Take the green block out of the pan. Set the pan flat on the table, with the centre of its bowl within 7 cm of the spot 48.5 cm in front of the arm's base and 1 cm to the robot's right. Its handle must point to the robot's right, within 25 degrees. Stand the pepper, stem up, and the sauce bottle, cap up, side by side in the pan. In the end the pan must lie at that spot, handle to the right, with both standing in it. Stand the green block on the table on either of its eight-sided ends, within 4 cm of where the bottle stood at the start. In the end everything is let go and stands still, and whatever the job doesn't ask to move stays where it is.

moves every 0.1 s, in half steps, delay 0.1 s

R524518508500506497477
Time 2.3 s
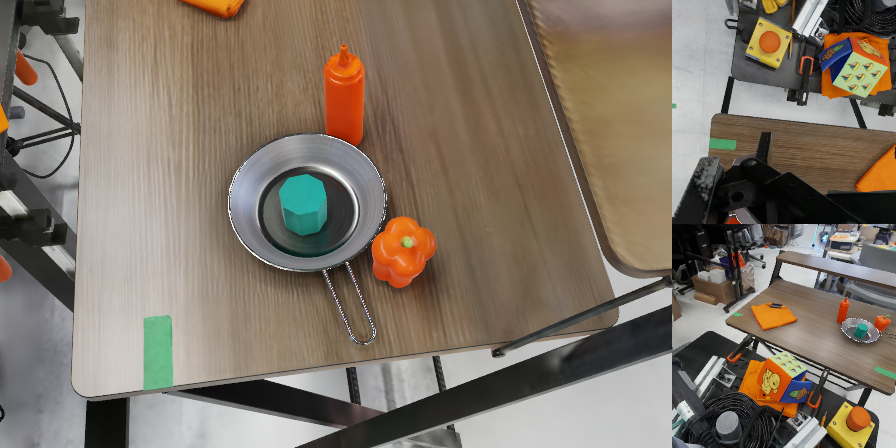C564 R421542308481598510472485595088e323453338

R550536516502512494477
R584566521500524493480
R607590523496532495490
R621612521494538495500
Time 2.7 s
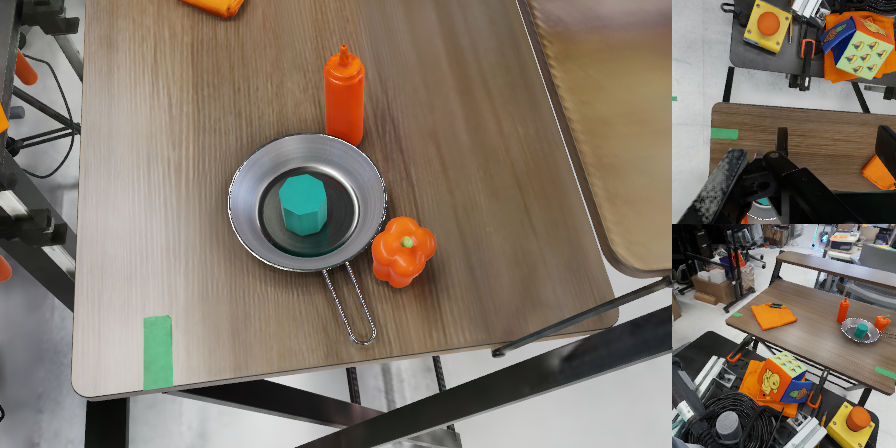C564 R432551311487598512482486597065e332454339

R626624520492542497500
R629626517491546496500
R631624514491548496500
R634622513491548496500
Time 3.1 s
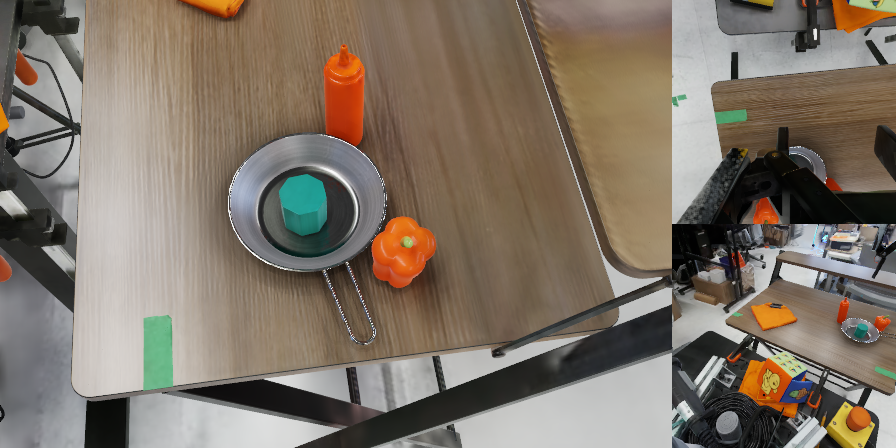C564 R447568314492599510500490599065e347455339

R637622513491548496500
R639624512491548496500
R639626512491550496500
R639628512491550496500
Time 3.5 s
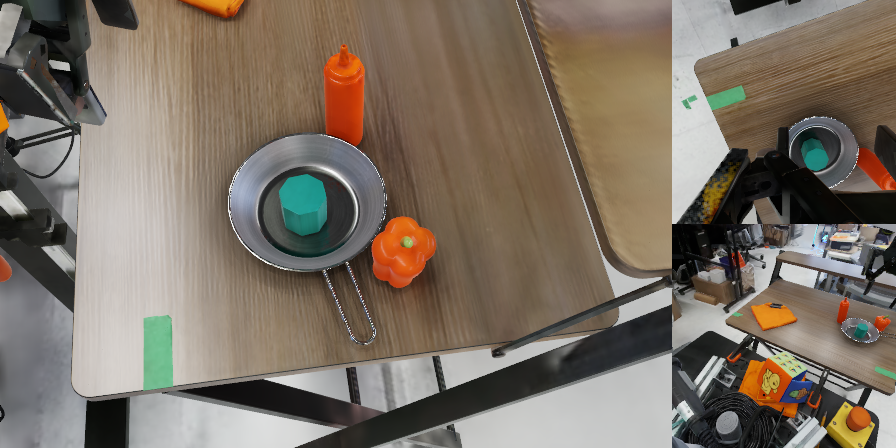C564 R466589316498600506526494596065e369464341

R639630512491548496500
R629624510494544495500
R619616510494540495500
R594592504495530496500
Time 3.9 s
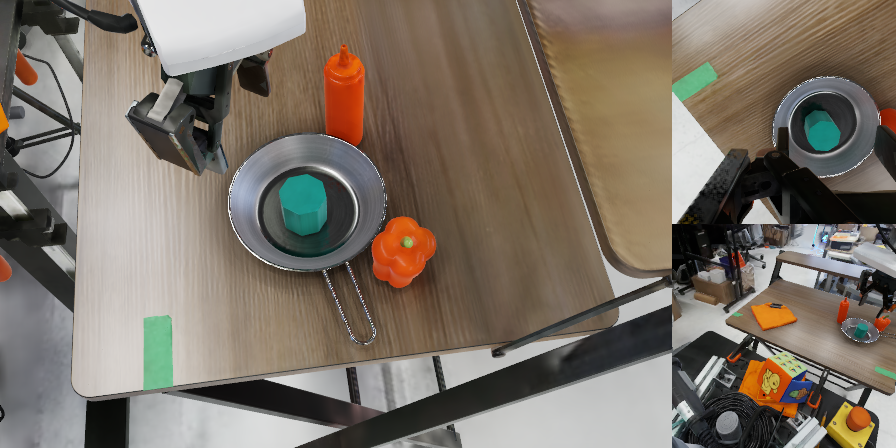C564 R480605318500600503544497590065e384473344

R575570503495524496500
R545544496497512500500
R521526491498504503500
R511510491
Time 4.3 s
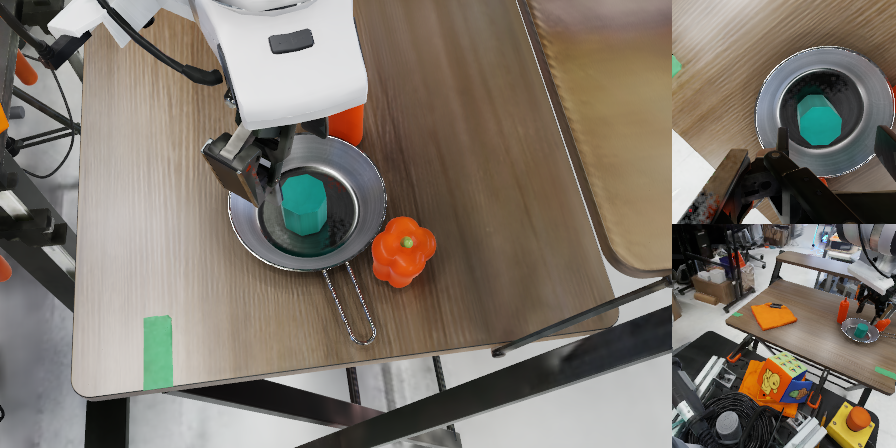C564 R487615318500600501550499586065e393482345

R509500491
R508496493
R508494493
R506496495
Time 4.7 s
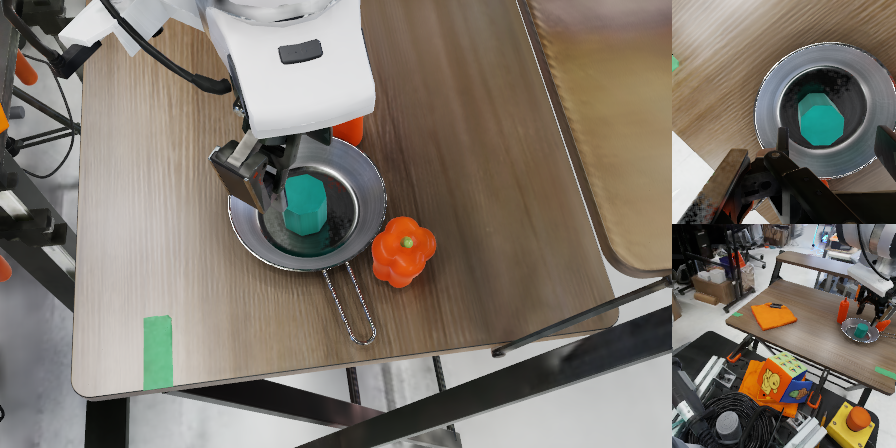C564 R487616318500600500550499586065e393483345

R506496495
R504498495
R502498497
hold
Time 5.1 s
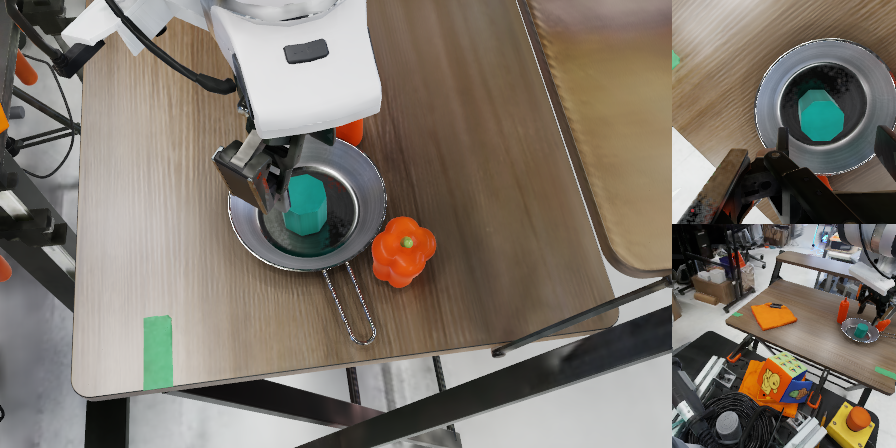C564 R488615317500600500550500586065e394483345

hold
hold
hold
hold
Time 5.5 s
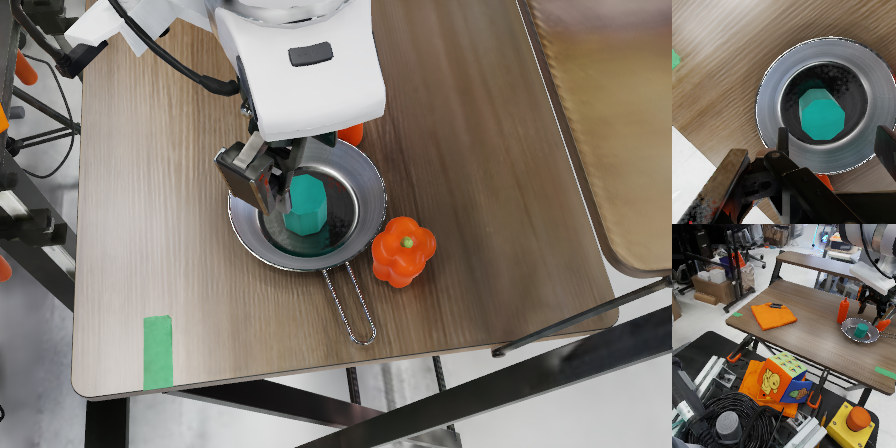C564 R488615317499600500551500586065e394484345

R504518501500504497500
R512536501502506494500
R514556501502506494500
R516570502502504494500
R515564503502502494500
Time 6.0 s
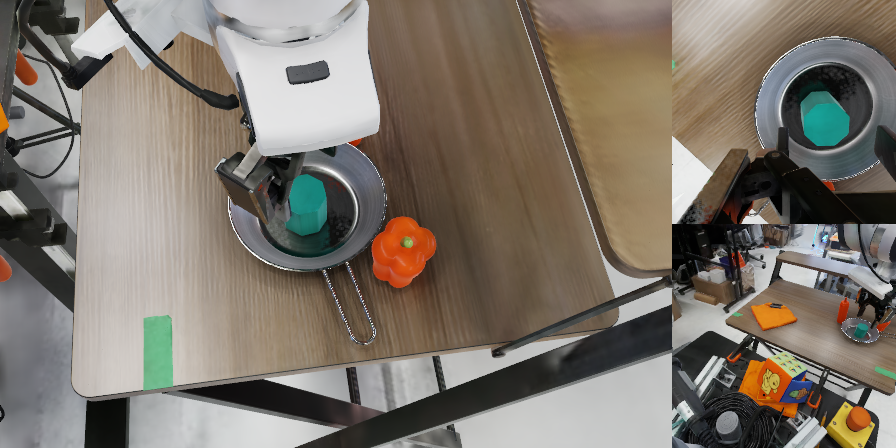C564 R488621317500600501553500585065e396486345

R514554505502500494500
R514536505502500494460
R514522505502500494460
R514510505502500494460
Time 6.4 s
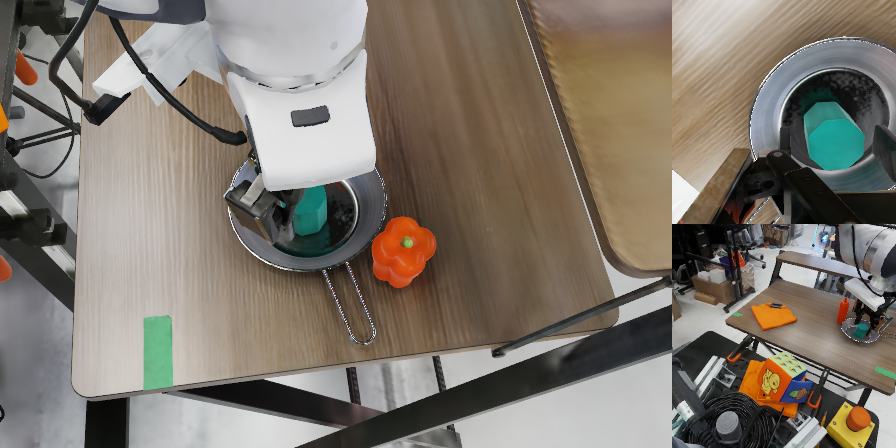C564 R488628317499600500554500584053e399491344

R512502504502498494460
R512500504502498494460
R509500504502498494463
R493478510501500498463
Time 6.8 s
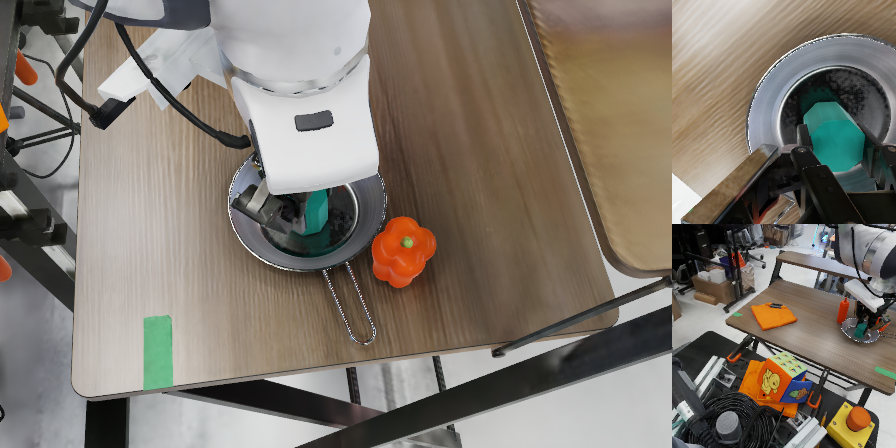C564 R489628317500600500554500584037e399491344

R477454515502500504463
R458418531501502506490
R441384551498506506490
R428376586495514506490
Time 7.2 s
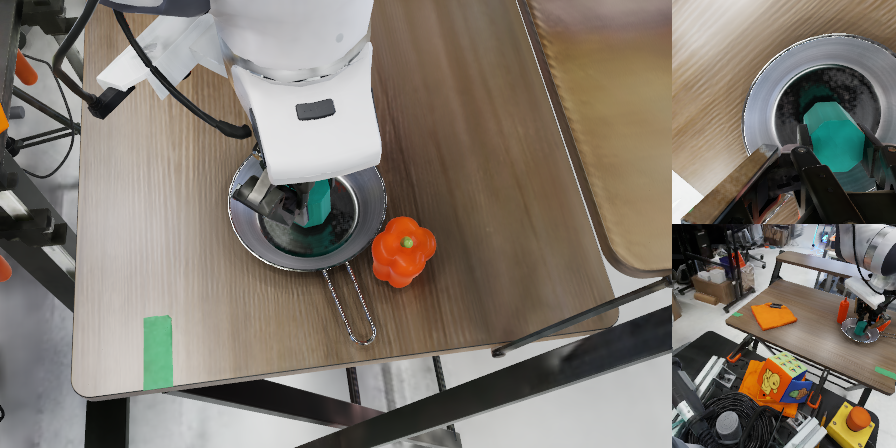C564 R489623319500600501554499584037e396487346

R415382616495522506490
R424420645496530505490
R437458657496534505490
R471508659499538504490
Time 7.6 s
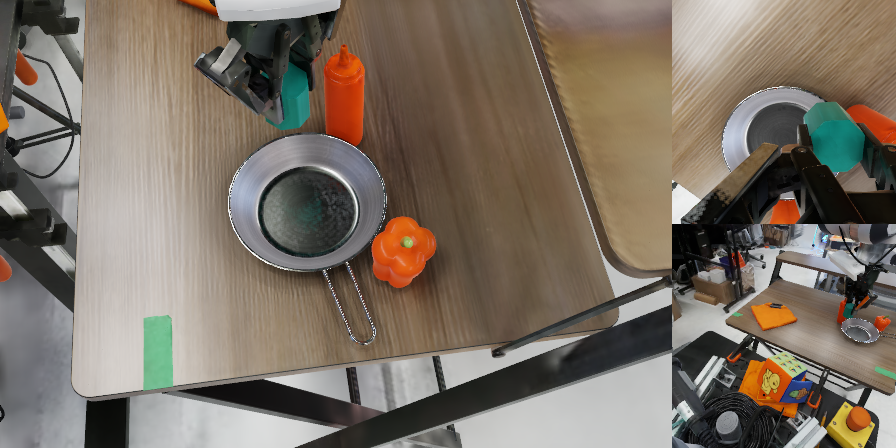C564 R484609339499600501565499576037e389479353

R503546656502540504490
R530570618500534500490
R554588586499526494490
R557586541498518493490
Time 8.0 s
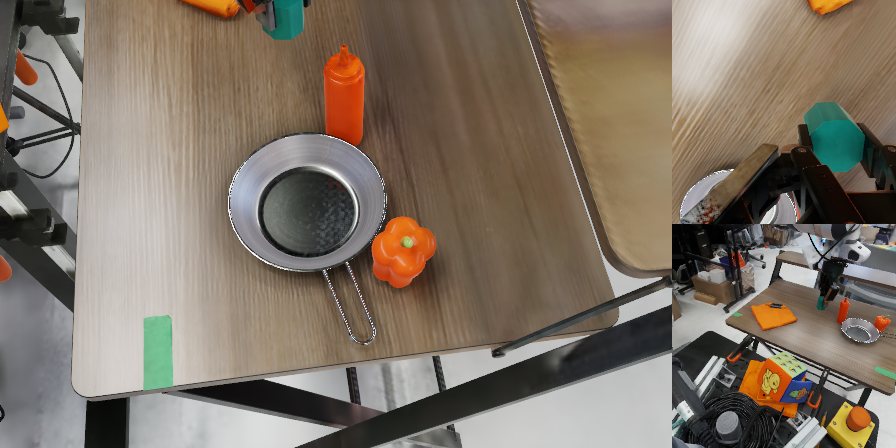C564 R485616361499600503576499565037e389481361

R548578515498514493490
R534558500498510496490
R522540496498506496490
R509522494497500500490
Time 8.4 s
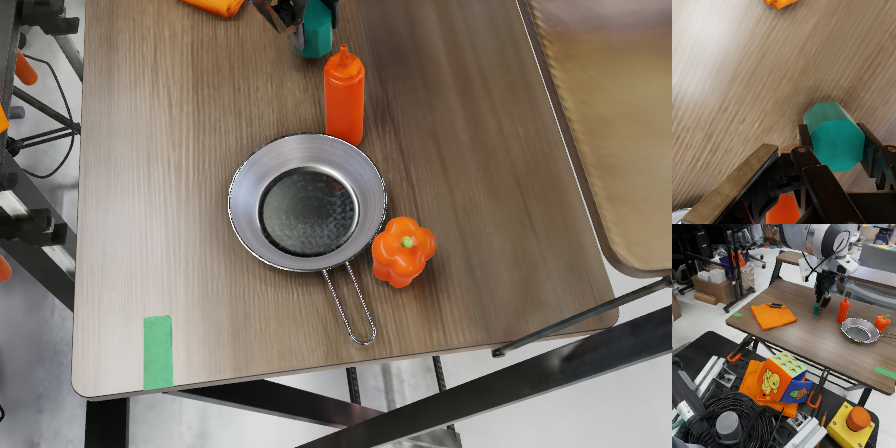C564 R490627363501600502579498561037e395489364

R498510493498496503490
R496502495498496503490
R495498496
R495496496
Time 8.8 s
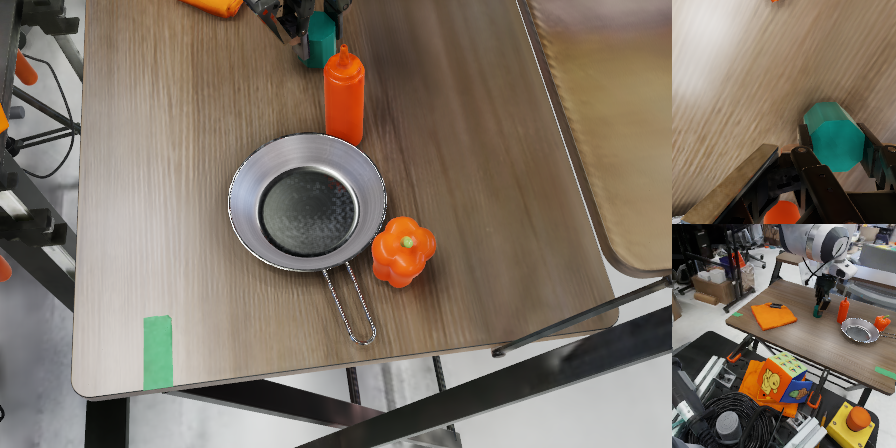C564 R490628363501600501579499561037e396491365

R495496496
R495496496
R494496495
R494496495
R496498495
R498496496
R498496496
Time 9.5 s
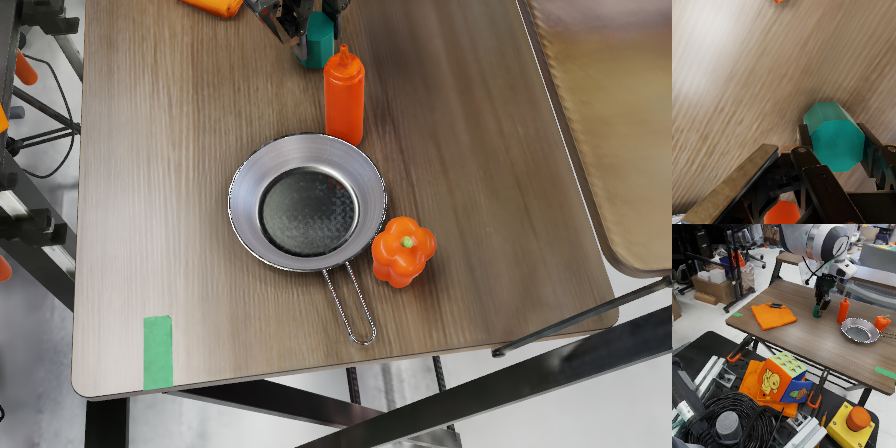C564 R490628362500600500578500562037e396491365

hold
hold
hold
hold
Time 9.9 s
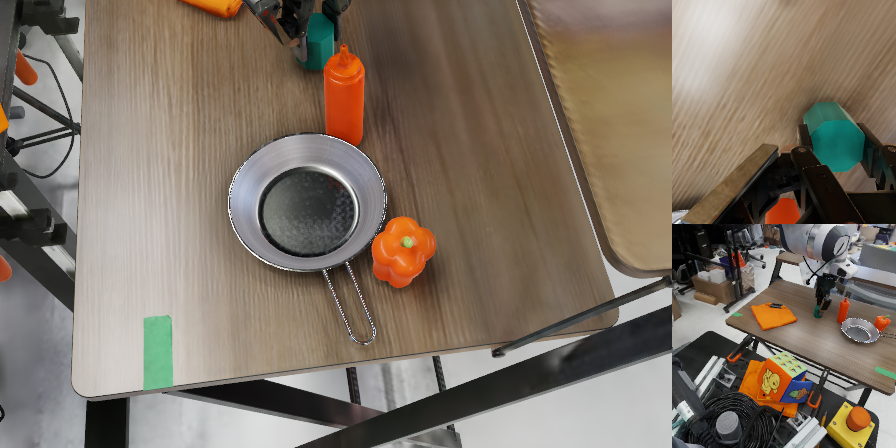C564 R490628362500600500578500562037e396491365

hold
R499500502500500500529
R499502502500500500529
R499502502500500500529
R499502502500500500522
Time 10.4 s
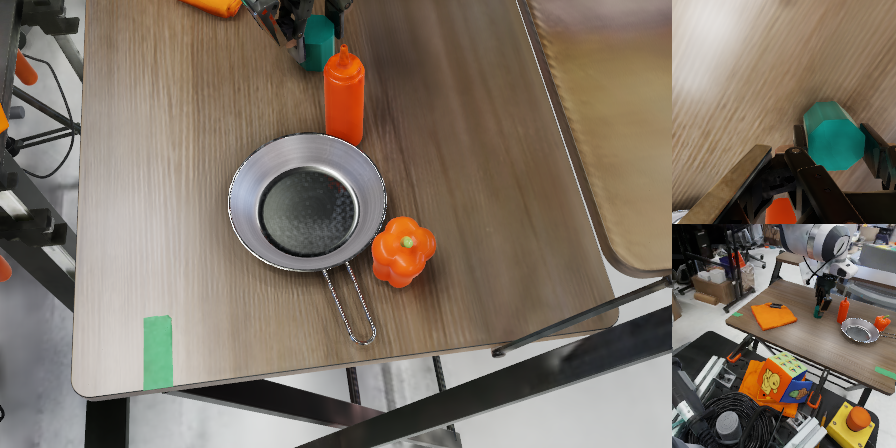C564 R490628362500600500578500562052e396491365

R491478499499498502513
R485454497496498505500
R489412487496496505500
R494376478498496503500
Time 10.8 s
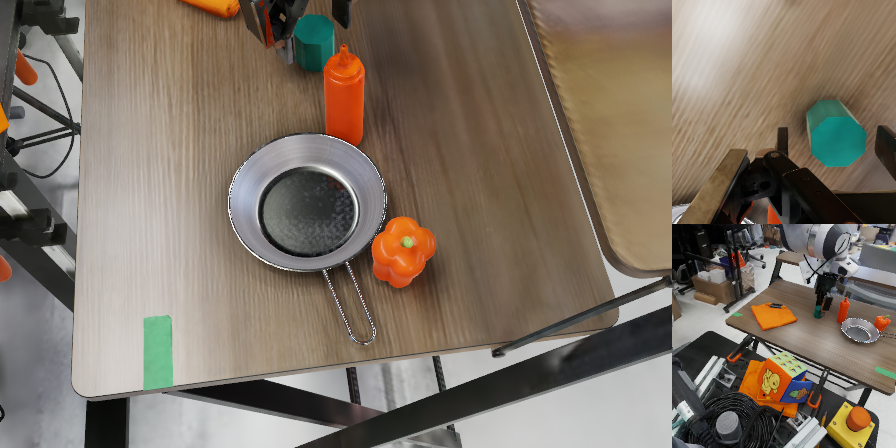C564 R489624361498600499577502564066e395488364

R514364441500492500500
R527366406501488498500
R533408370503484500510
R532450350500482503510
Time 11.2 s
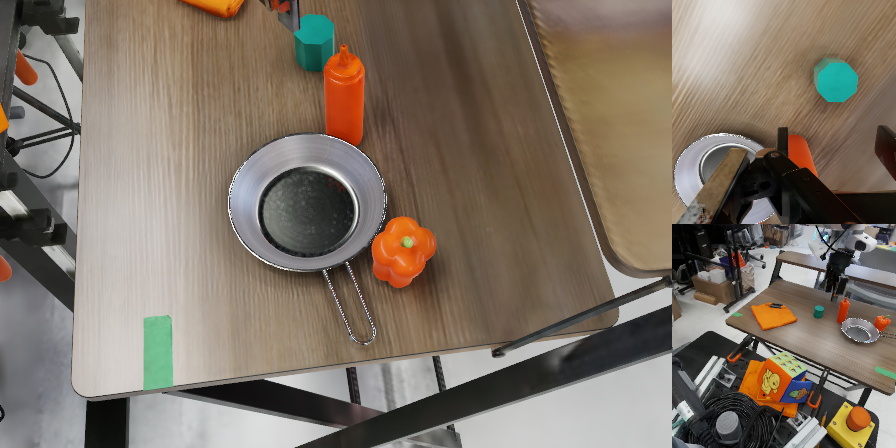C564 R493604350498600498573503568068e391482359

R537488347502482504507
R546508353503480502500
R557528364504480501500
R567542373506480499500
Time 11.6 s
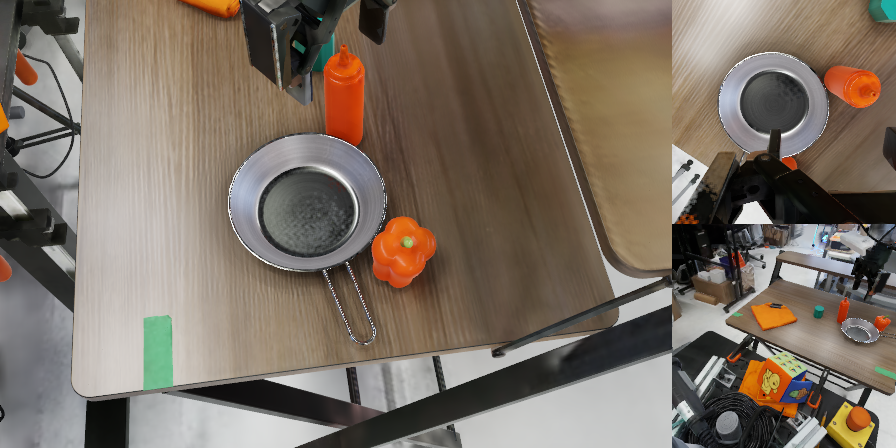C564 R496600325497600498567503574075e393483350

R568558393508484499500
R566568409508486499500
R559568439508490496500
R553564462508494496500
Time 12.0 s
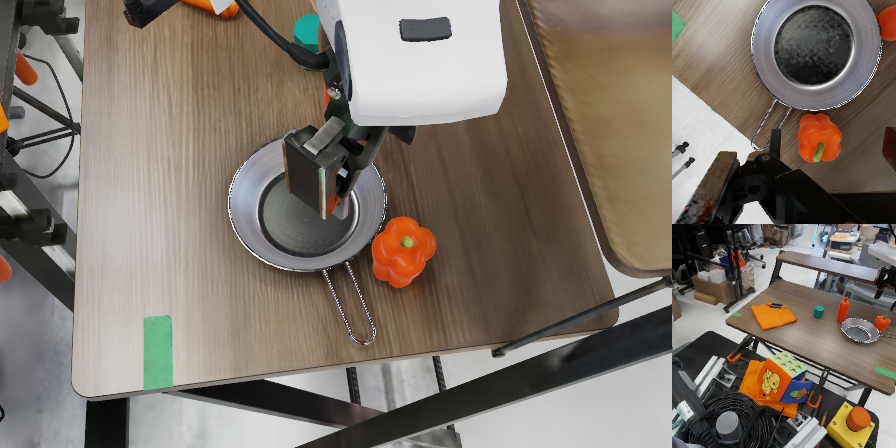C564 R502606307496600499561503579075e399491343

R545548483505498494500
R540532492503500492500
R534520500503500492500
R529514504503500492500
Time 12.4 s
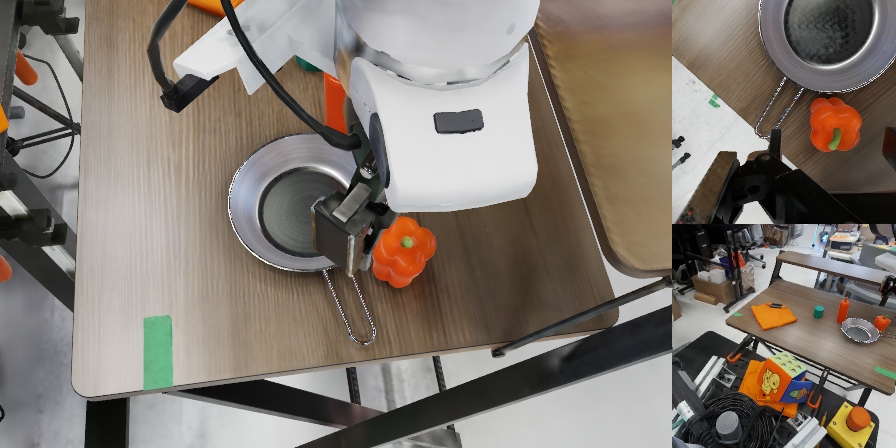C564 R505611304497600499560503580075e402497340

R526512504505502494500
R522514504504502495500
R522516504504502495500
R519516504504502495500
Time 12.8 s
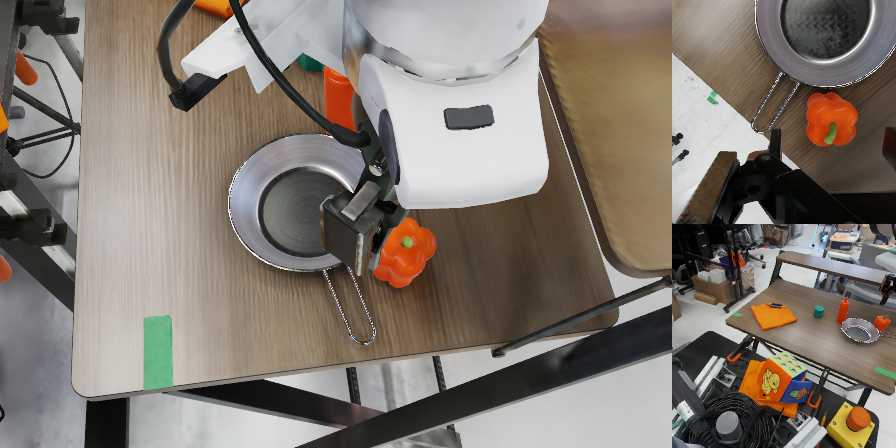C564 R506611304498600499560502580075e403498340

R515516503504502495500
R512512501
R508506499
R506500499
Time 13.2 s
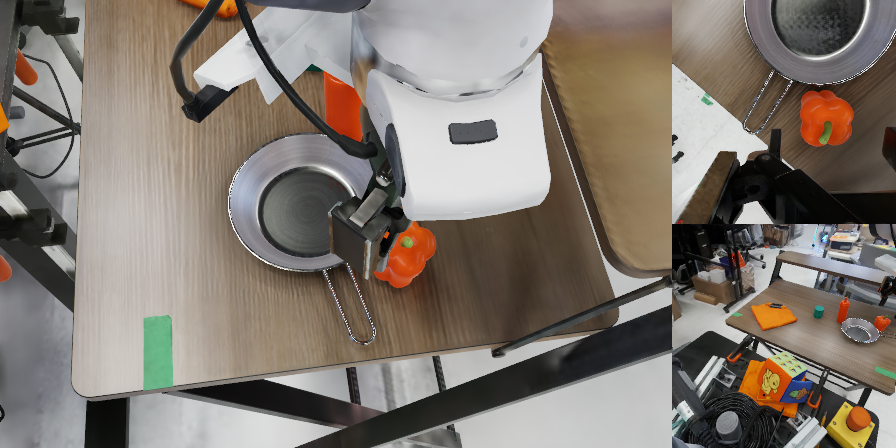C564 R507613304499600500561500579075e403500339

R502496501
R500496503
R498498503
R496498502
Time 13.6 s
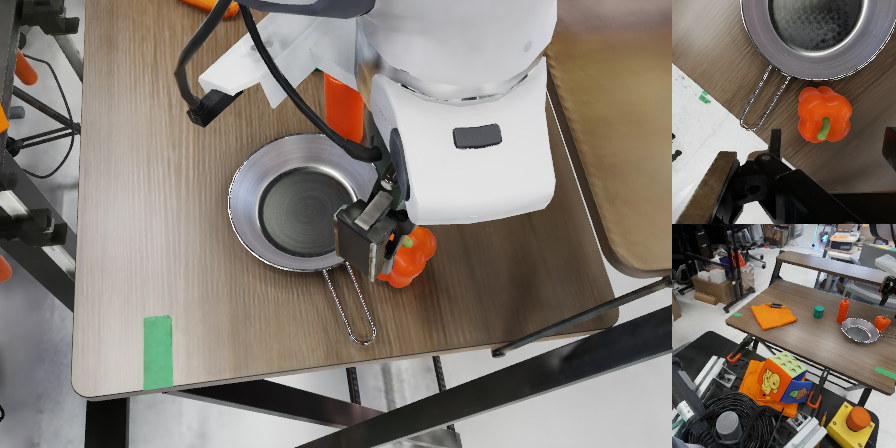C564 R509613305501600500561499580075e404501339

R497498500
R497498500
R497498500
R497498500
R497498500
R504516501500502497500
R512536501501504496500
R509558504501506496500
R506578505502506497500
R505574504
R504562501
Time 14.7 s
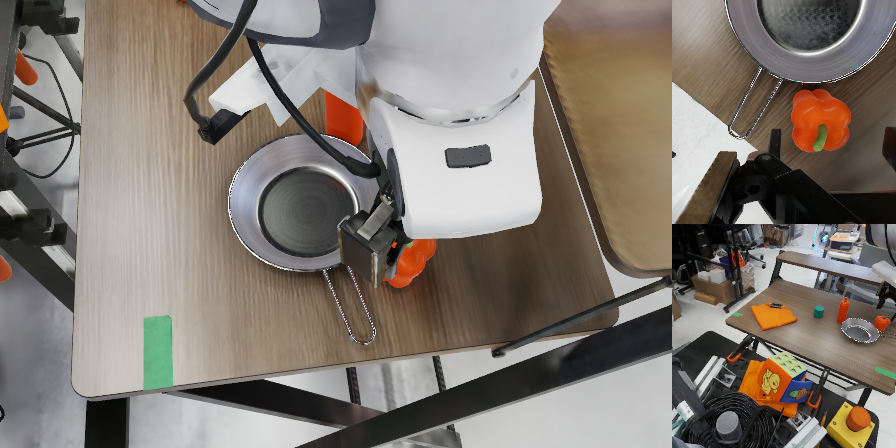C564 R509621306502600501562498579075e405504339

R506542499500504500460
R508526499501504498460
R511514498501504498460
R511508498501502498460
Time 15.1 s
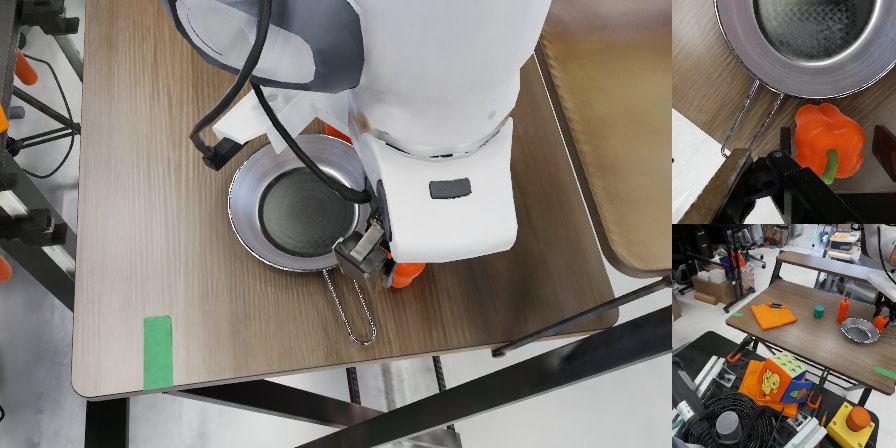C564 R509626306502600501562498578053e406506339

R510506497500502500460
R510506497500502500460
R505482494500502503460
R499458487502502507460
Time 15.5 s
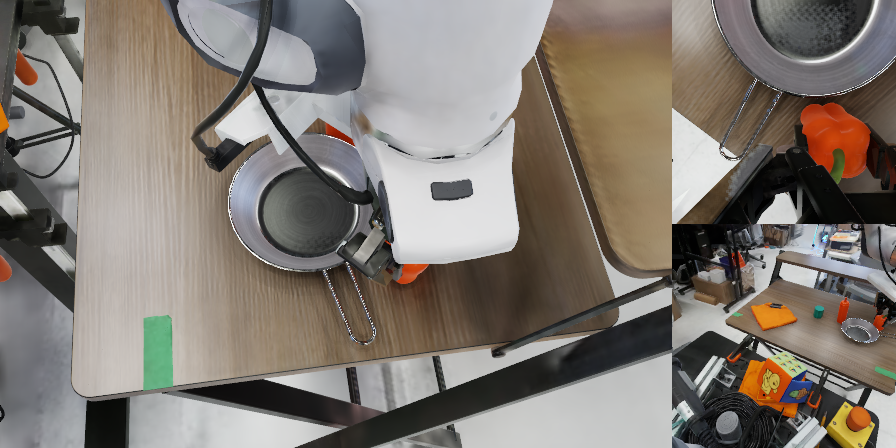C564 R509625306503600501562497578043e406506338

R484436498503518510460
R467418511503534510490
R455420531500556503490
R444426550497570498490
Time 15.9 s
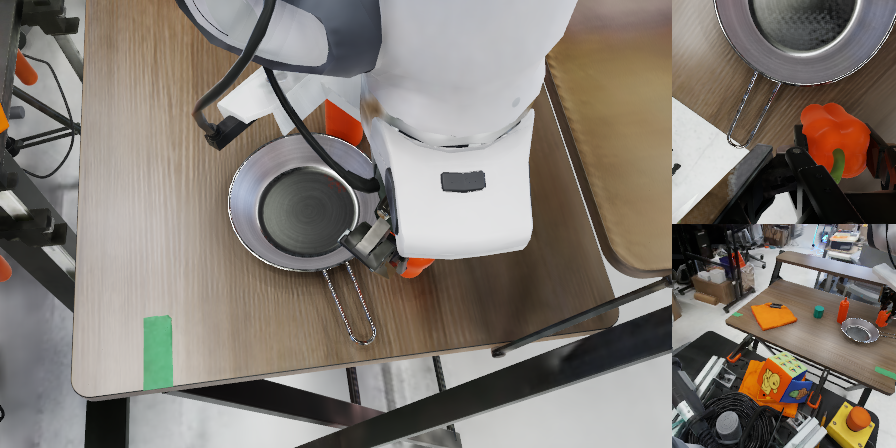C564 R509616306502600503574496567043e404501340

R421448571497580500490
R402464584499586502490
R392482584500584503490
R390492576500580503490
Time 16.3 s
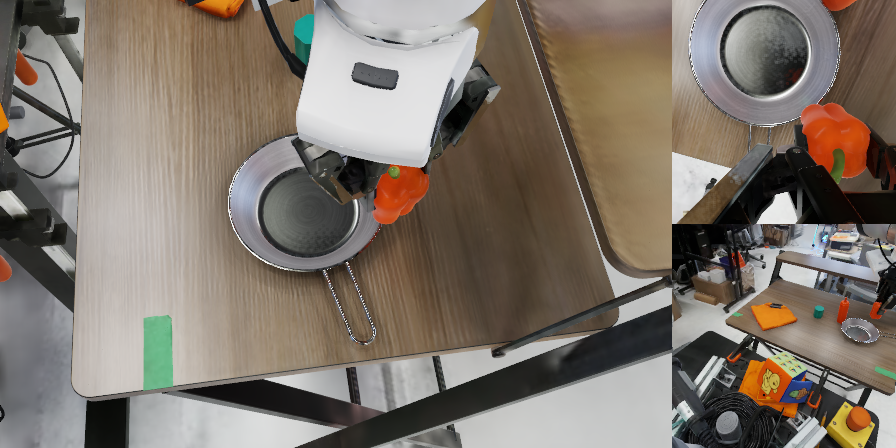C564 R503612316503600502593496538043e400493347

R403500555500564503490
R419506540499550502490
R433510521499530504490
R441516509497516508490
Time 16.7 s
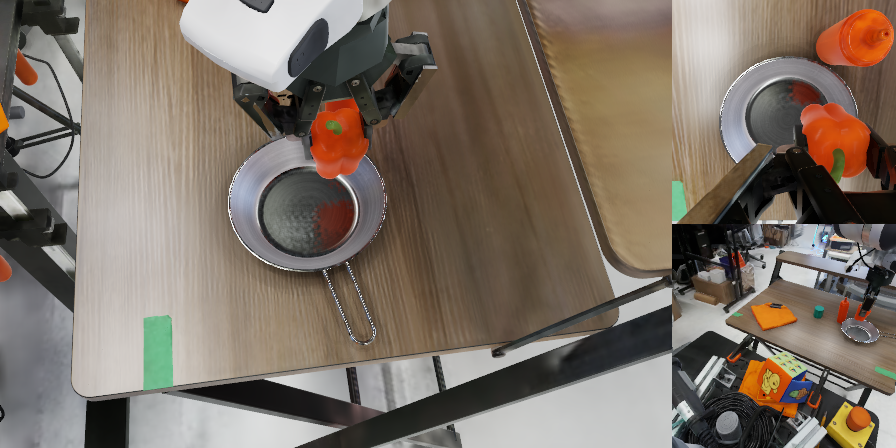C564 R492615325502600501599498513043e396487353

R456508503498508506490
R468500499498506503490
R478492496499506502490
R482490497
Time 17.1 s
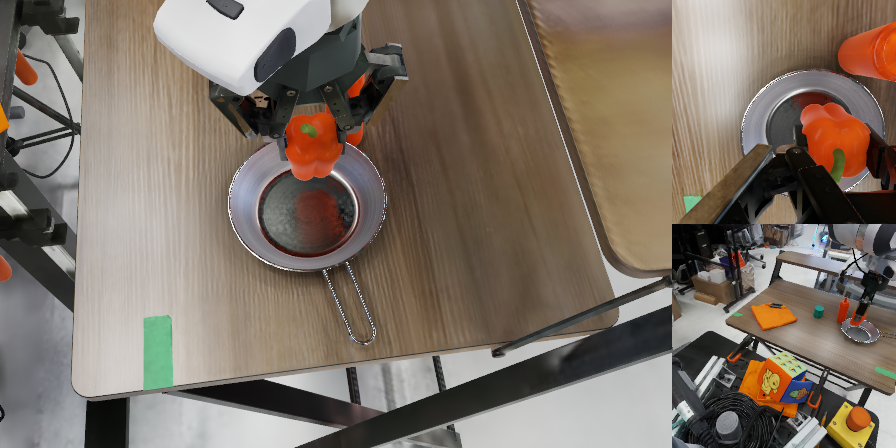C564 R490617325500600501599500512043e395486354

R484488498
R483488500
R484490501
R488490503
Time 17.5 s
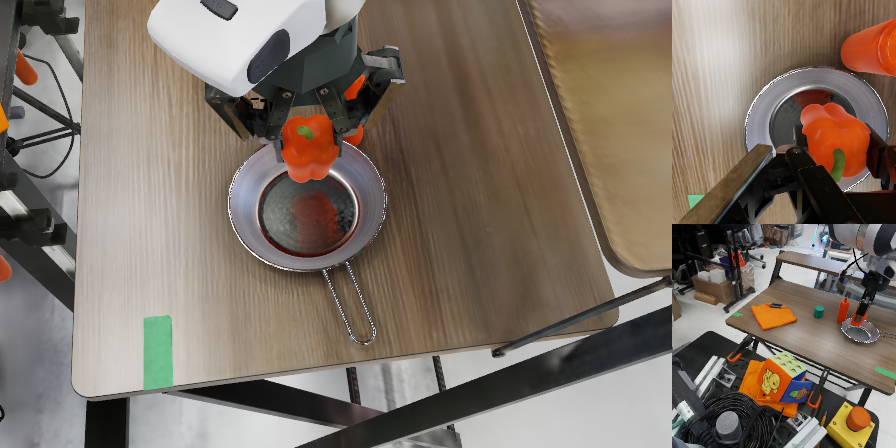C564 R488616325500600501600500510043e394485354

R493494502
R497498500
hold
hold
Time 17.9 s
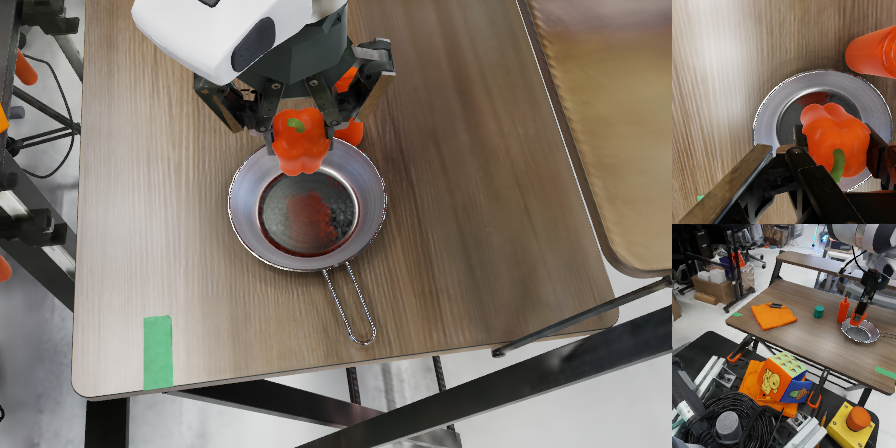C564 R487615325500600501600500509043e394484355

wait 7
R510518500498500499490
R517534500498502496490
R518546503
R515556506501504498490
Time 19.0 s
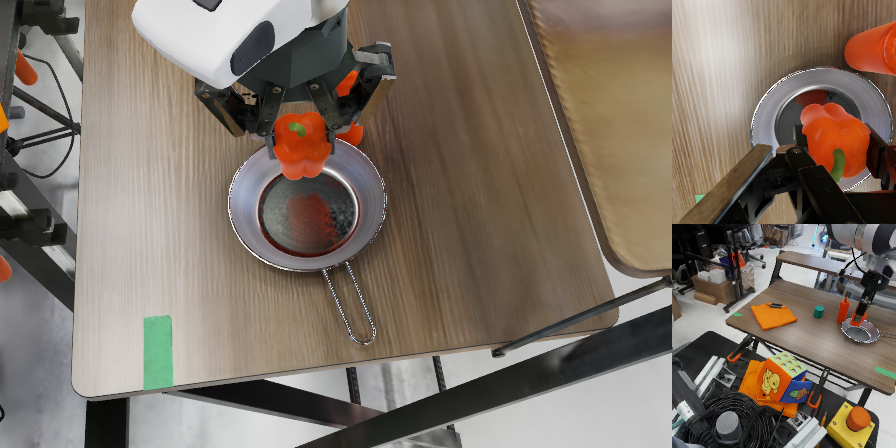C564 R488617324501600499600499509043e394485355

R512550507
R514542505
R510530503502500501490
R503520502502498504490
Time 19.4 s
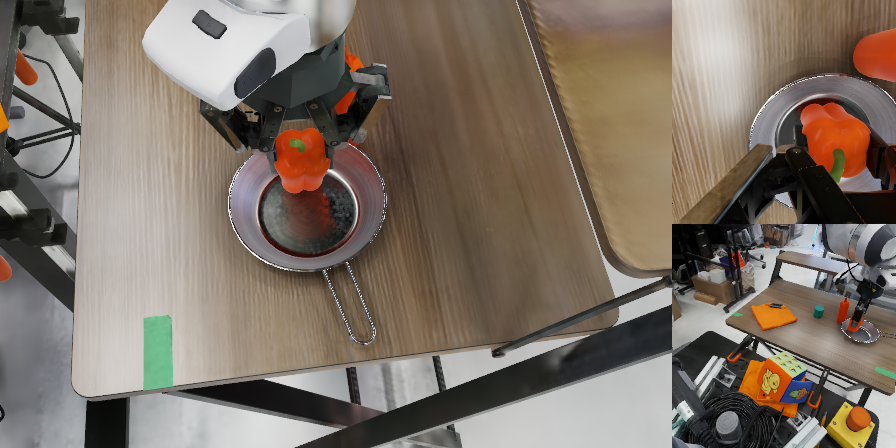C564 R487623325500600499600500509043e396488356

R503514502
R505510504
R506508502
R508506503
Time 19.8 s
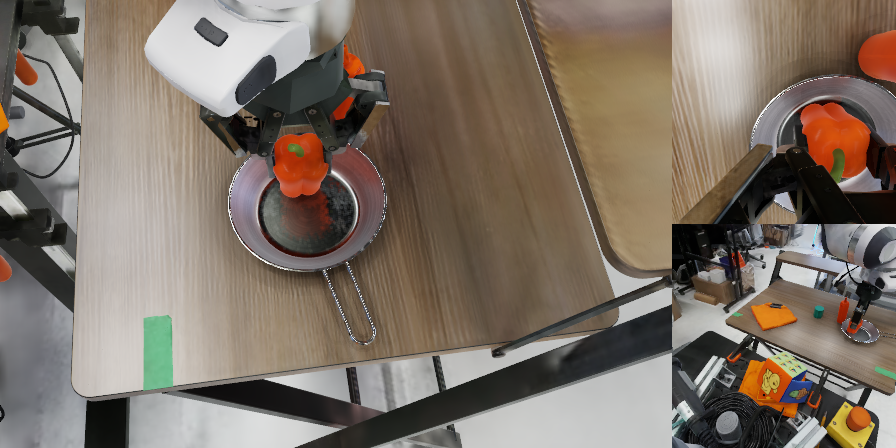C564 R487624325500600499600500509043e397489356

R508506503
R506506502
R504506501
R501504498
hold
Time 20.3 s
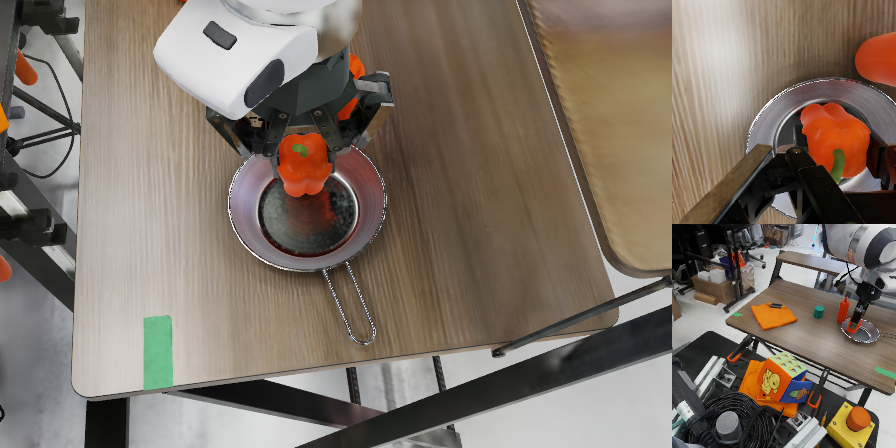C564 R488625325499600500600501509043e398490355

hold
hold
hold
hold
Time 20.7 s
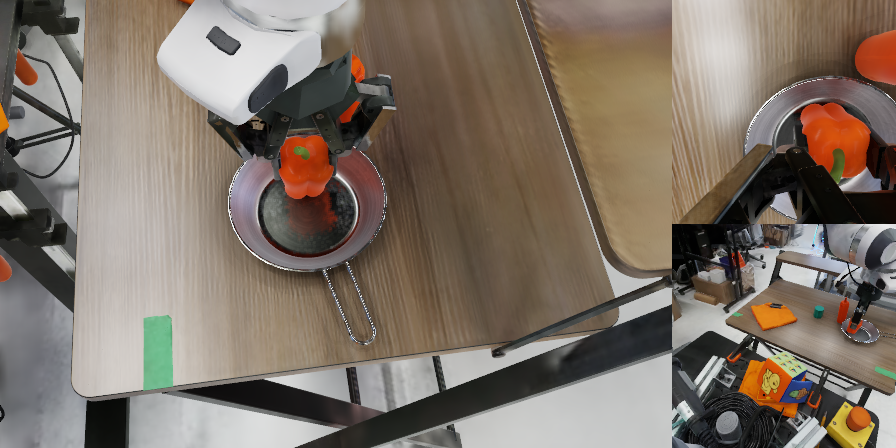C564 R488625325499600500600501509043e398490355

hold
hold
R497500500500500500533
R497500500500500500533
R497500500500500500533
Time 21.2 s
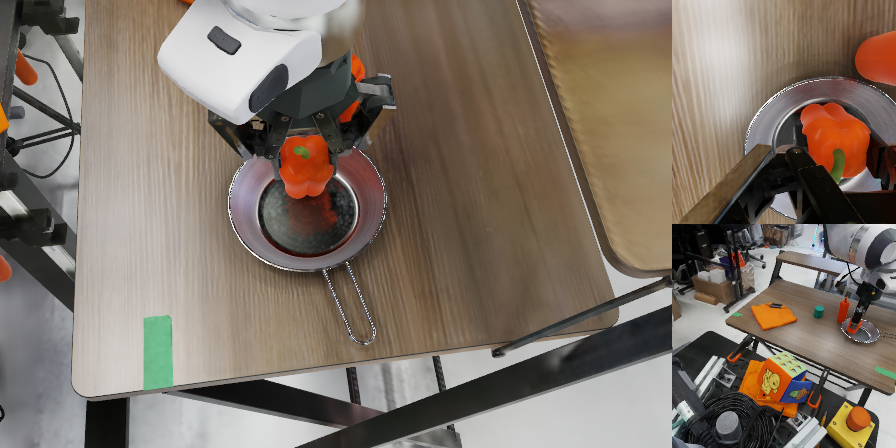C564 R488625325499600500600501509049e398490355

R497500500500500500526
R492480497499498502517
R488458493499494504508
R501430461498486503500
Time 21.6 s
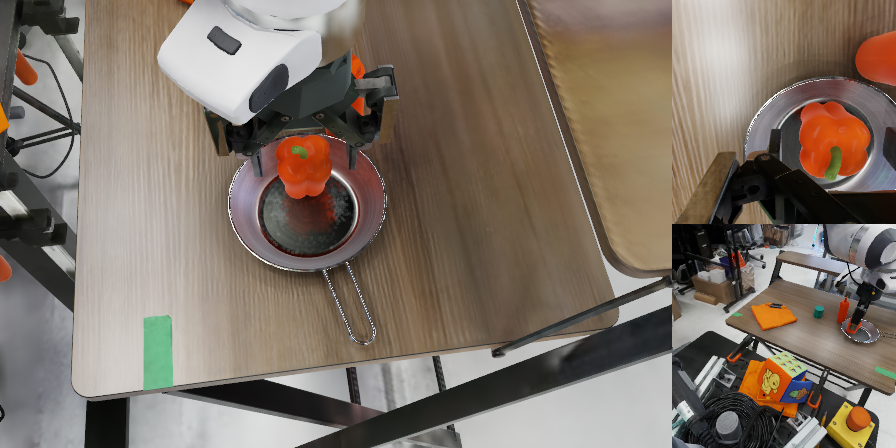C564 R488624324498600500599502511076e397489354

R516406427499480502500
R527436396502470501471
R528476377503464502471
R526518383503468502474
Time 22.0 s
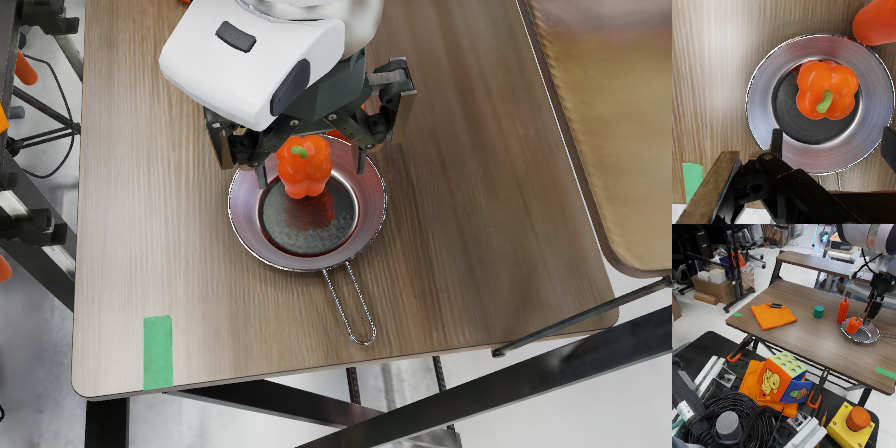C564 R490614313498600500597502524063e397488350

R529546400502472501483
R533556435500480500493
R534556460498486499500
R536540481498494496500
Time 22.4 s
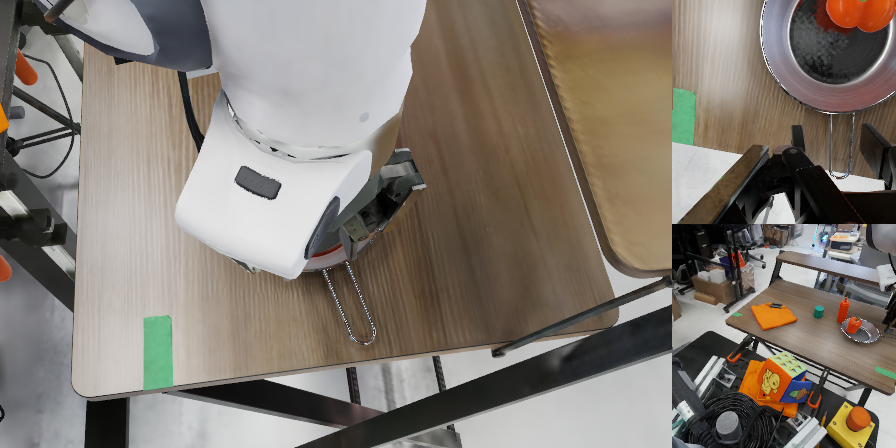C564 R492620299497600501594502534046e400493342

R538524493498500493500
R532512496498502493500
R527506497499502494500
R521504498499502494500
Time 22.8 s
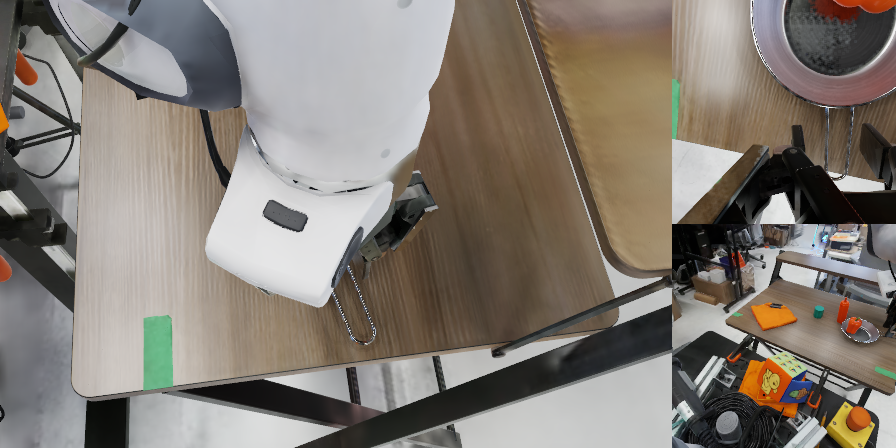C564 R494622298498600500593502536046e402496341

R518506499501504496500
R516506499
R516508499
R513508499
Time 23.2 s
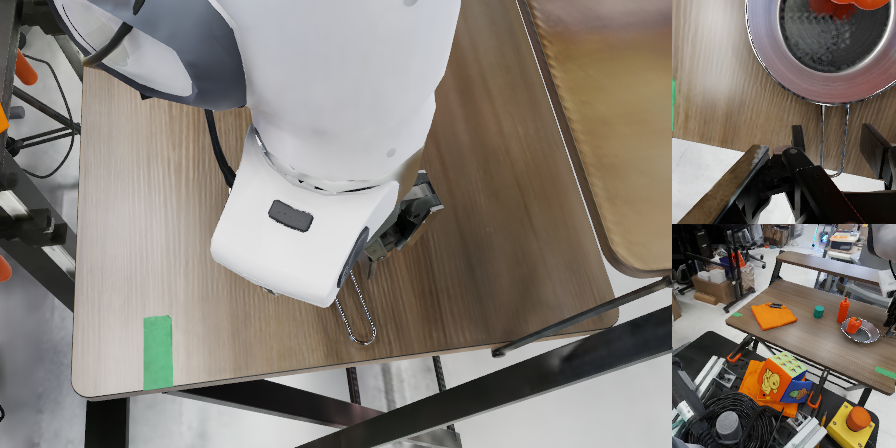C564 R495622298499600500594501535046e402497341

R510506500
R507504500
hold
hold
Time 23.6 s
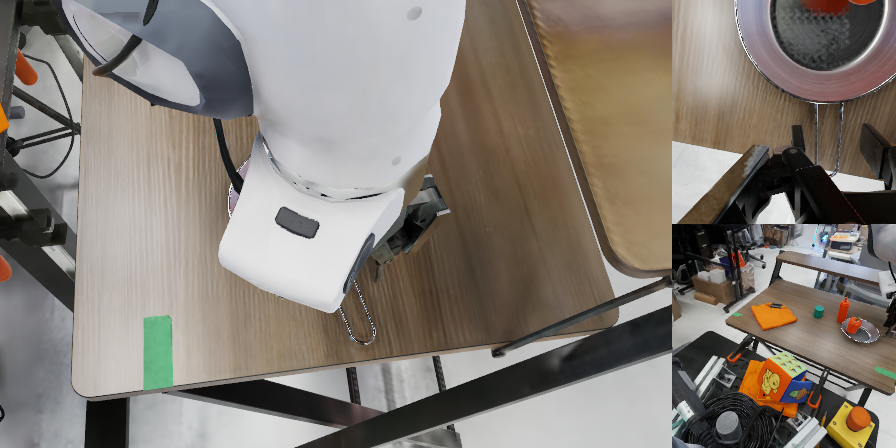C564 R496623298499600500594500535046e403498341

hold
hold
hold
hold
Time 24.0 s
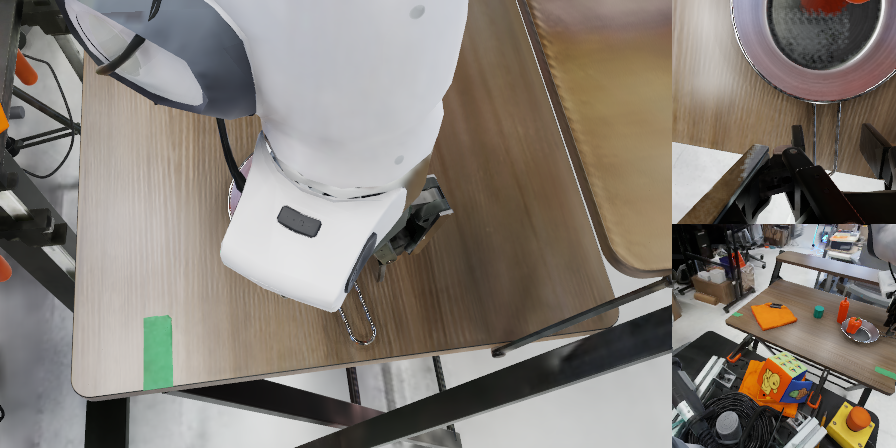C564 R497623298500600500594500534046e403499341

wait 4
R504516498500500497500
R510534497499500494500
R508546499
R506552499
R503544500501500498460
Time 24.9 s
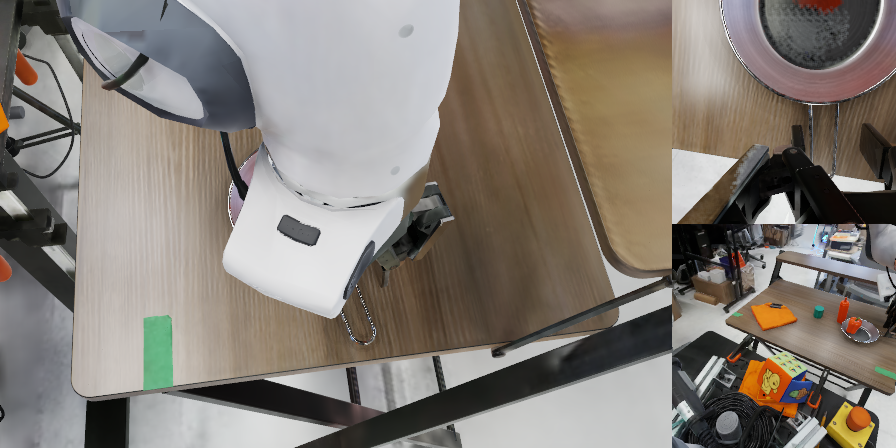C564 R497627298502600500594498533046e404500340

R506530499501500498460
R508516499501498498460
R508506499501498498466
R507502500501498498475
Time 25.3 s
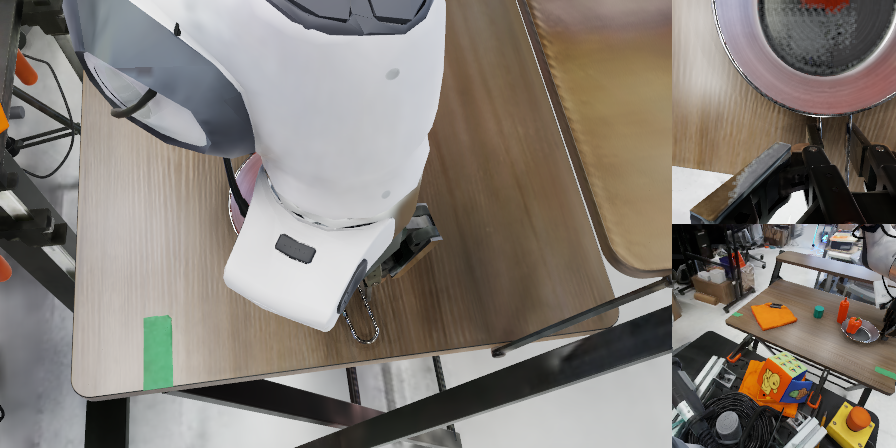C564 R497631298502600500595498532024e405502340

R507502500501498498476
R497488498501496498476
R486472495
R468458494500498497490
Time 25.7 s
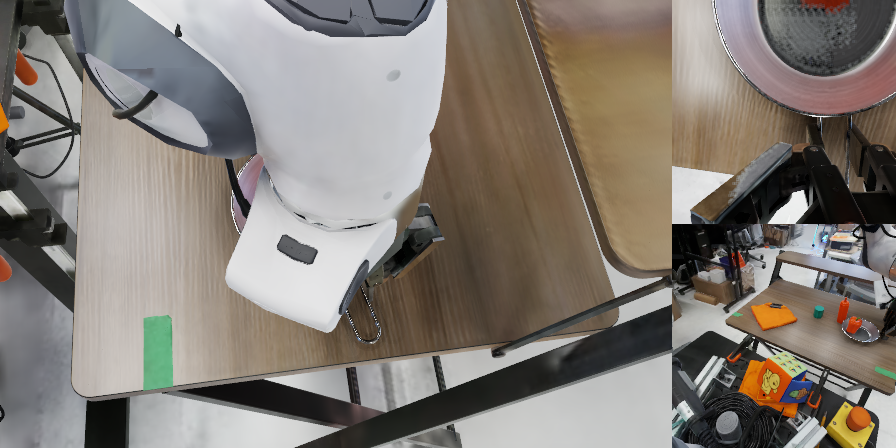C564 R498631298502600500595498532024e404502340

R446446493
R420442504500502500490
R401440514502506501490
R390446532500510503490
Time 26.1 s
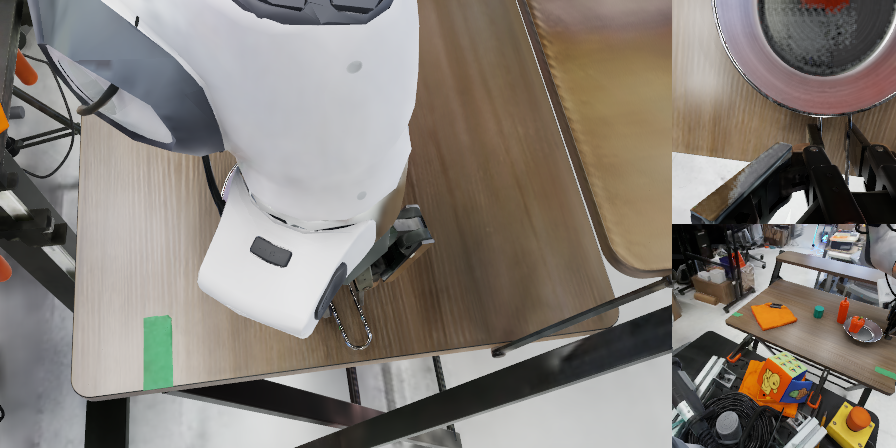C564 R492626296504600500595496530024e401495341

R385452542500512503490
R386460555500514503490
R386466561500516503490
R391474564502516501490
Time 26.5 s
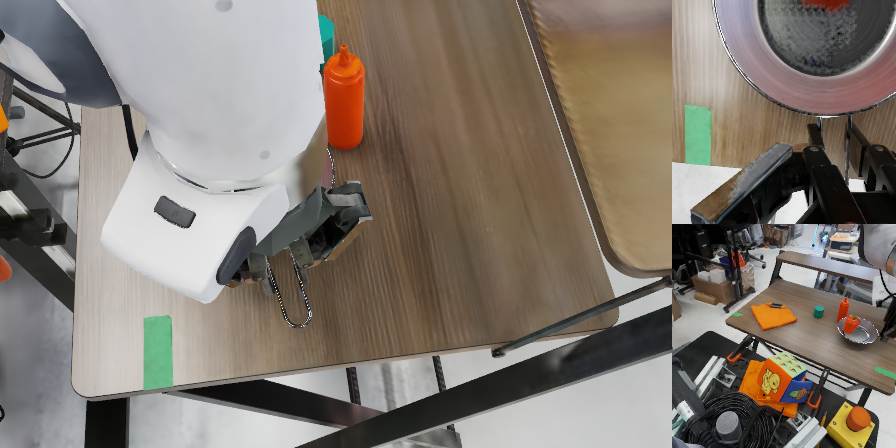C564 R482623301503600500597497525024e396487344

R396478568502514501490
R401482571500514500490
R405486572500514500490
R413492578500514500490
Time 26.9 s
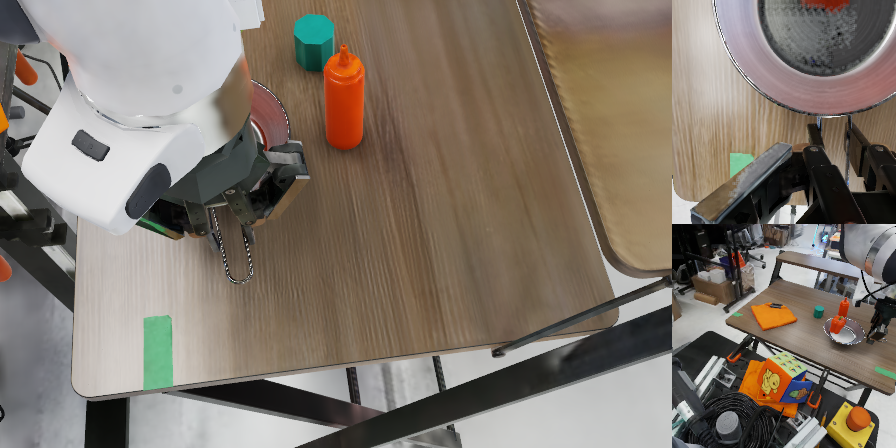C564 R471623311503600500598497519024e391480349

R418496582502514501490
R424506583500512503490
R429516584500512503490
R438524568500510503490
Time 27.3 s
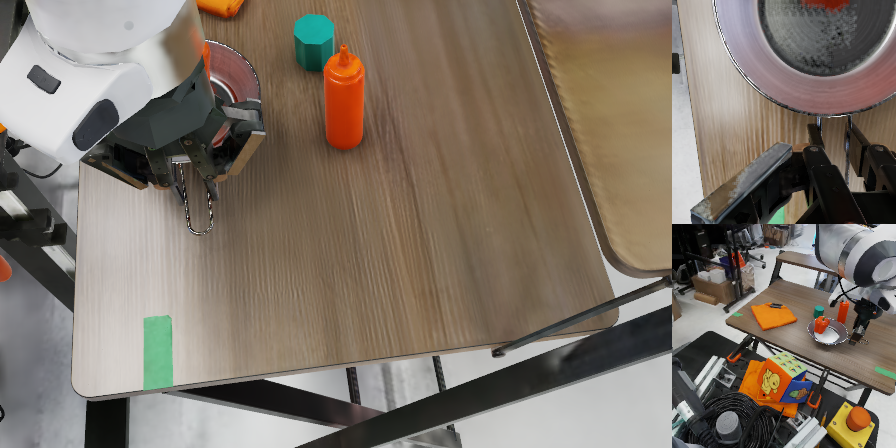C564 R464626322502600500599498514024e388478353

R443530555500508503490
R458524531499506502490
R469520512499506502490
R478512504499502502490
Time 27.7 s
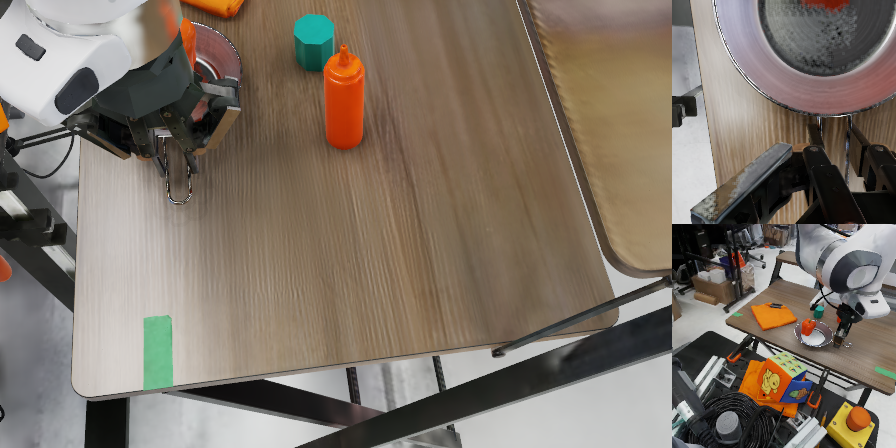C564 R459630329501600500599499512024e388478355

R480506503500496503490
R483502503
R484500501
R484500501
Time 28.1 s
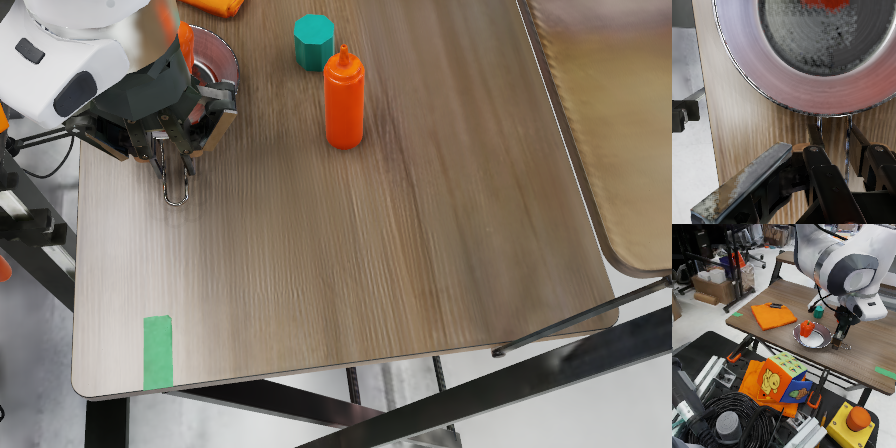C564 R459631329501600500599499512023e388478356

R484500501
R484500501
R484500501
R484500501
R487498501
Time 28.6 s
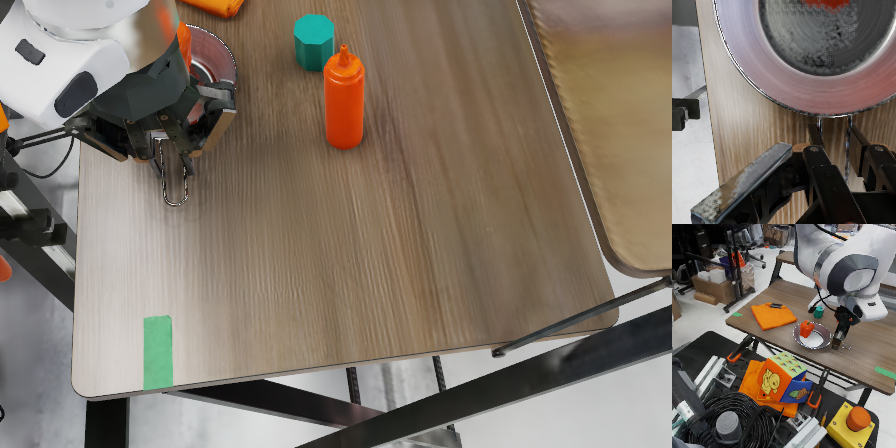C564 R458631329501600500599499513023e388478356

R489498502
R494498501
hold
R502496501
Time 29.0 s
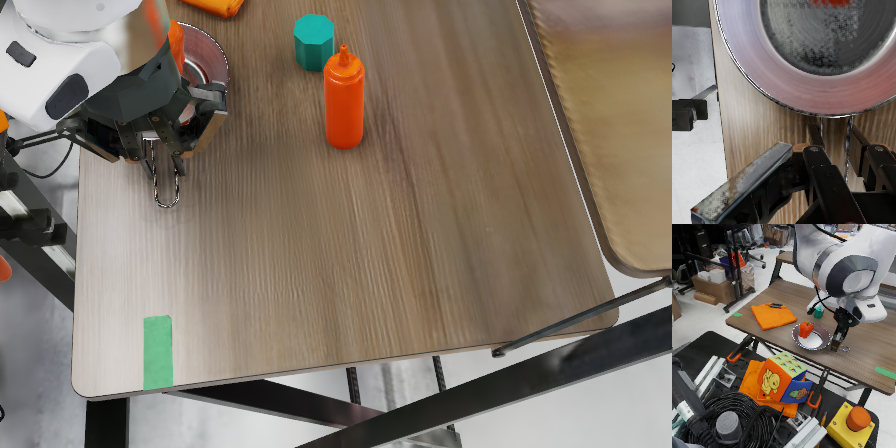C564 R456632329500600500599500513023e388478356

R504496501
R504496501
R504496501
R504496501
R504496501
R504496501
R504496501
R504498501
hold
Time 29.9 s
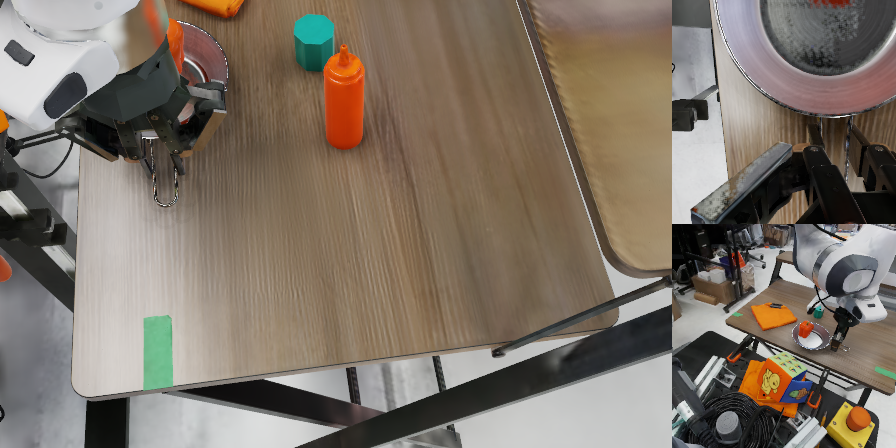C564 R456631329500600501599500513023e388478355

hold
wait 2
R501506498497502500523
R501510496497502500523
R501510496497502500523
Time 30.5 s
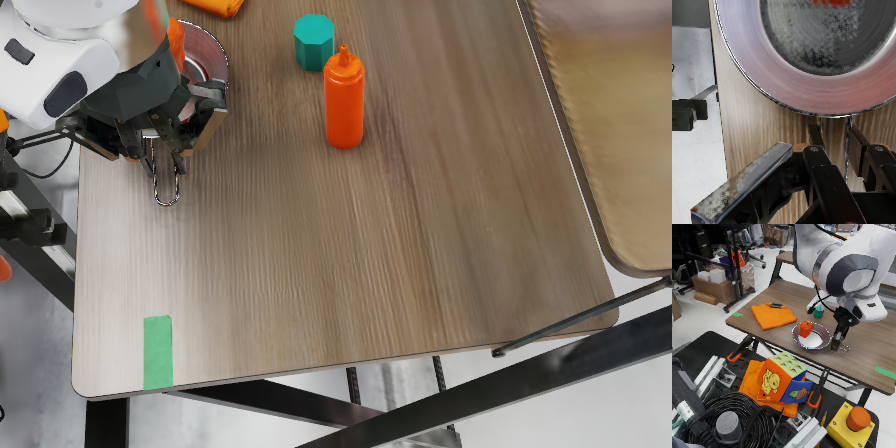C564 R457631329500600501599500514030e388478355

R501510496497502500516
R496486499498500503507
R490462503500500507500
R528424503499512504500
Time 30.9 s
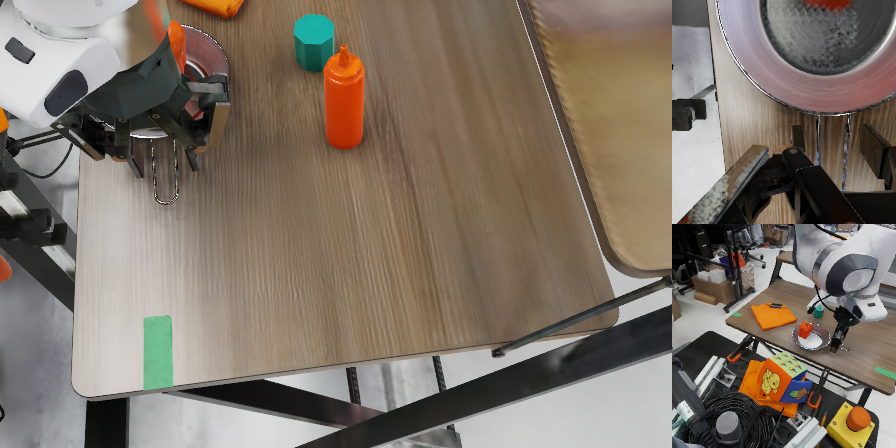C564 R457630329500600500599500514046e386477356

R563394502499524502500
R595386505497538500519
R607394509496544502519
R617408519495550504516
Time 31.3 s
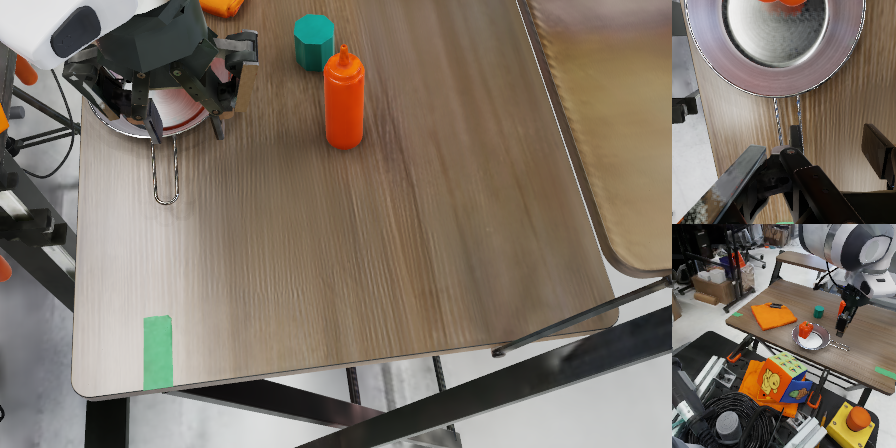C564 R470612331502600501600498497062e382473358

R625420529493554502507
R622442539493554502500
R620464546493552502500
R595500542495544504500
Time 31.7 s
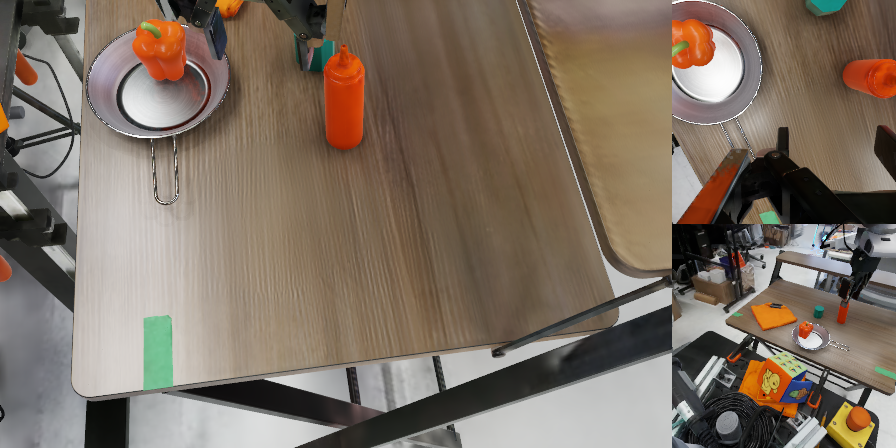C564 R487599339505600502596496472065e383475361

R575526537496536505500
R553538516495522504500
R540538499492510501500
R528530493494506501500
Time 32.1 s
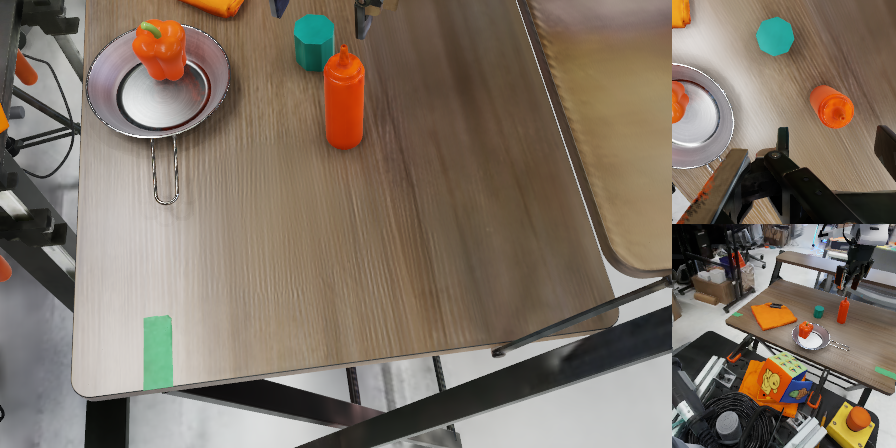C564 R493601342505600500593496464065e387479363

R520522493494504501500
R518516493497504500500
R516514492497504500500
R515514493497504500500
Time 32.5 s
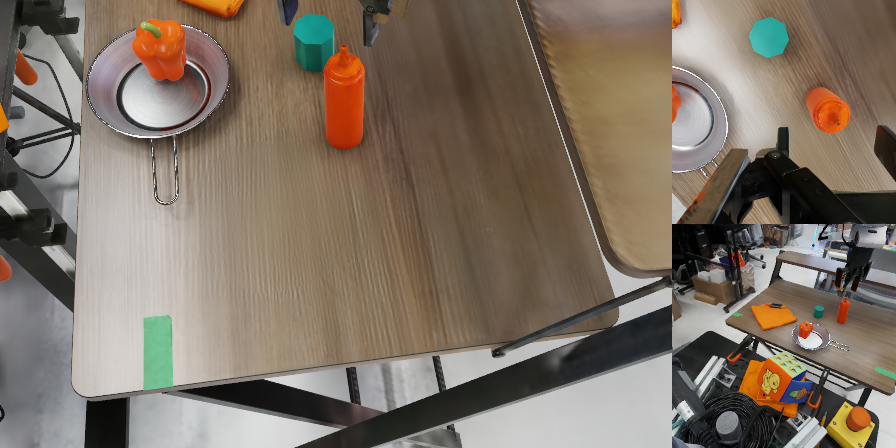C564 R494601342505600500593495464065e388481364

R515516493
R512516494
R510512497
R506508499
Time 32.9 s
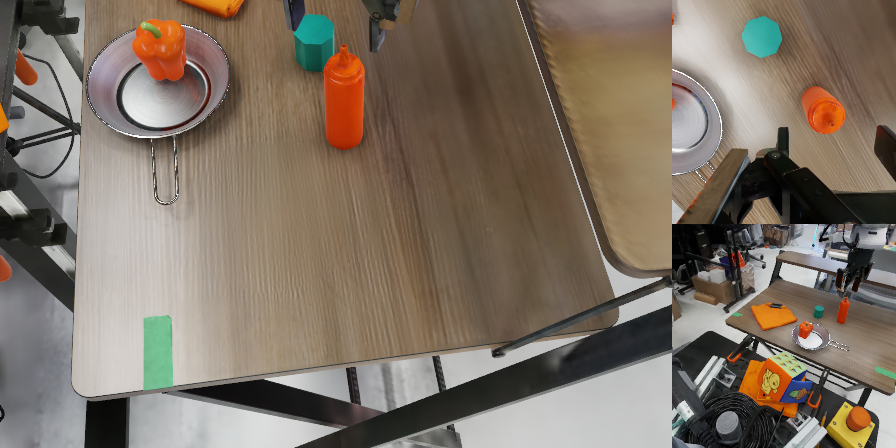C564 R496603341505600499593495463065e389482365

hold
hold
R497494500
R494494501
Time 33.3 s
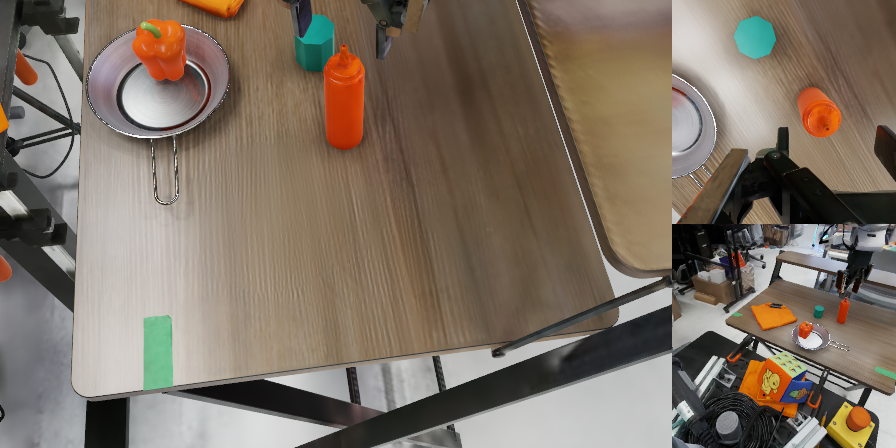C564 R497604341505600498592494462065e390483365

R493496502
R493496502
R495496504
R495496504
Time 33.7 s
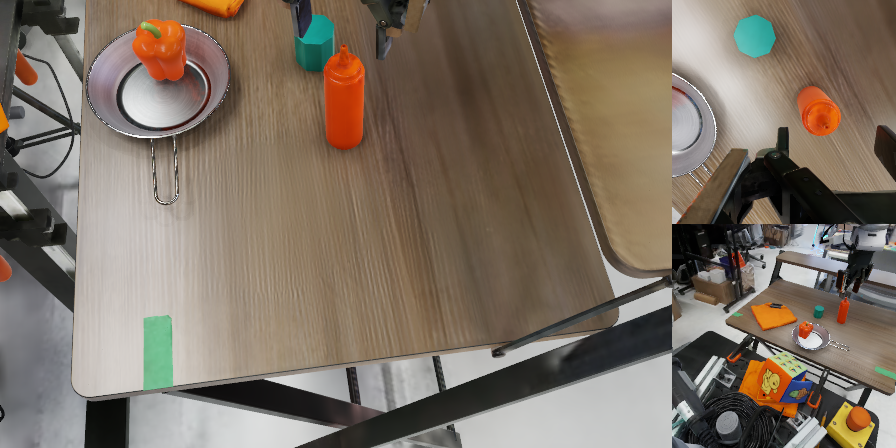C564 R496604341505600498592495462065e390483365

R496496502
R496496502
R505516504502502497500
R515536503502502494500
R514562501
R515586496
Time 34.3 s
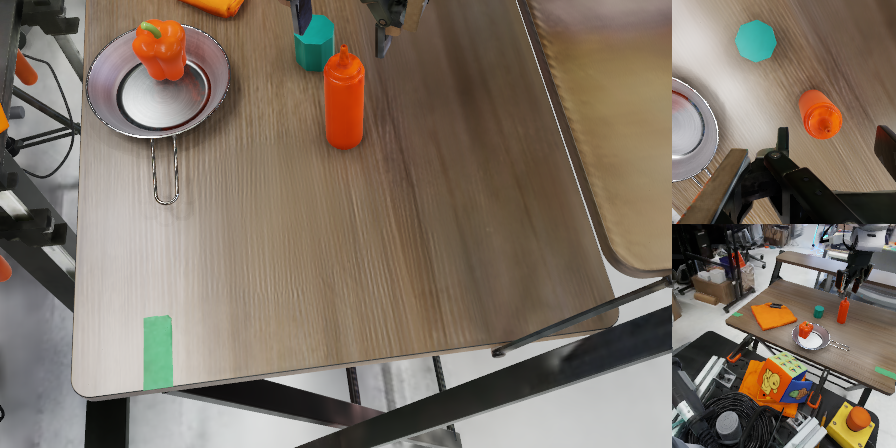C564 R497606342505600500592495460065e392485365

R513590492
R514582488
R515562489498496496460
R519542491500494497460
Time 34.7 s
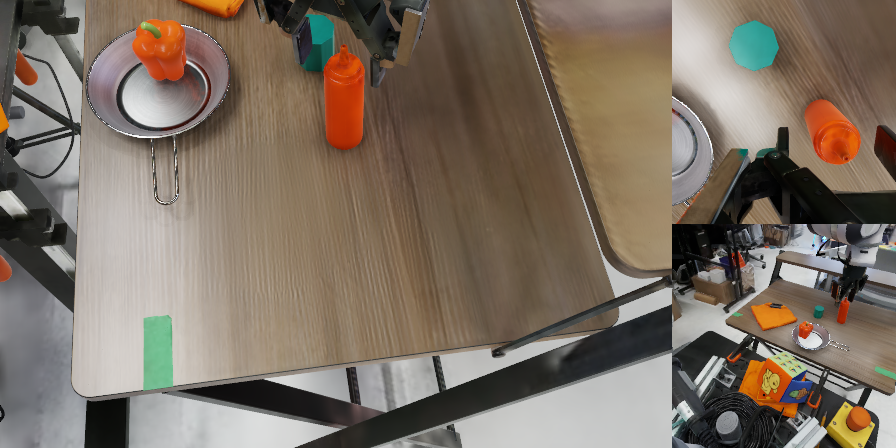C564 R496616342505600499591495459062e394488366

R520526493501494496460
R520518493501494496460
R519516494501496496460
R518516493501496496465
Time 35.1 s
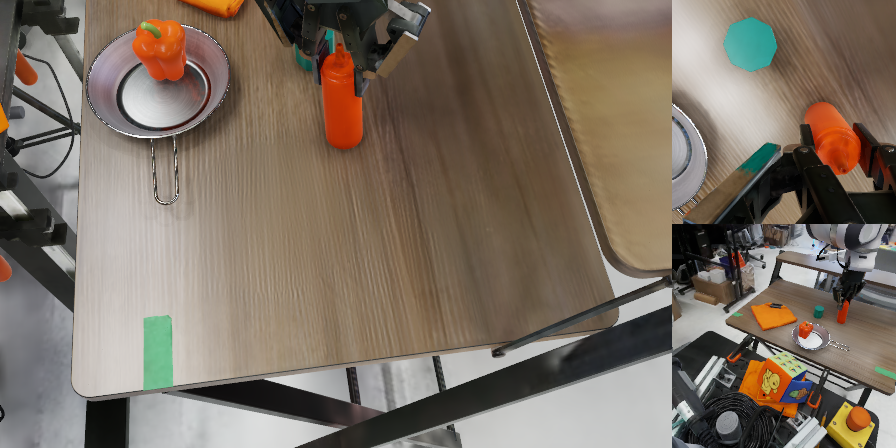C564 R497617342505600499591495460033e395490366

R501494488498492496467
R489470482496486499467
R451450472494476498467
R414430465493468500490
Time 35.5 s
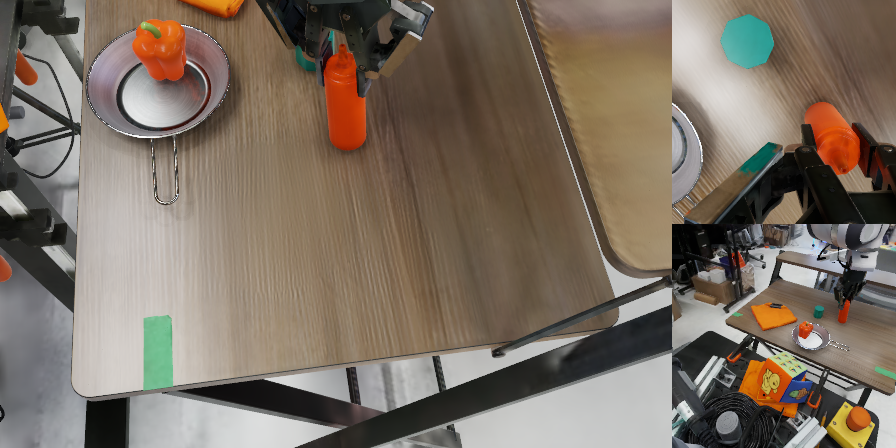C564 R496614339506600498594494466033e392486365

R367428472496460499490
R333434488497456500490
R311450511500454500490
R301464528500452500490
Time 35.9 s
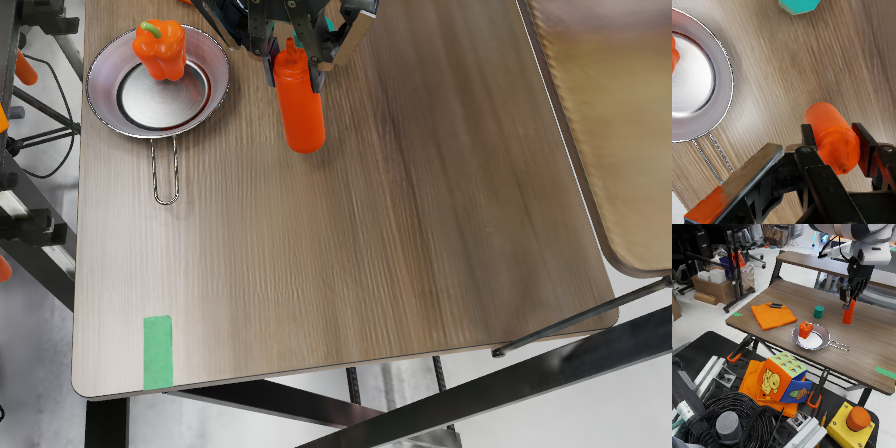C564 R478606336506600497599494485033e382474362

R316478542501456498490
R337490547501460498490
R374498544502468497490
R406504538502474497490
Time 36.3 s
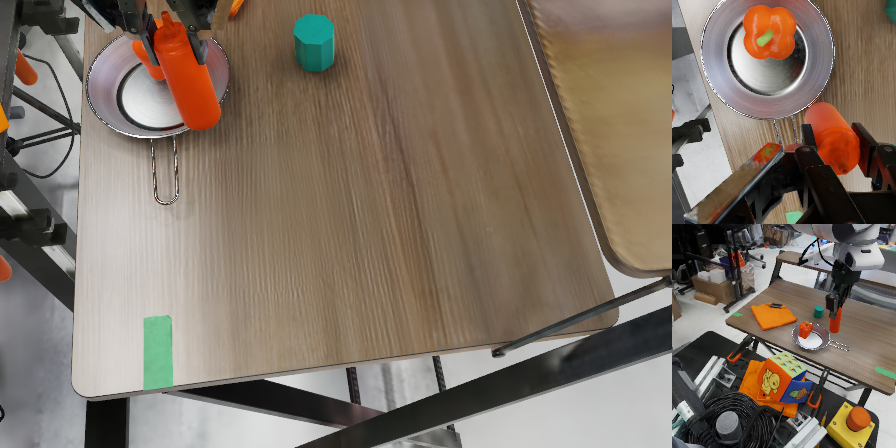C564 R460606341505600498600495500033e371465359

R434510523503486500490
R452516512503496502490
R469512505
R482506504
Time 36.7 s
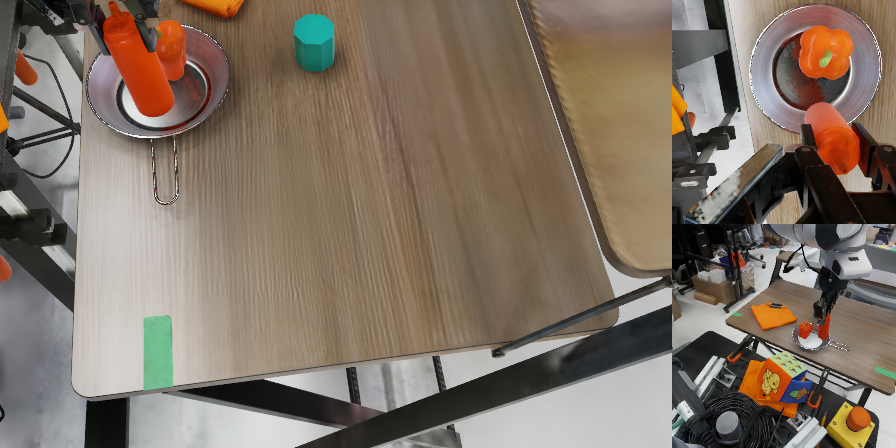C564 R452608344504600499600496503032e366462357

R489502505
R492500504
R492500504
R492500504
R493500502
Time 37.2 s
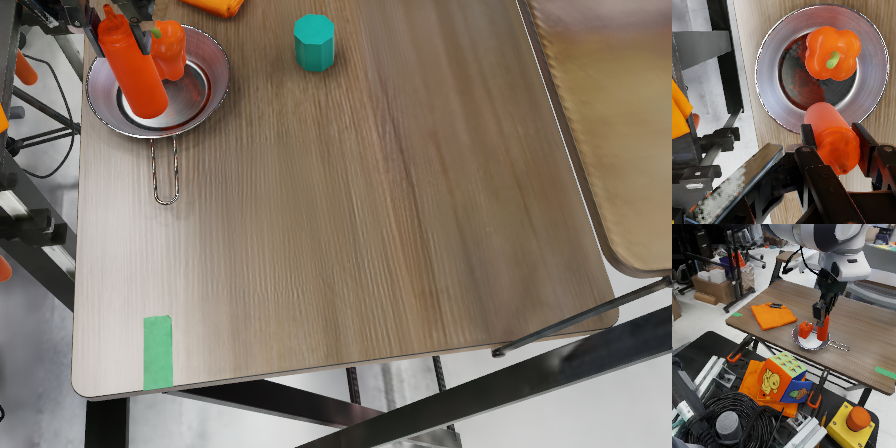C564 R451608344504600500600496504033e366462357

R493498502
R496498502
R497496500
hold
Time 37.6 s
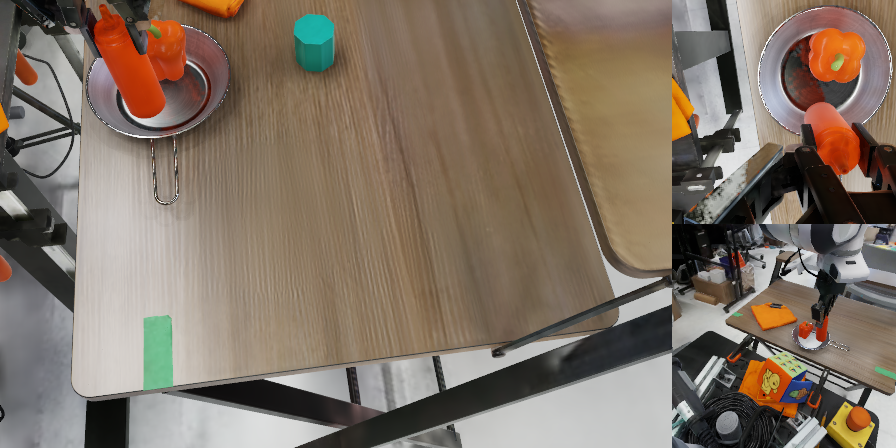C564 R450608344504600500600496504033e366462357

hold
hold
hold
hold
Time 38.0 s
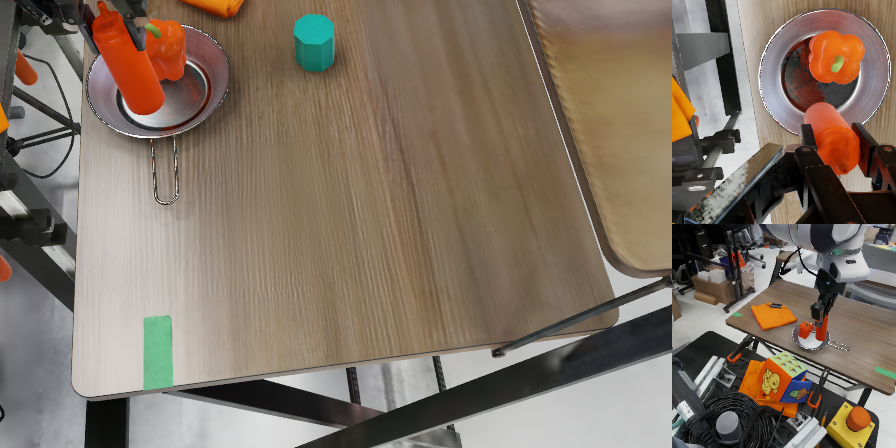C564 R450608344505600500600495504032e366462357

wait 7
R504518508500500503490
R507534515502502504490
R509546519502502507490
R514552518500500507490
R519548511
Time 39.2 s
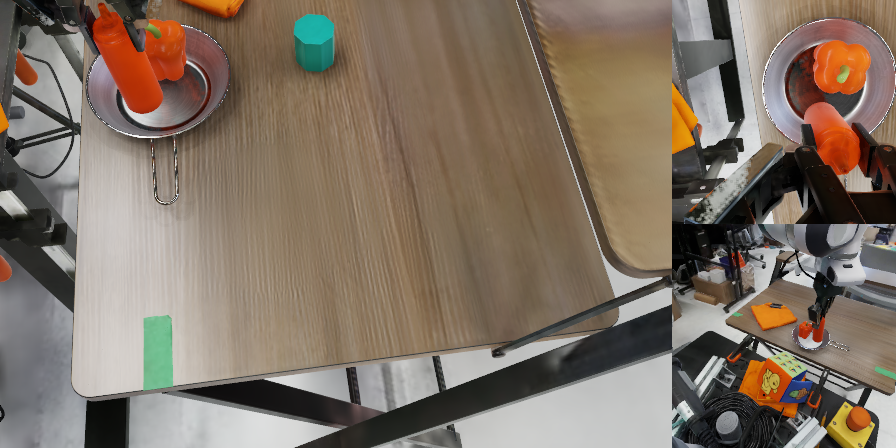C564 R449611347503600503600497504032e368463358

R522540506
R522530501
R520522497496500499490
R517514497
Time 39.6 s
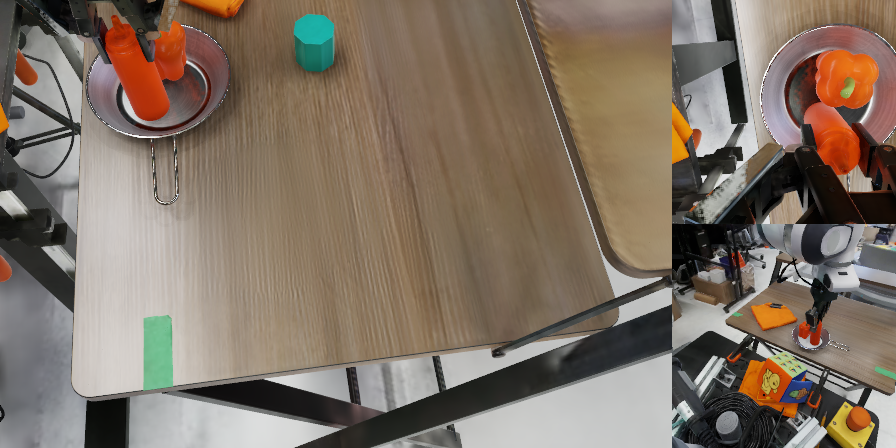C564 R450616348501600502600499504032e371466360

R514510498
R513508499
R512508501
R512508501
R512508501
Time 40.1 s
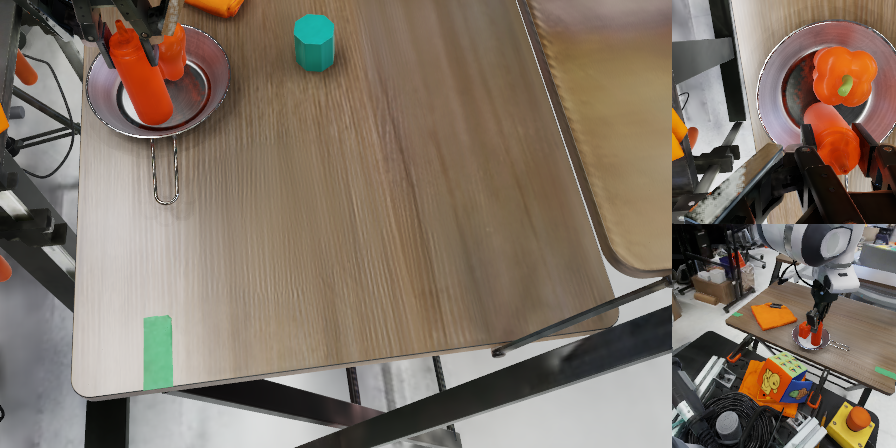C564 R451616347502600501600498504032e372466361

R509506501
R506504502
hold
hold
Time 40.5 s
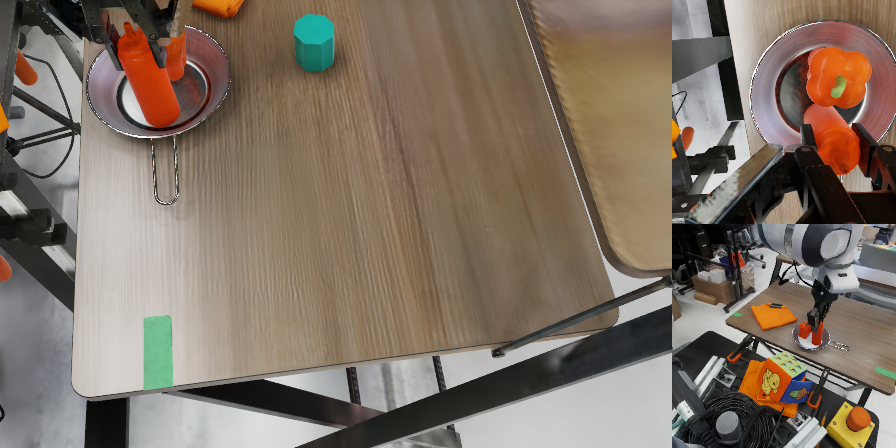C564 R452617348502600500600498504032e373467361

hold
hold
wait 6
R496504499499500502533
R497508498499500502533
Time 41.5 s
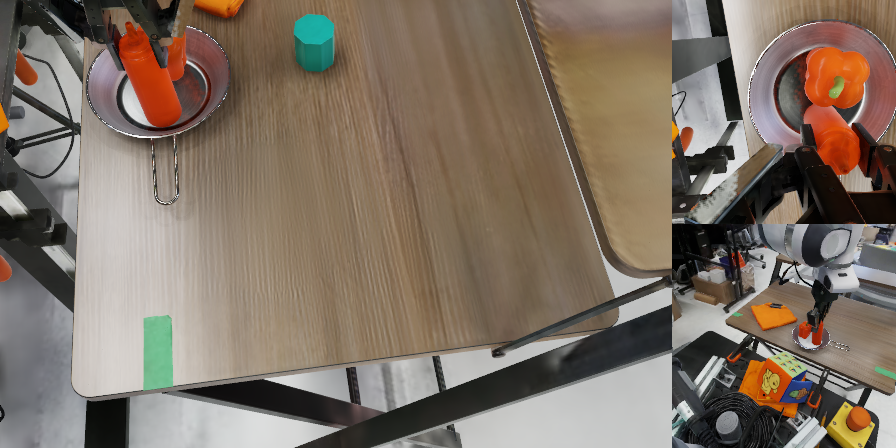C564 R453617348502600500600498504032e373467362

R497508498499500502533
R497506498500500500526
R494480501500500503517
R488454503502498504508
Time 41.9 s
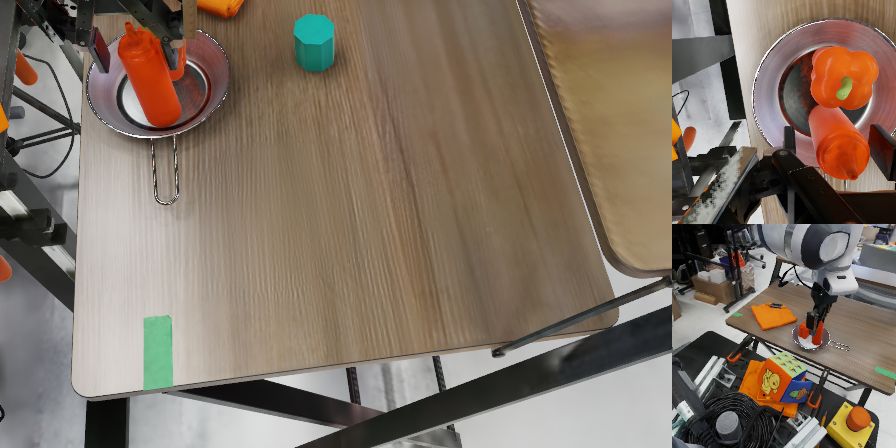C564 R451618347501600500600499504066e373467362

R496410505
R505372506500500503500
R544374527504508501500
R576394548507514500500
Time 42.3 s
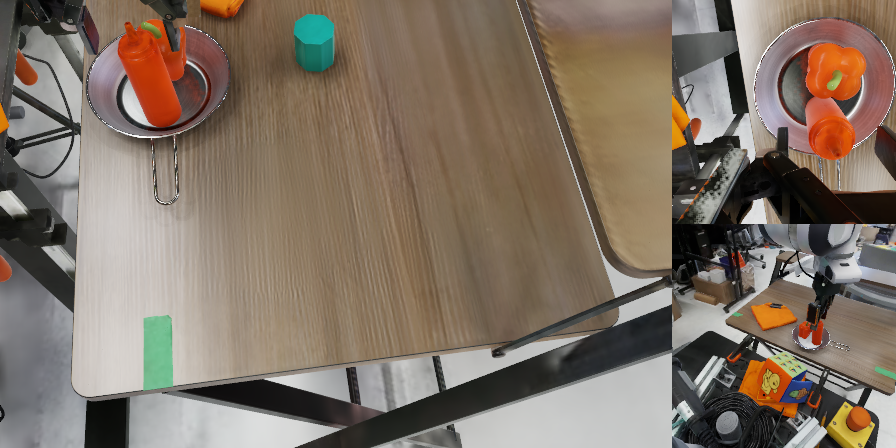C564 R454608348500600499600500504066e370465361

R606452555506518502500
R624502551502518504500
R631554548500516507500
R633590542497514508500
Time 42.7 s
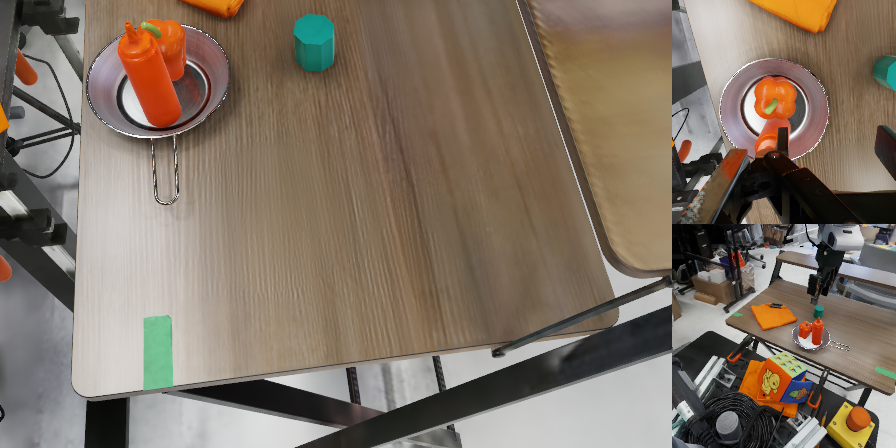C564 R469601358501600504600499495066e372468363

R619602530495512506500
R605598522495510506500
R581576512498508506500
R562550506500506503500
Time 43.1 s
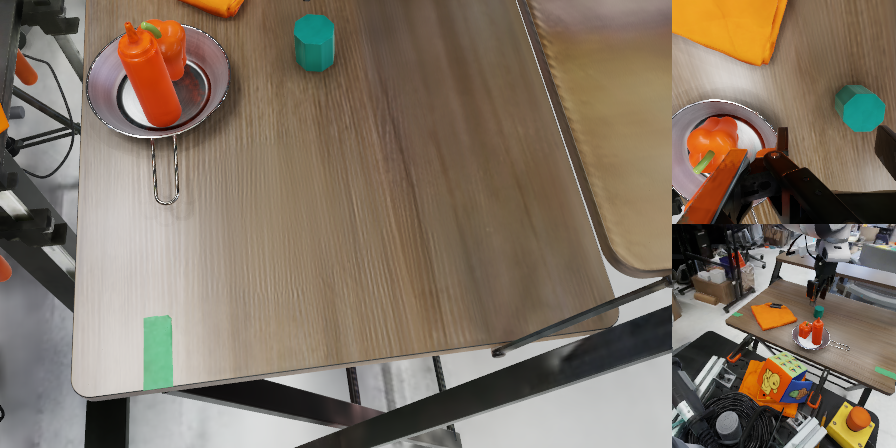C564 R482616363499600501599501489066e386481371

R550522497500500500500
R540502489498494496500
R530490490500494497500
R521486491
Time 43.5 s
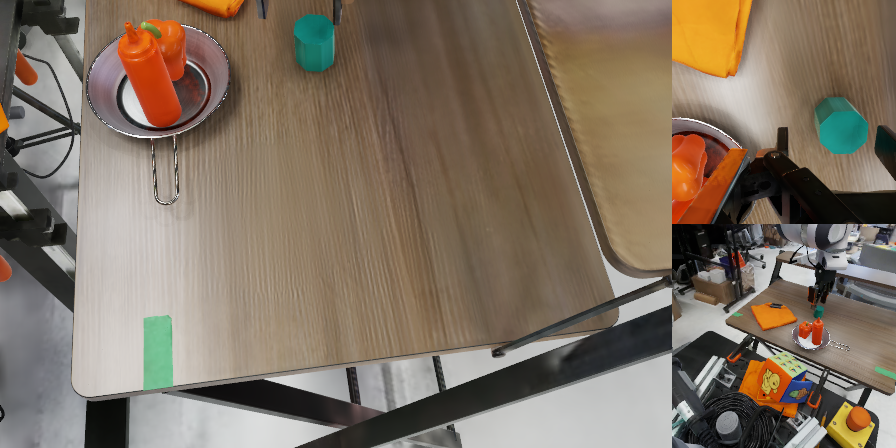C564 R487621364499600500599501489066e391487372

R516486492
R514488491
R511490491
R509490491
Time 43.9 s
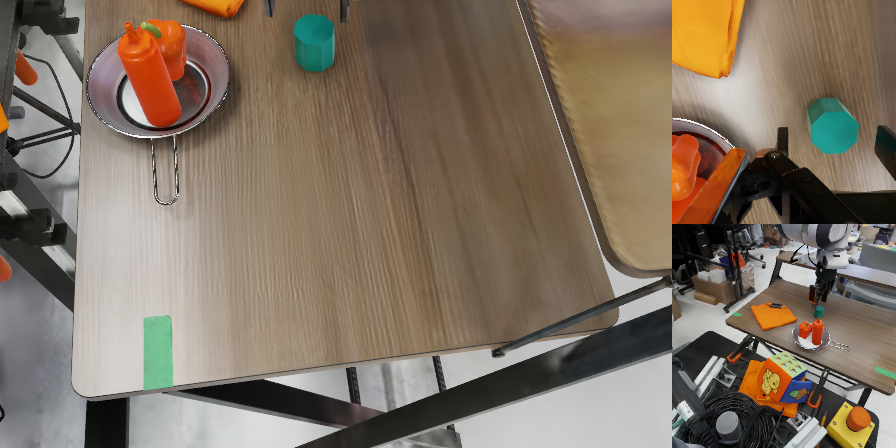C564 R489620363500600500599500490066e391487372

R505494494
R500496497
hold
R496500502
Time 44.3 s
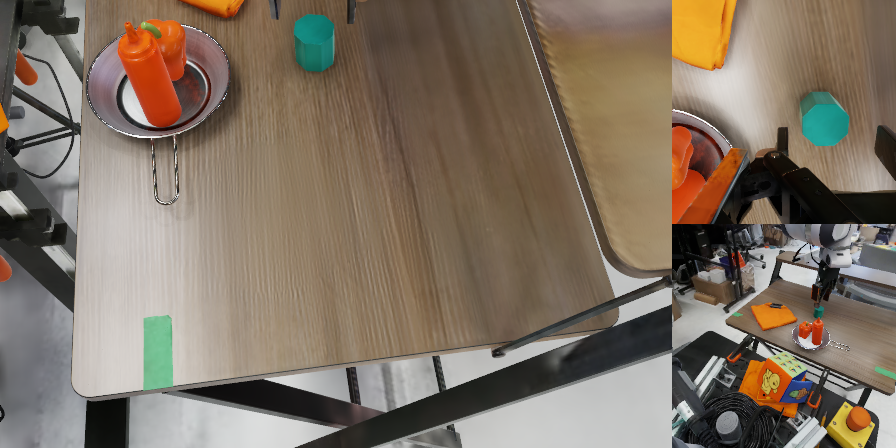C564 R490619362500600500600500491066e391487371

R496500502
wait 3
R506520502500502497500
R514540505502504494500
R514552505502504494500
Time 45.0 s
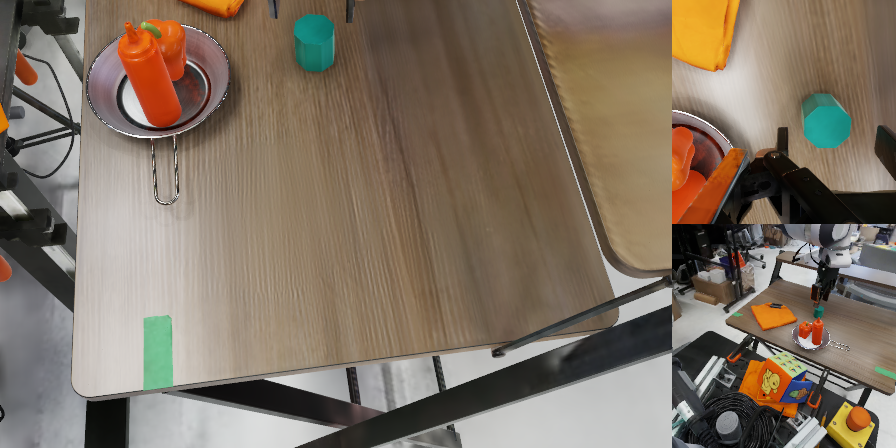C564 R489620363500600500600500492066e392488371

R515560503502504494500
R514550501501502496460
R516538502501502496460
R518522503502502494460
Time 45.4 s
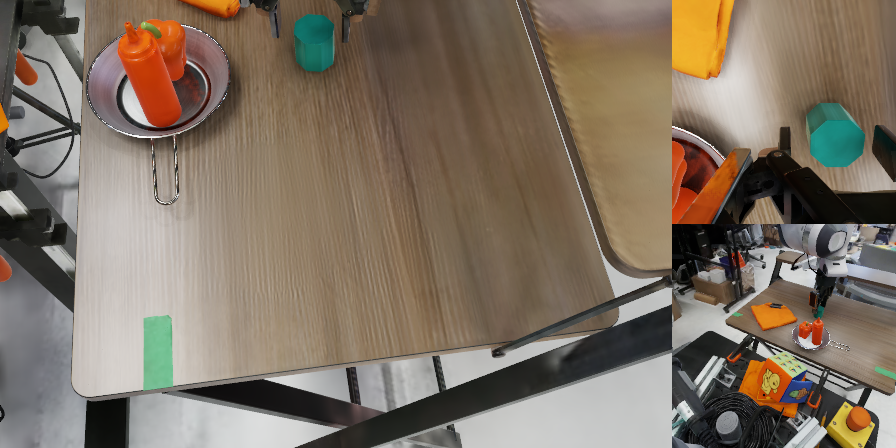C564 R489628363499600500600501491049e394491372

R518512503502502494460
R516506502502502494460
R513506502502502494462
R505482494501500498462
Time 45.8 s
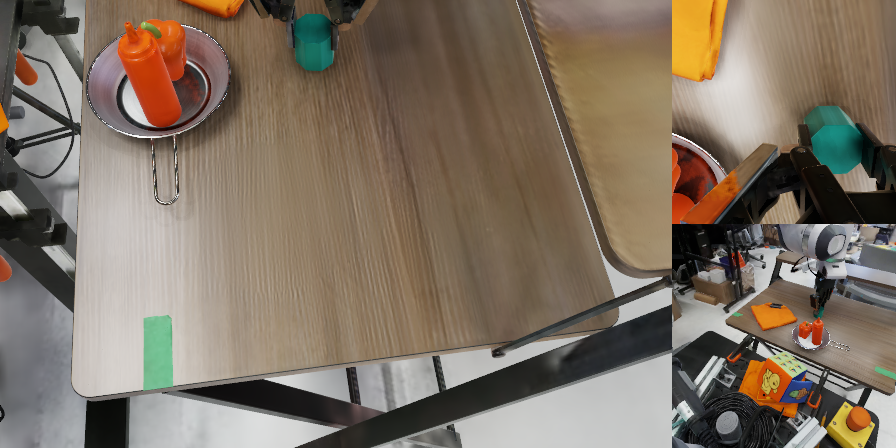C564 R489628363500600500600500491037e395492372

R496458485500498503462
R510438443500496503490
R519422403498494503490
R523454383499498504490
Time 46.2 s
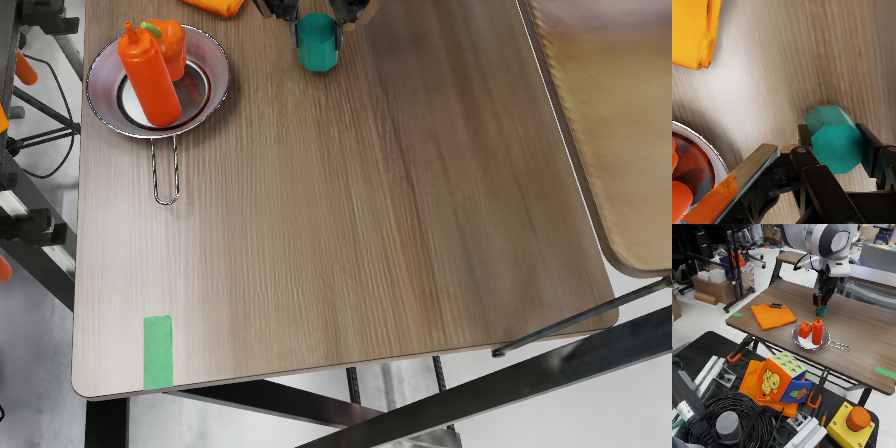C564 R492622355500600499600500493037e395492368

R520494381
R518526414503502502490
R520546448503502500490
R523548485502502497490
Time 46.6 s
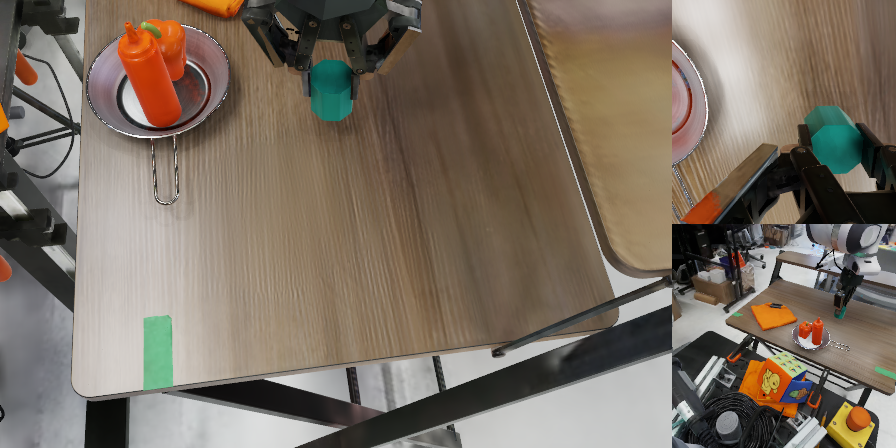C564 R494622340498600500600502491037e397492363

R528542503502502494490
R521528505
R510516503498500496490
R506506499
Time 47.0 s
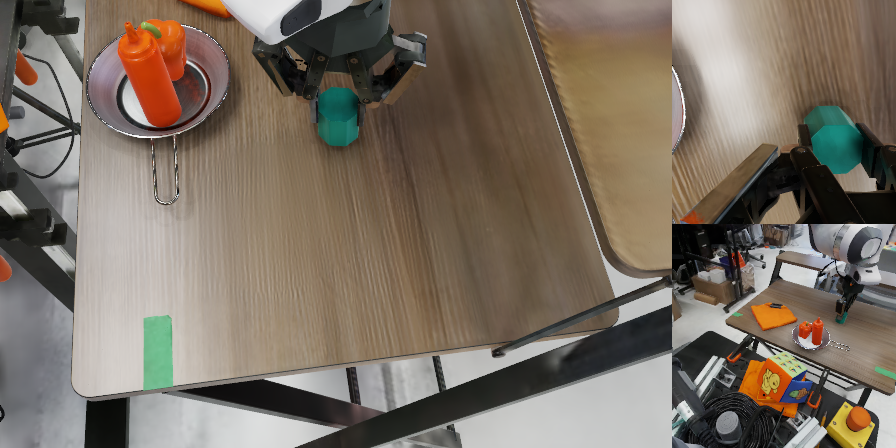C564 R495628340499600501600501491037e400496362

R507500498
R508500499
R508500499
R508500499
R506500499
R506500499
hold
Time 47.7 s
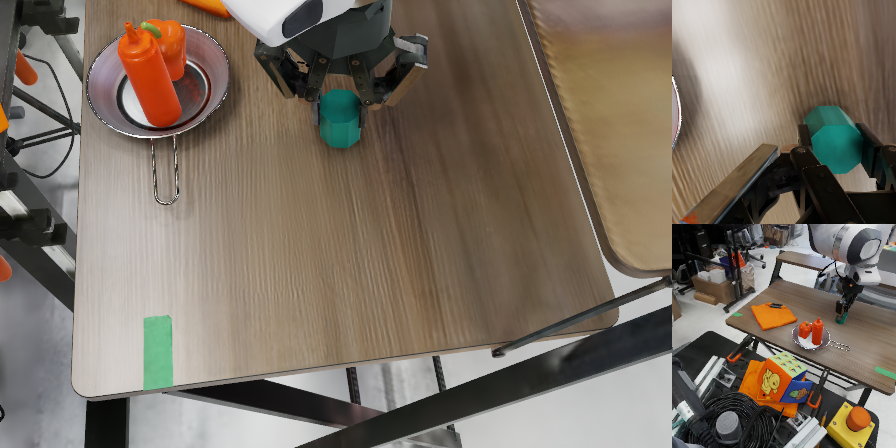C564 R496628340500600500600500491037e400496362

hold
hold
hold
hold
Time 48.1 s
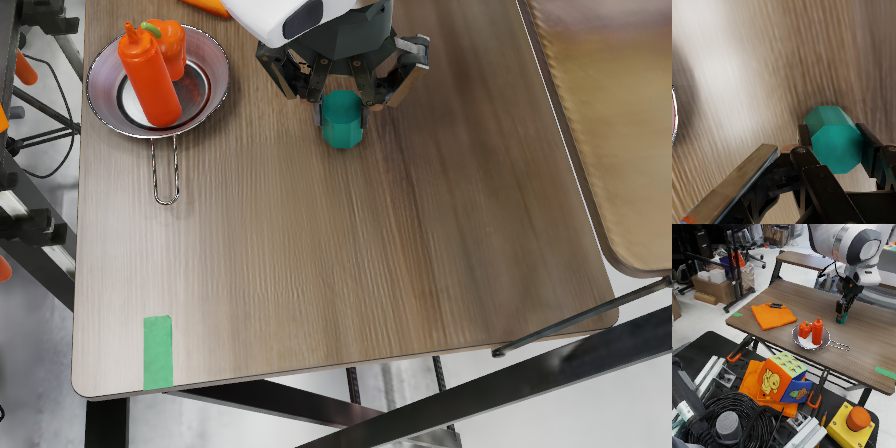C564 R496628340500600500600500491037e400497362

R500502500499500502528
R498504499499500502528
R498504499499500502528
R498502499500500500521
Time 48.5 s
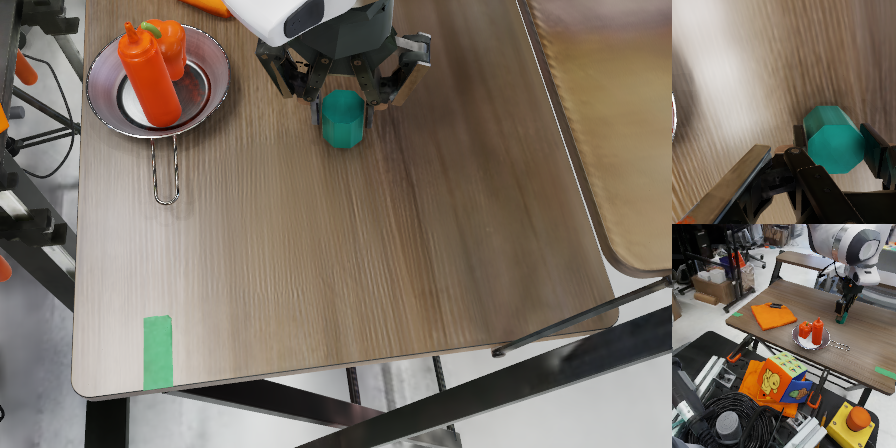C564 R496628340500600500600500491053e400497363

R491478499499498504535
R485454497498498506526
R484412498500498507523
R480374500500500507517
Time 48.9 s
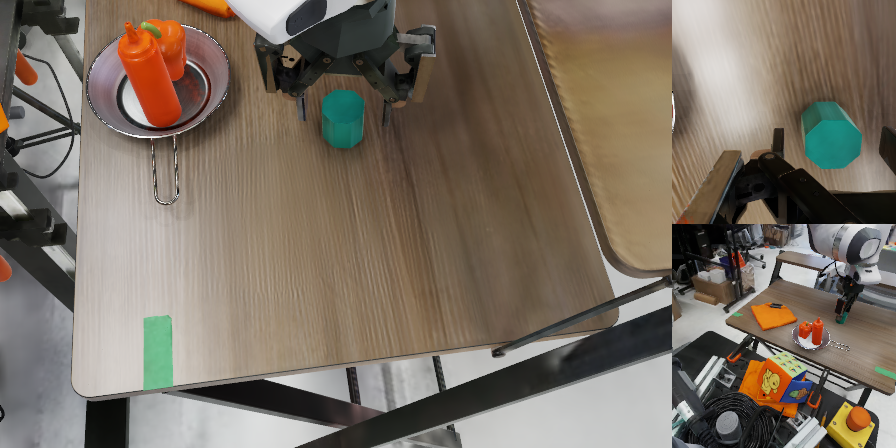C564 R497624339500600498600500492084e398494363

R486364505502502504508
R491372509504504501500
R485414507504504501500
R476454502
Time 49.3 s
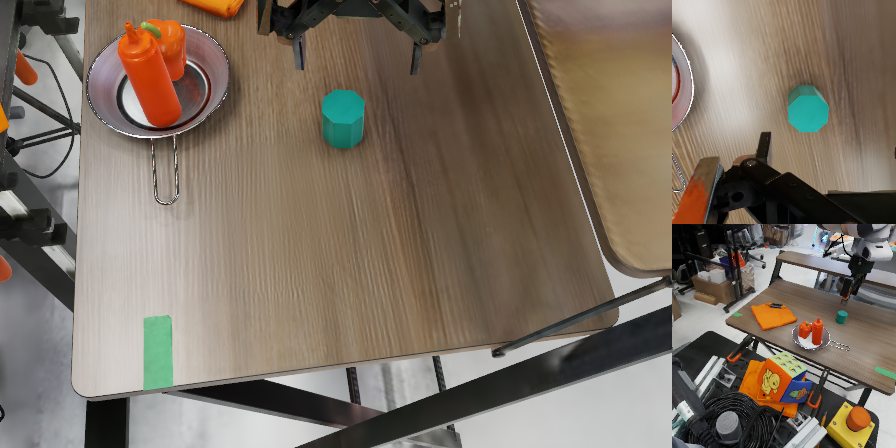C564 R500608340502600500600498493088e395489363

R468484499501504506500
R467496498500504507500
R468496499500504507500
R473494500498504506500
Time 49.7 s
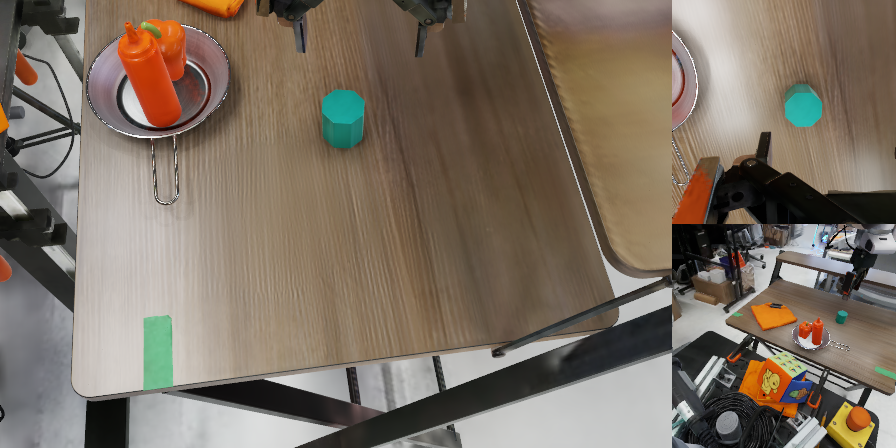C564 R499607340502600500600498492088e394487363

R476492502
R482490504
R488490506
R494494505
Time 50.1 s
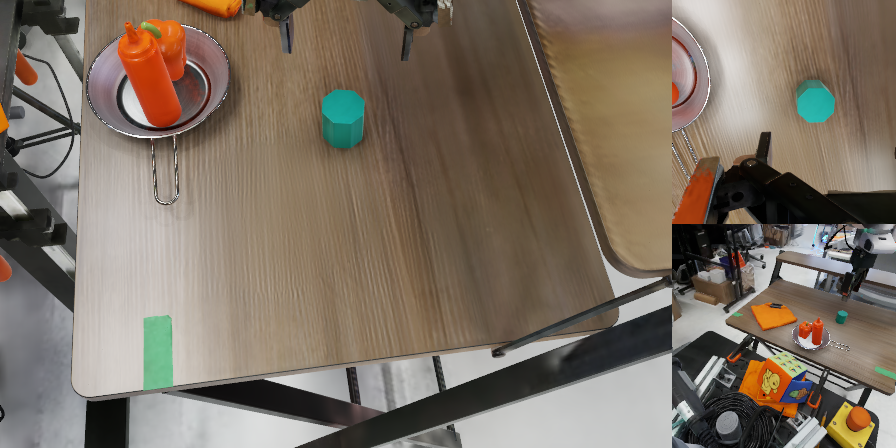C564 R496606340500600499600500491088e393486363

hold
hold
R504504498
R505504496
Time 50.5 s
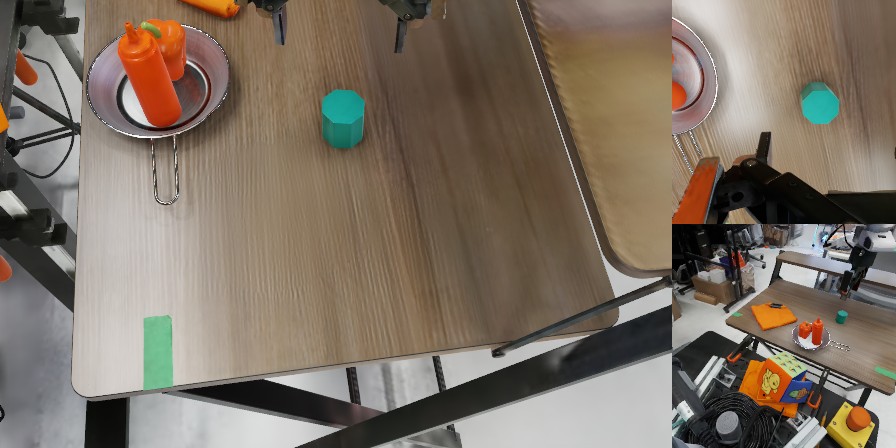C564 R496605340500600500600500491088e392484362

R505504496
R505504496
R505504496
R505504496
R505504496
R505504496
R505504496
R506504499
R506502499
R506502499
R507502500
R507500500
R506500499
R506500499
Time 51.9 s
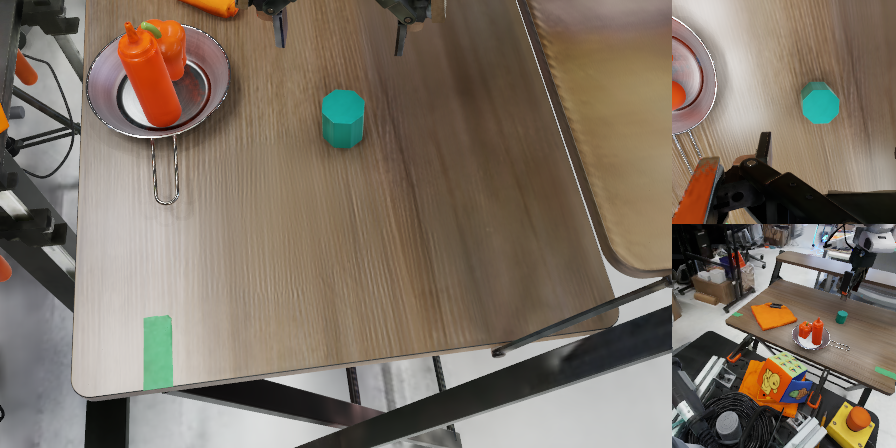C564 R496606340500600500600500491088e393485362

hold
hold
hold
hold
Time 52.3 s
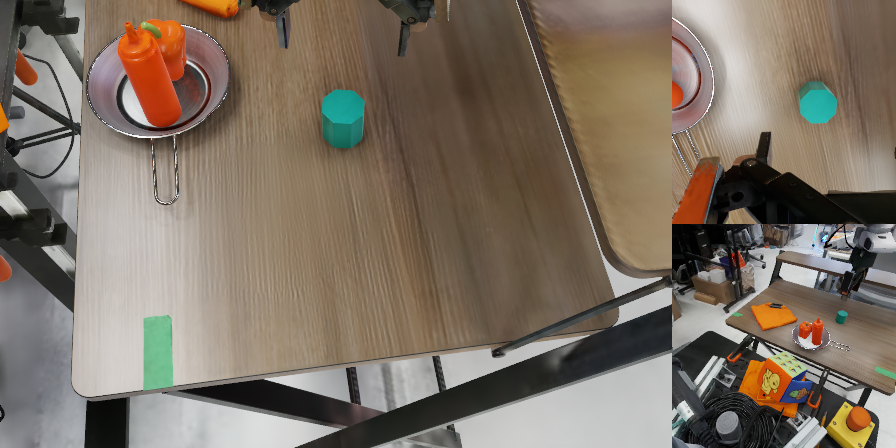C564 R496606340500600500600500491088e393485362

done
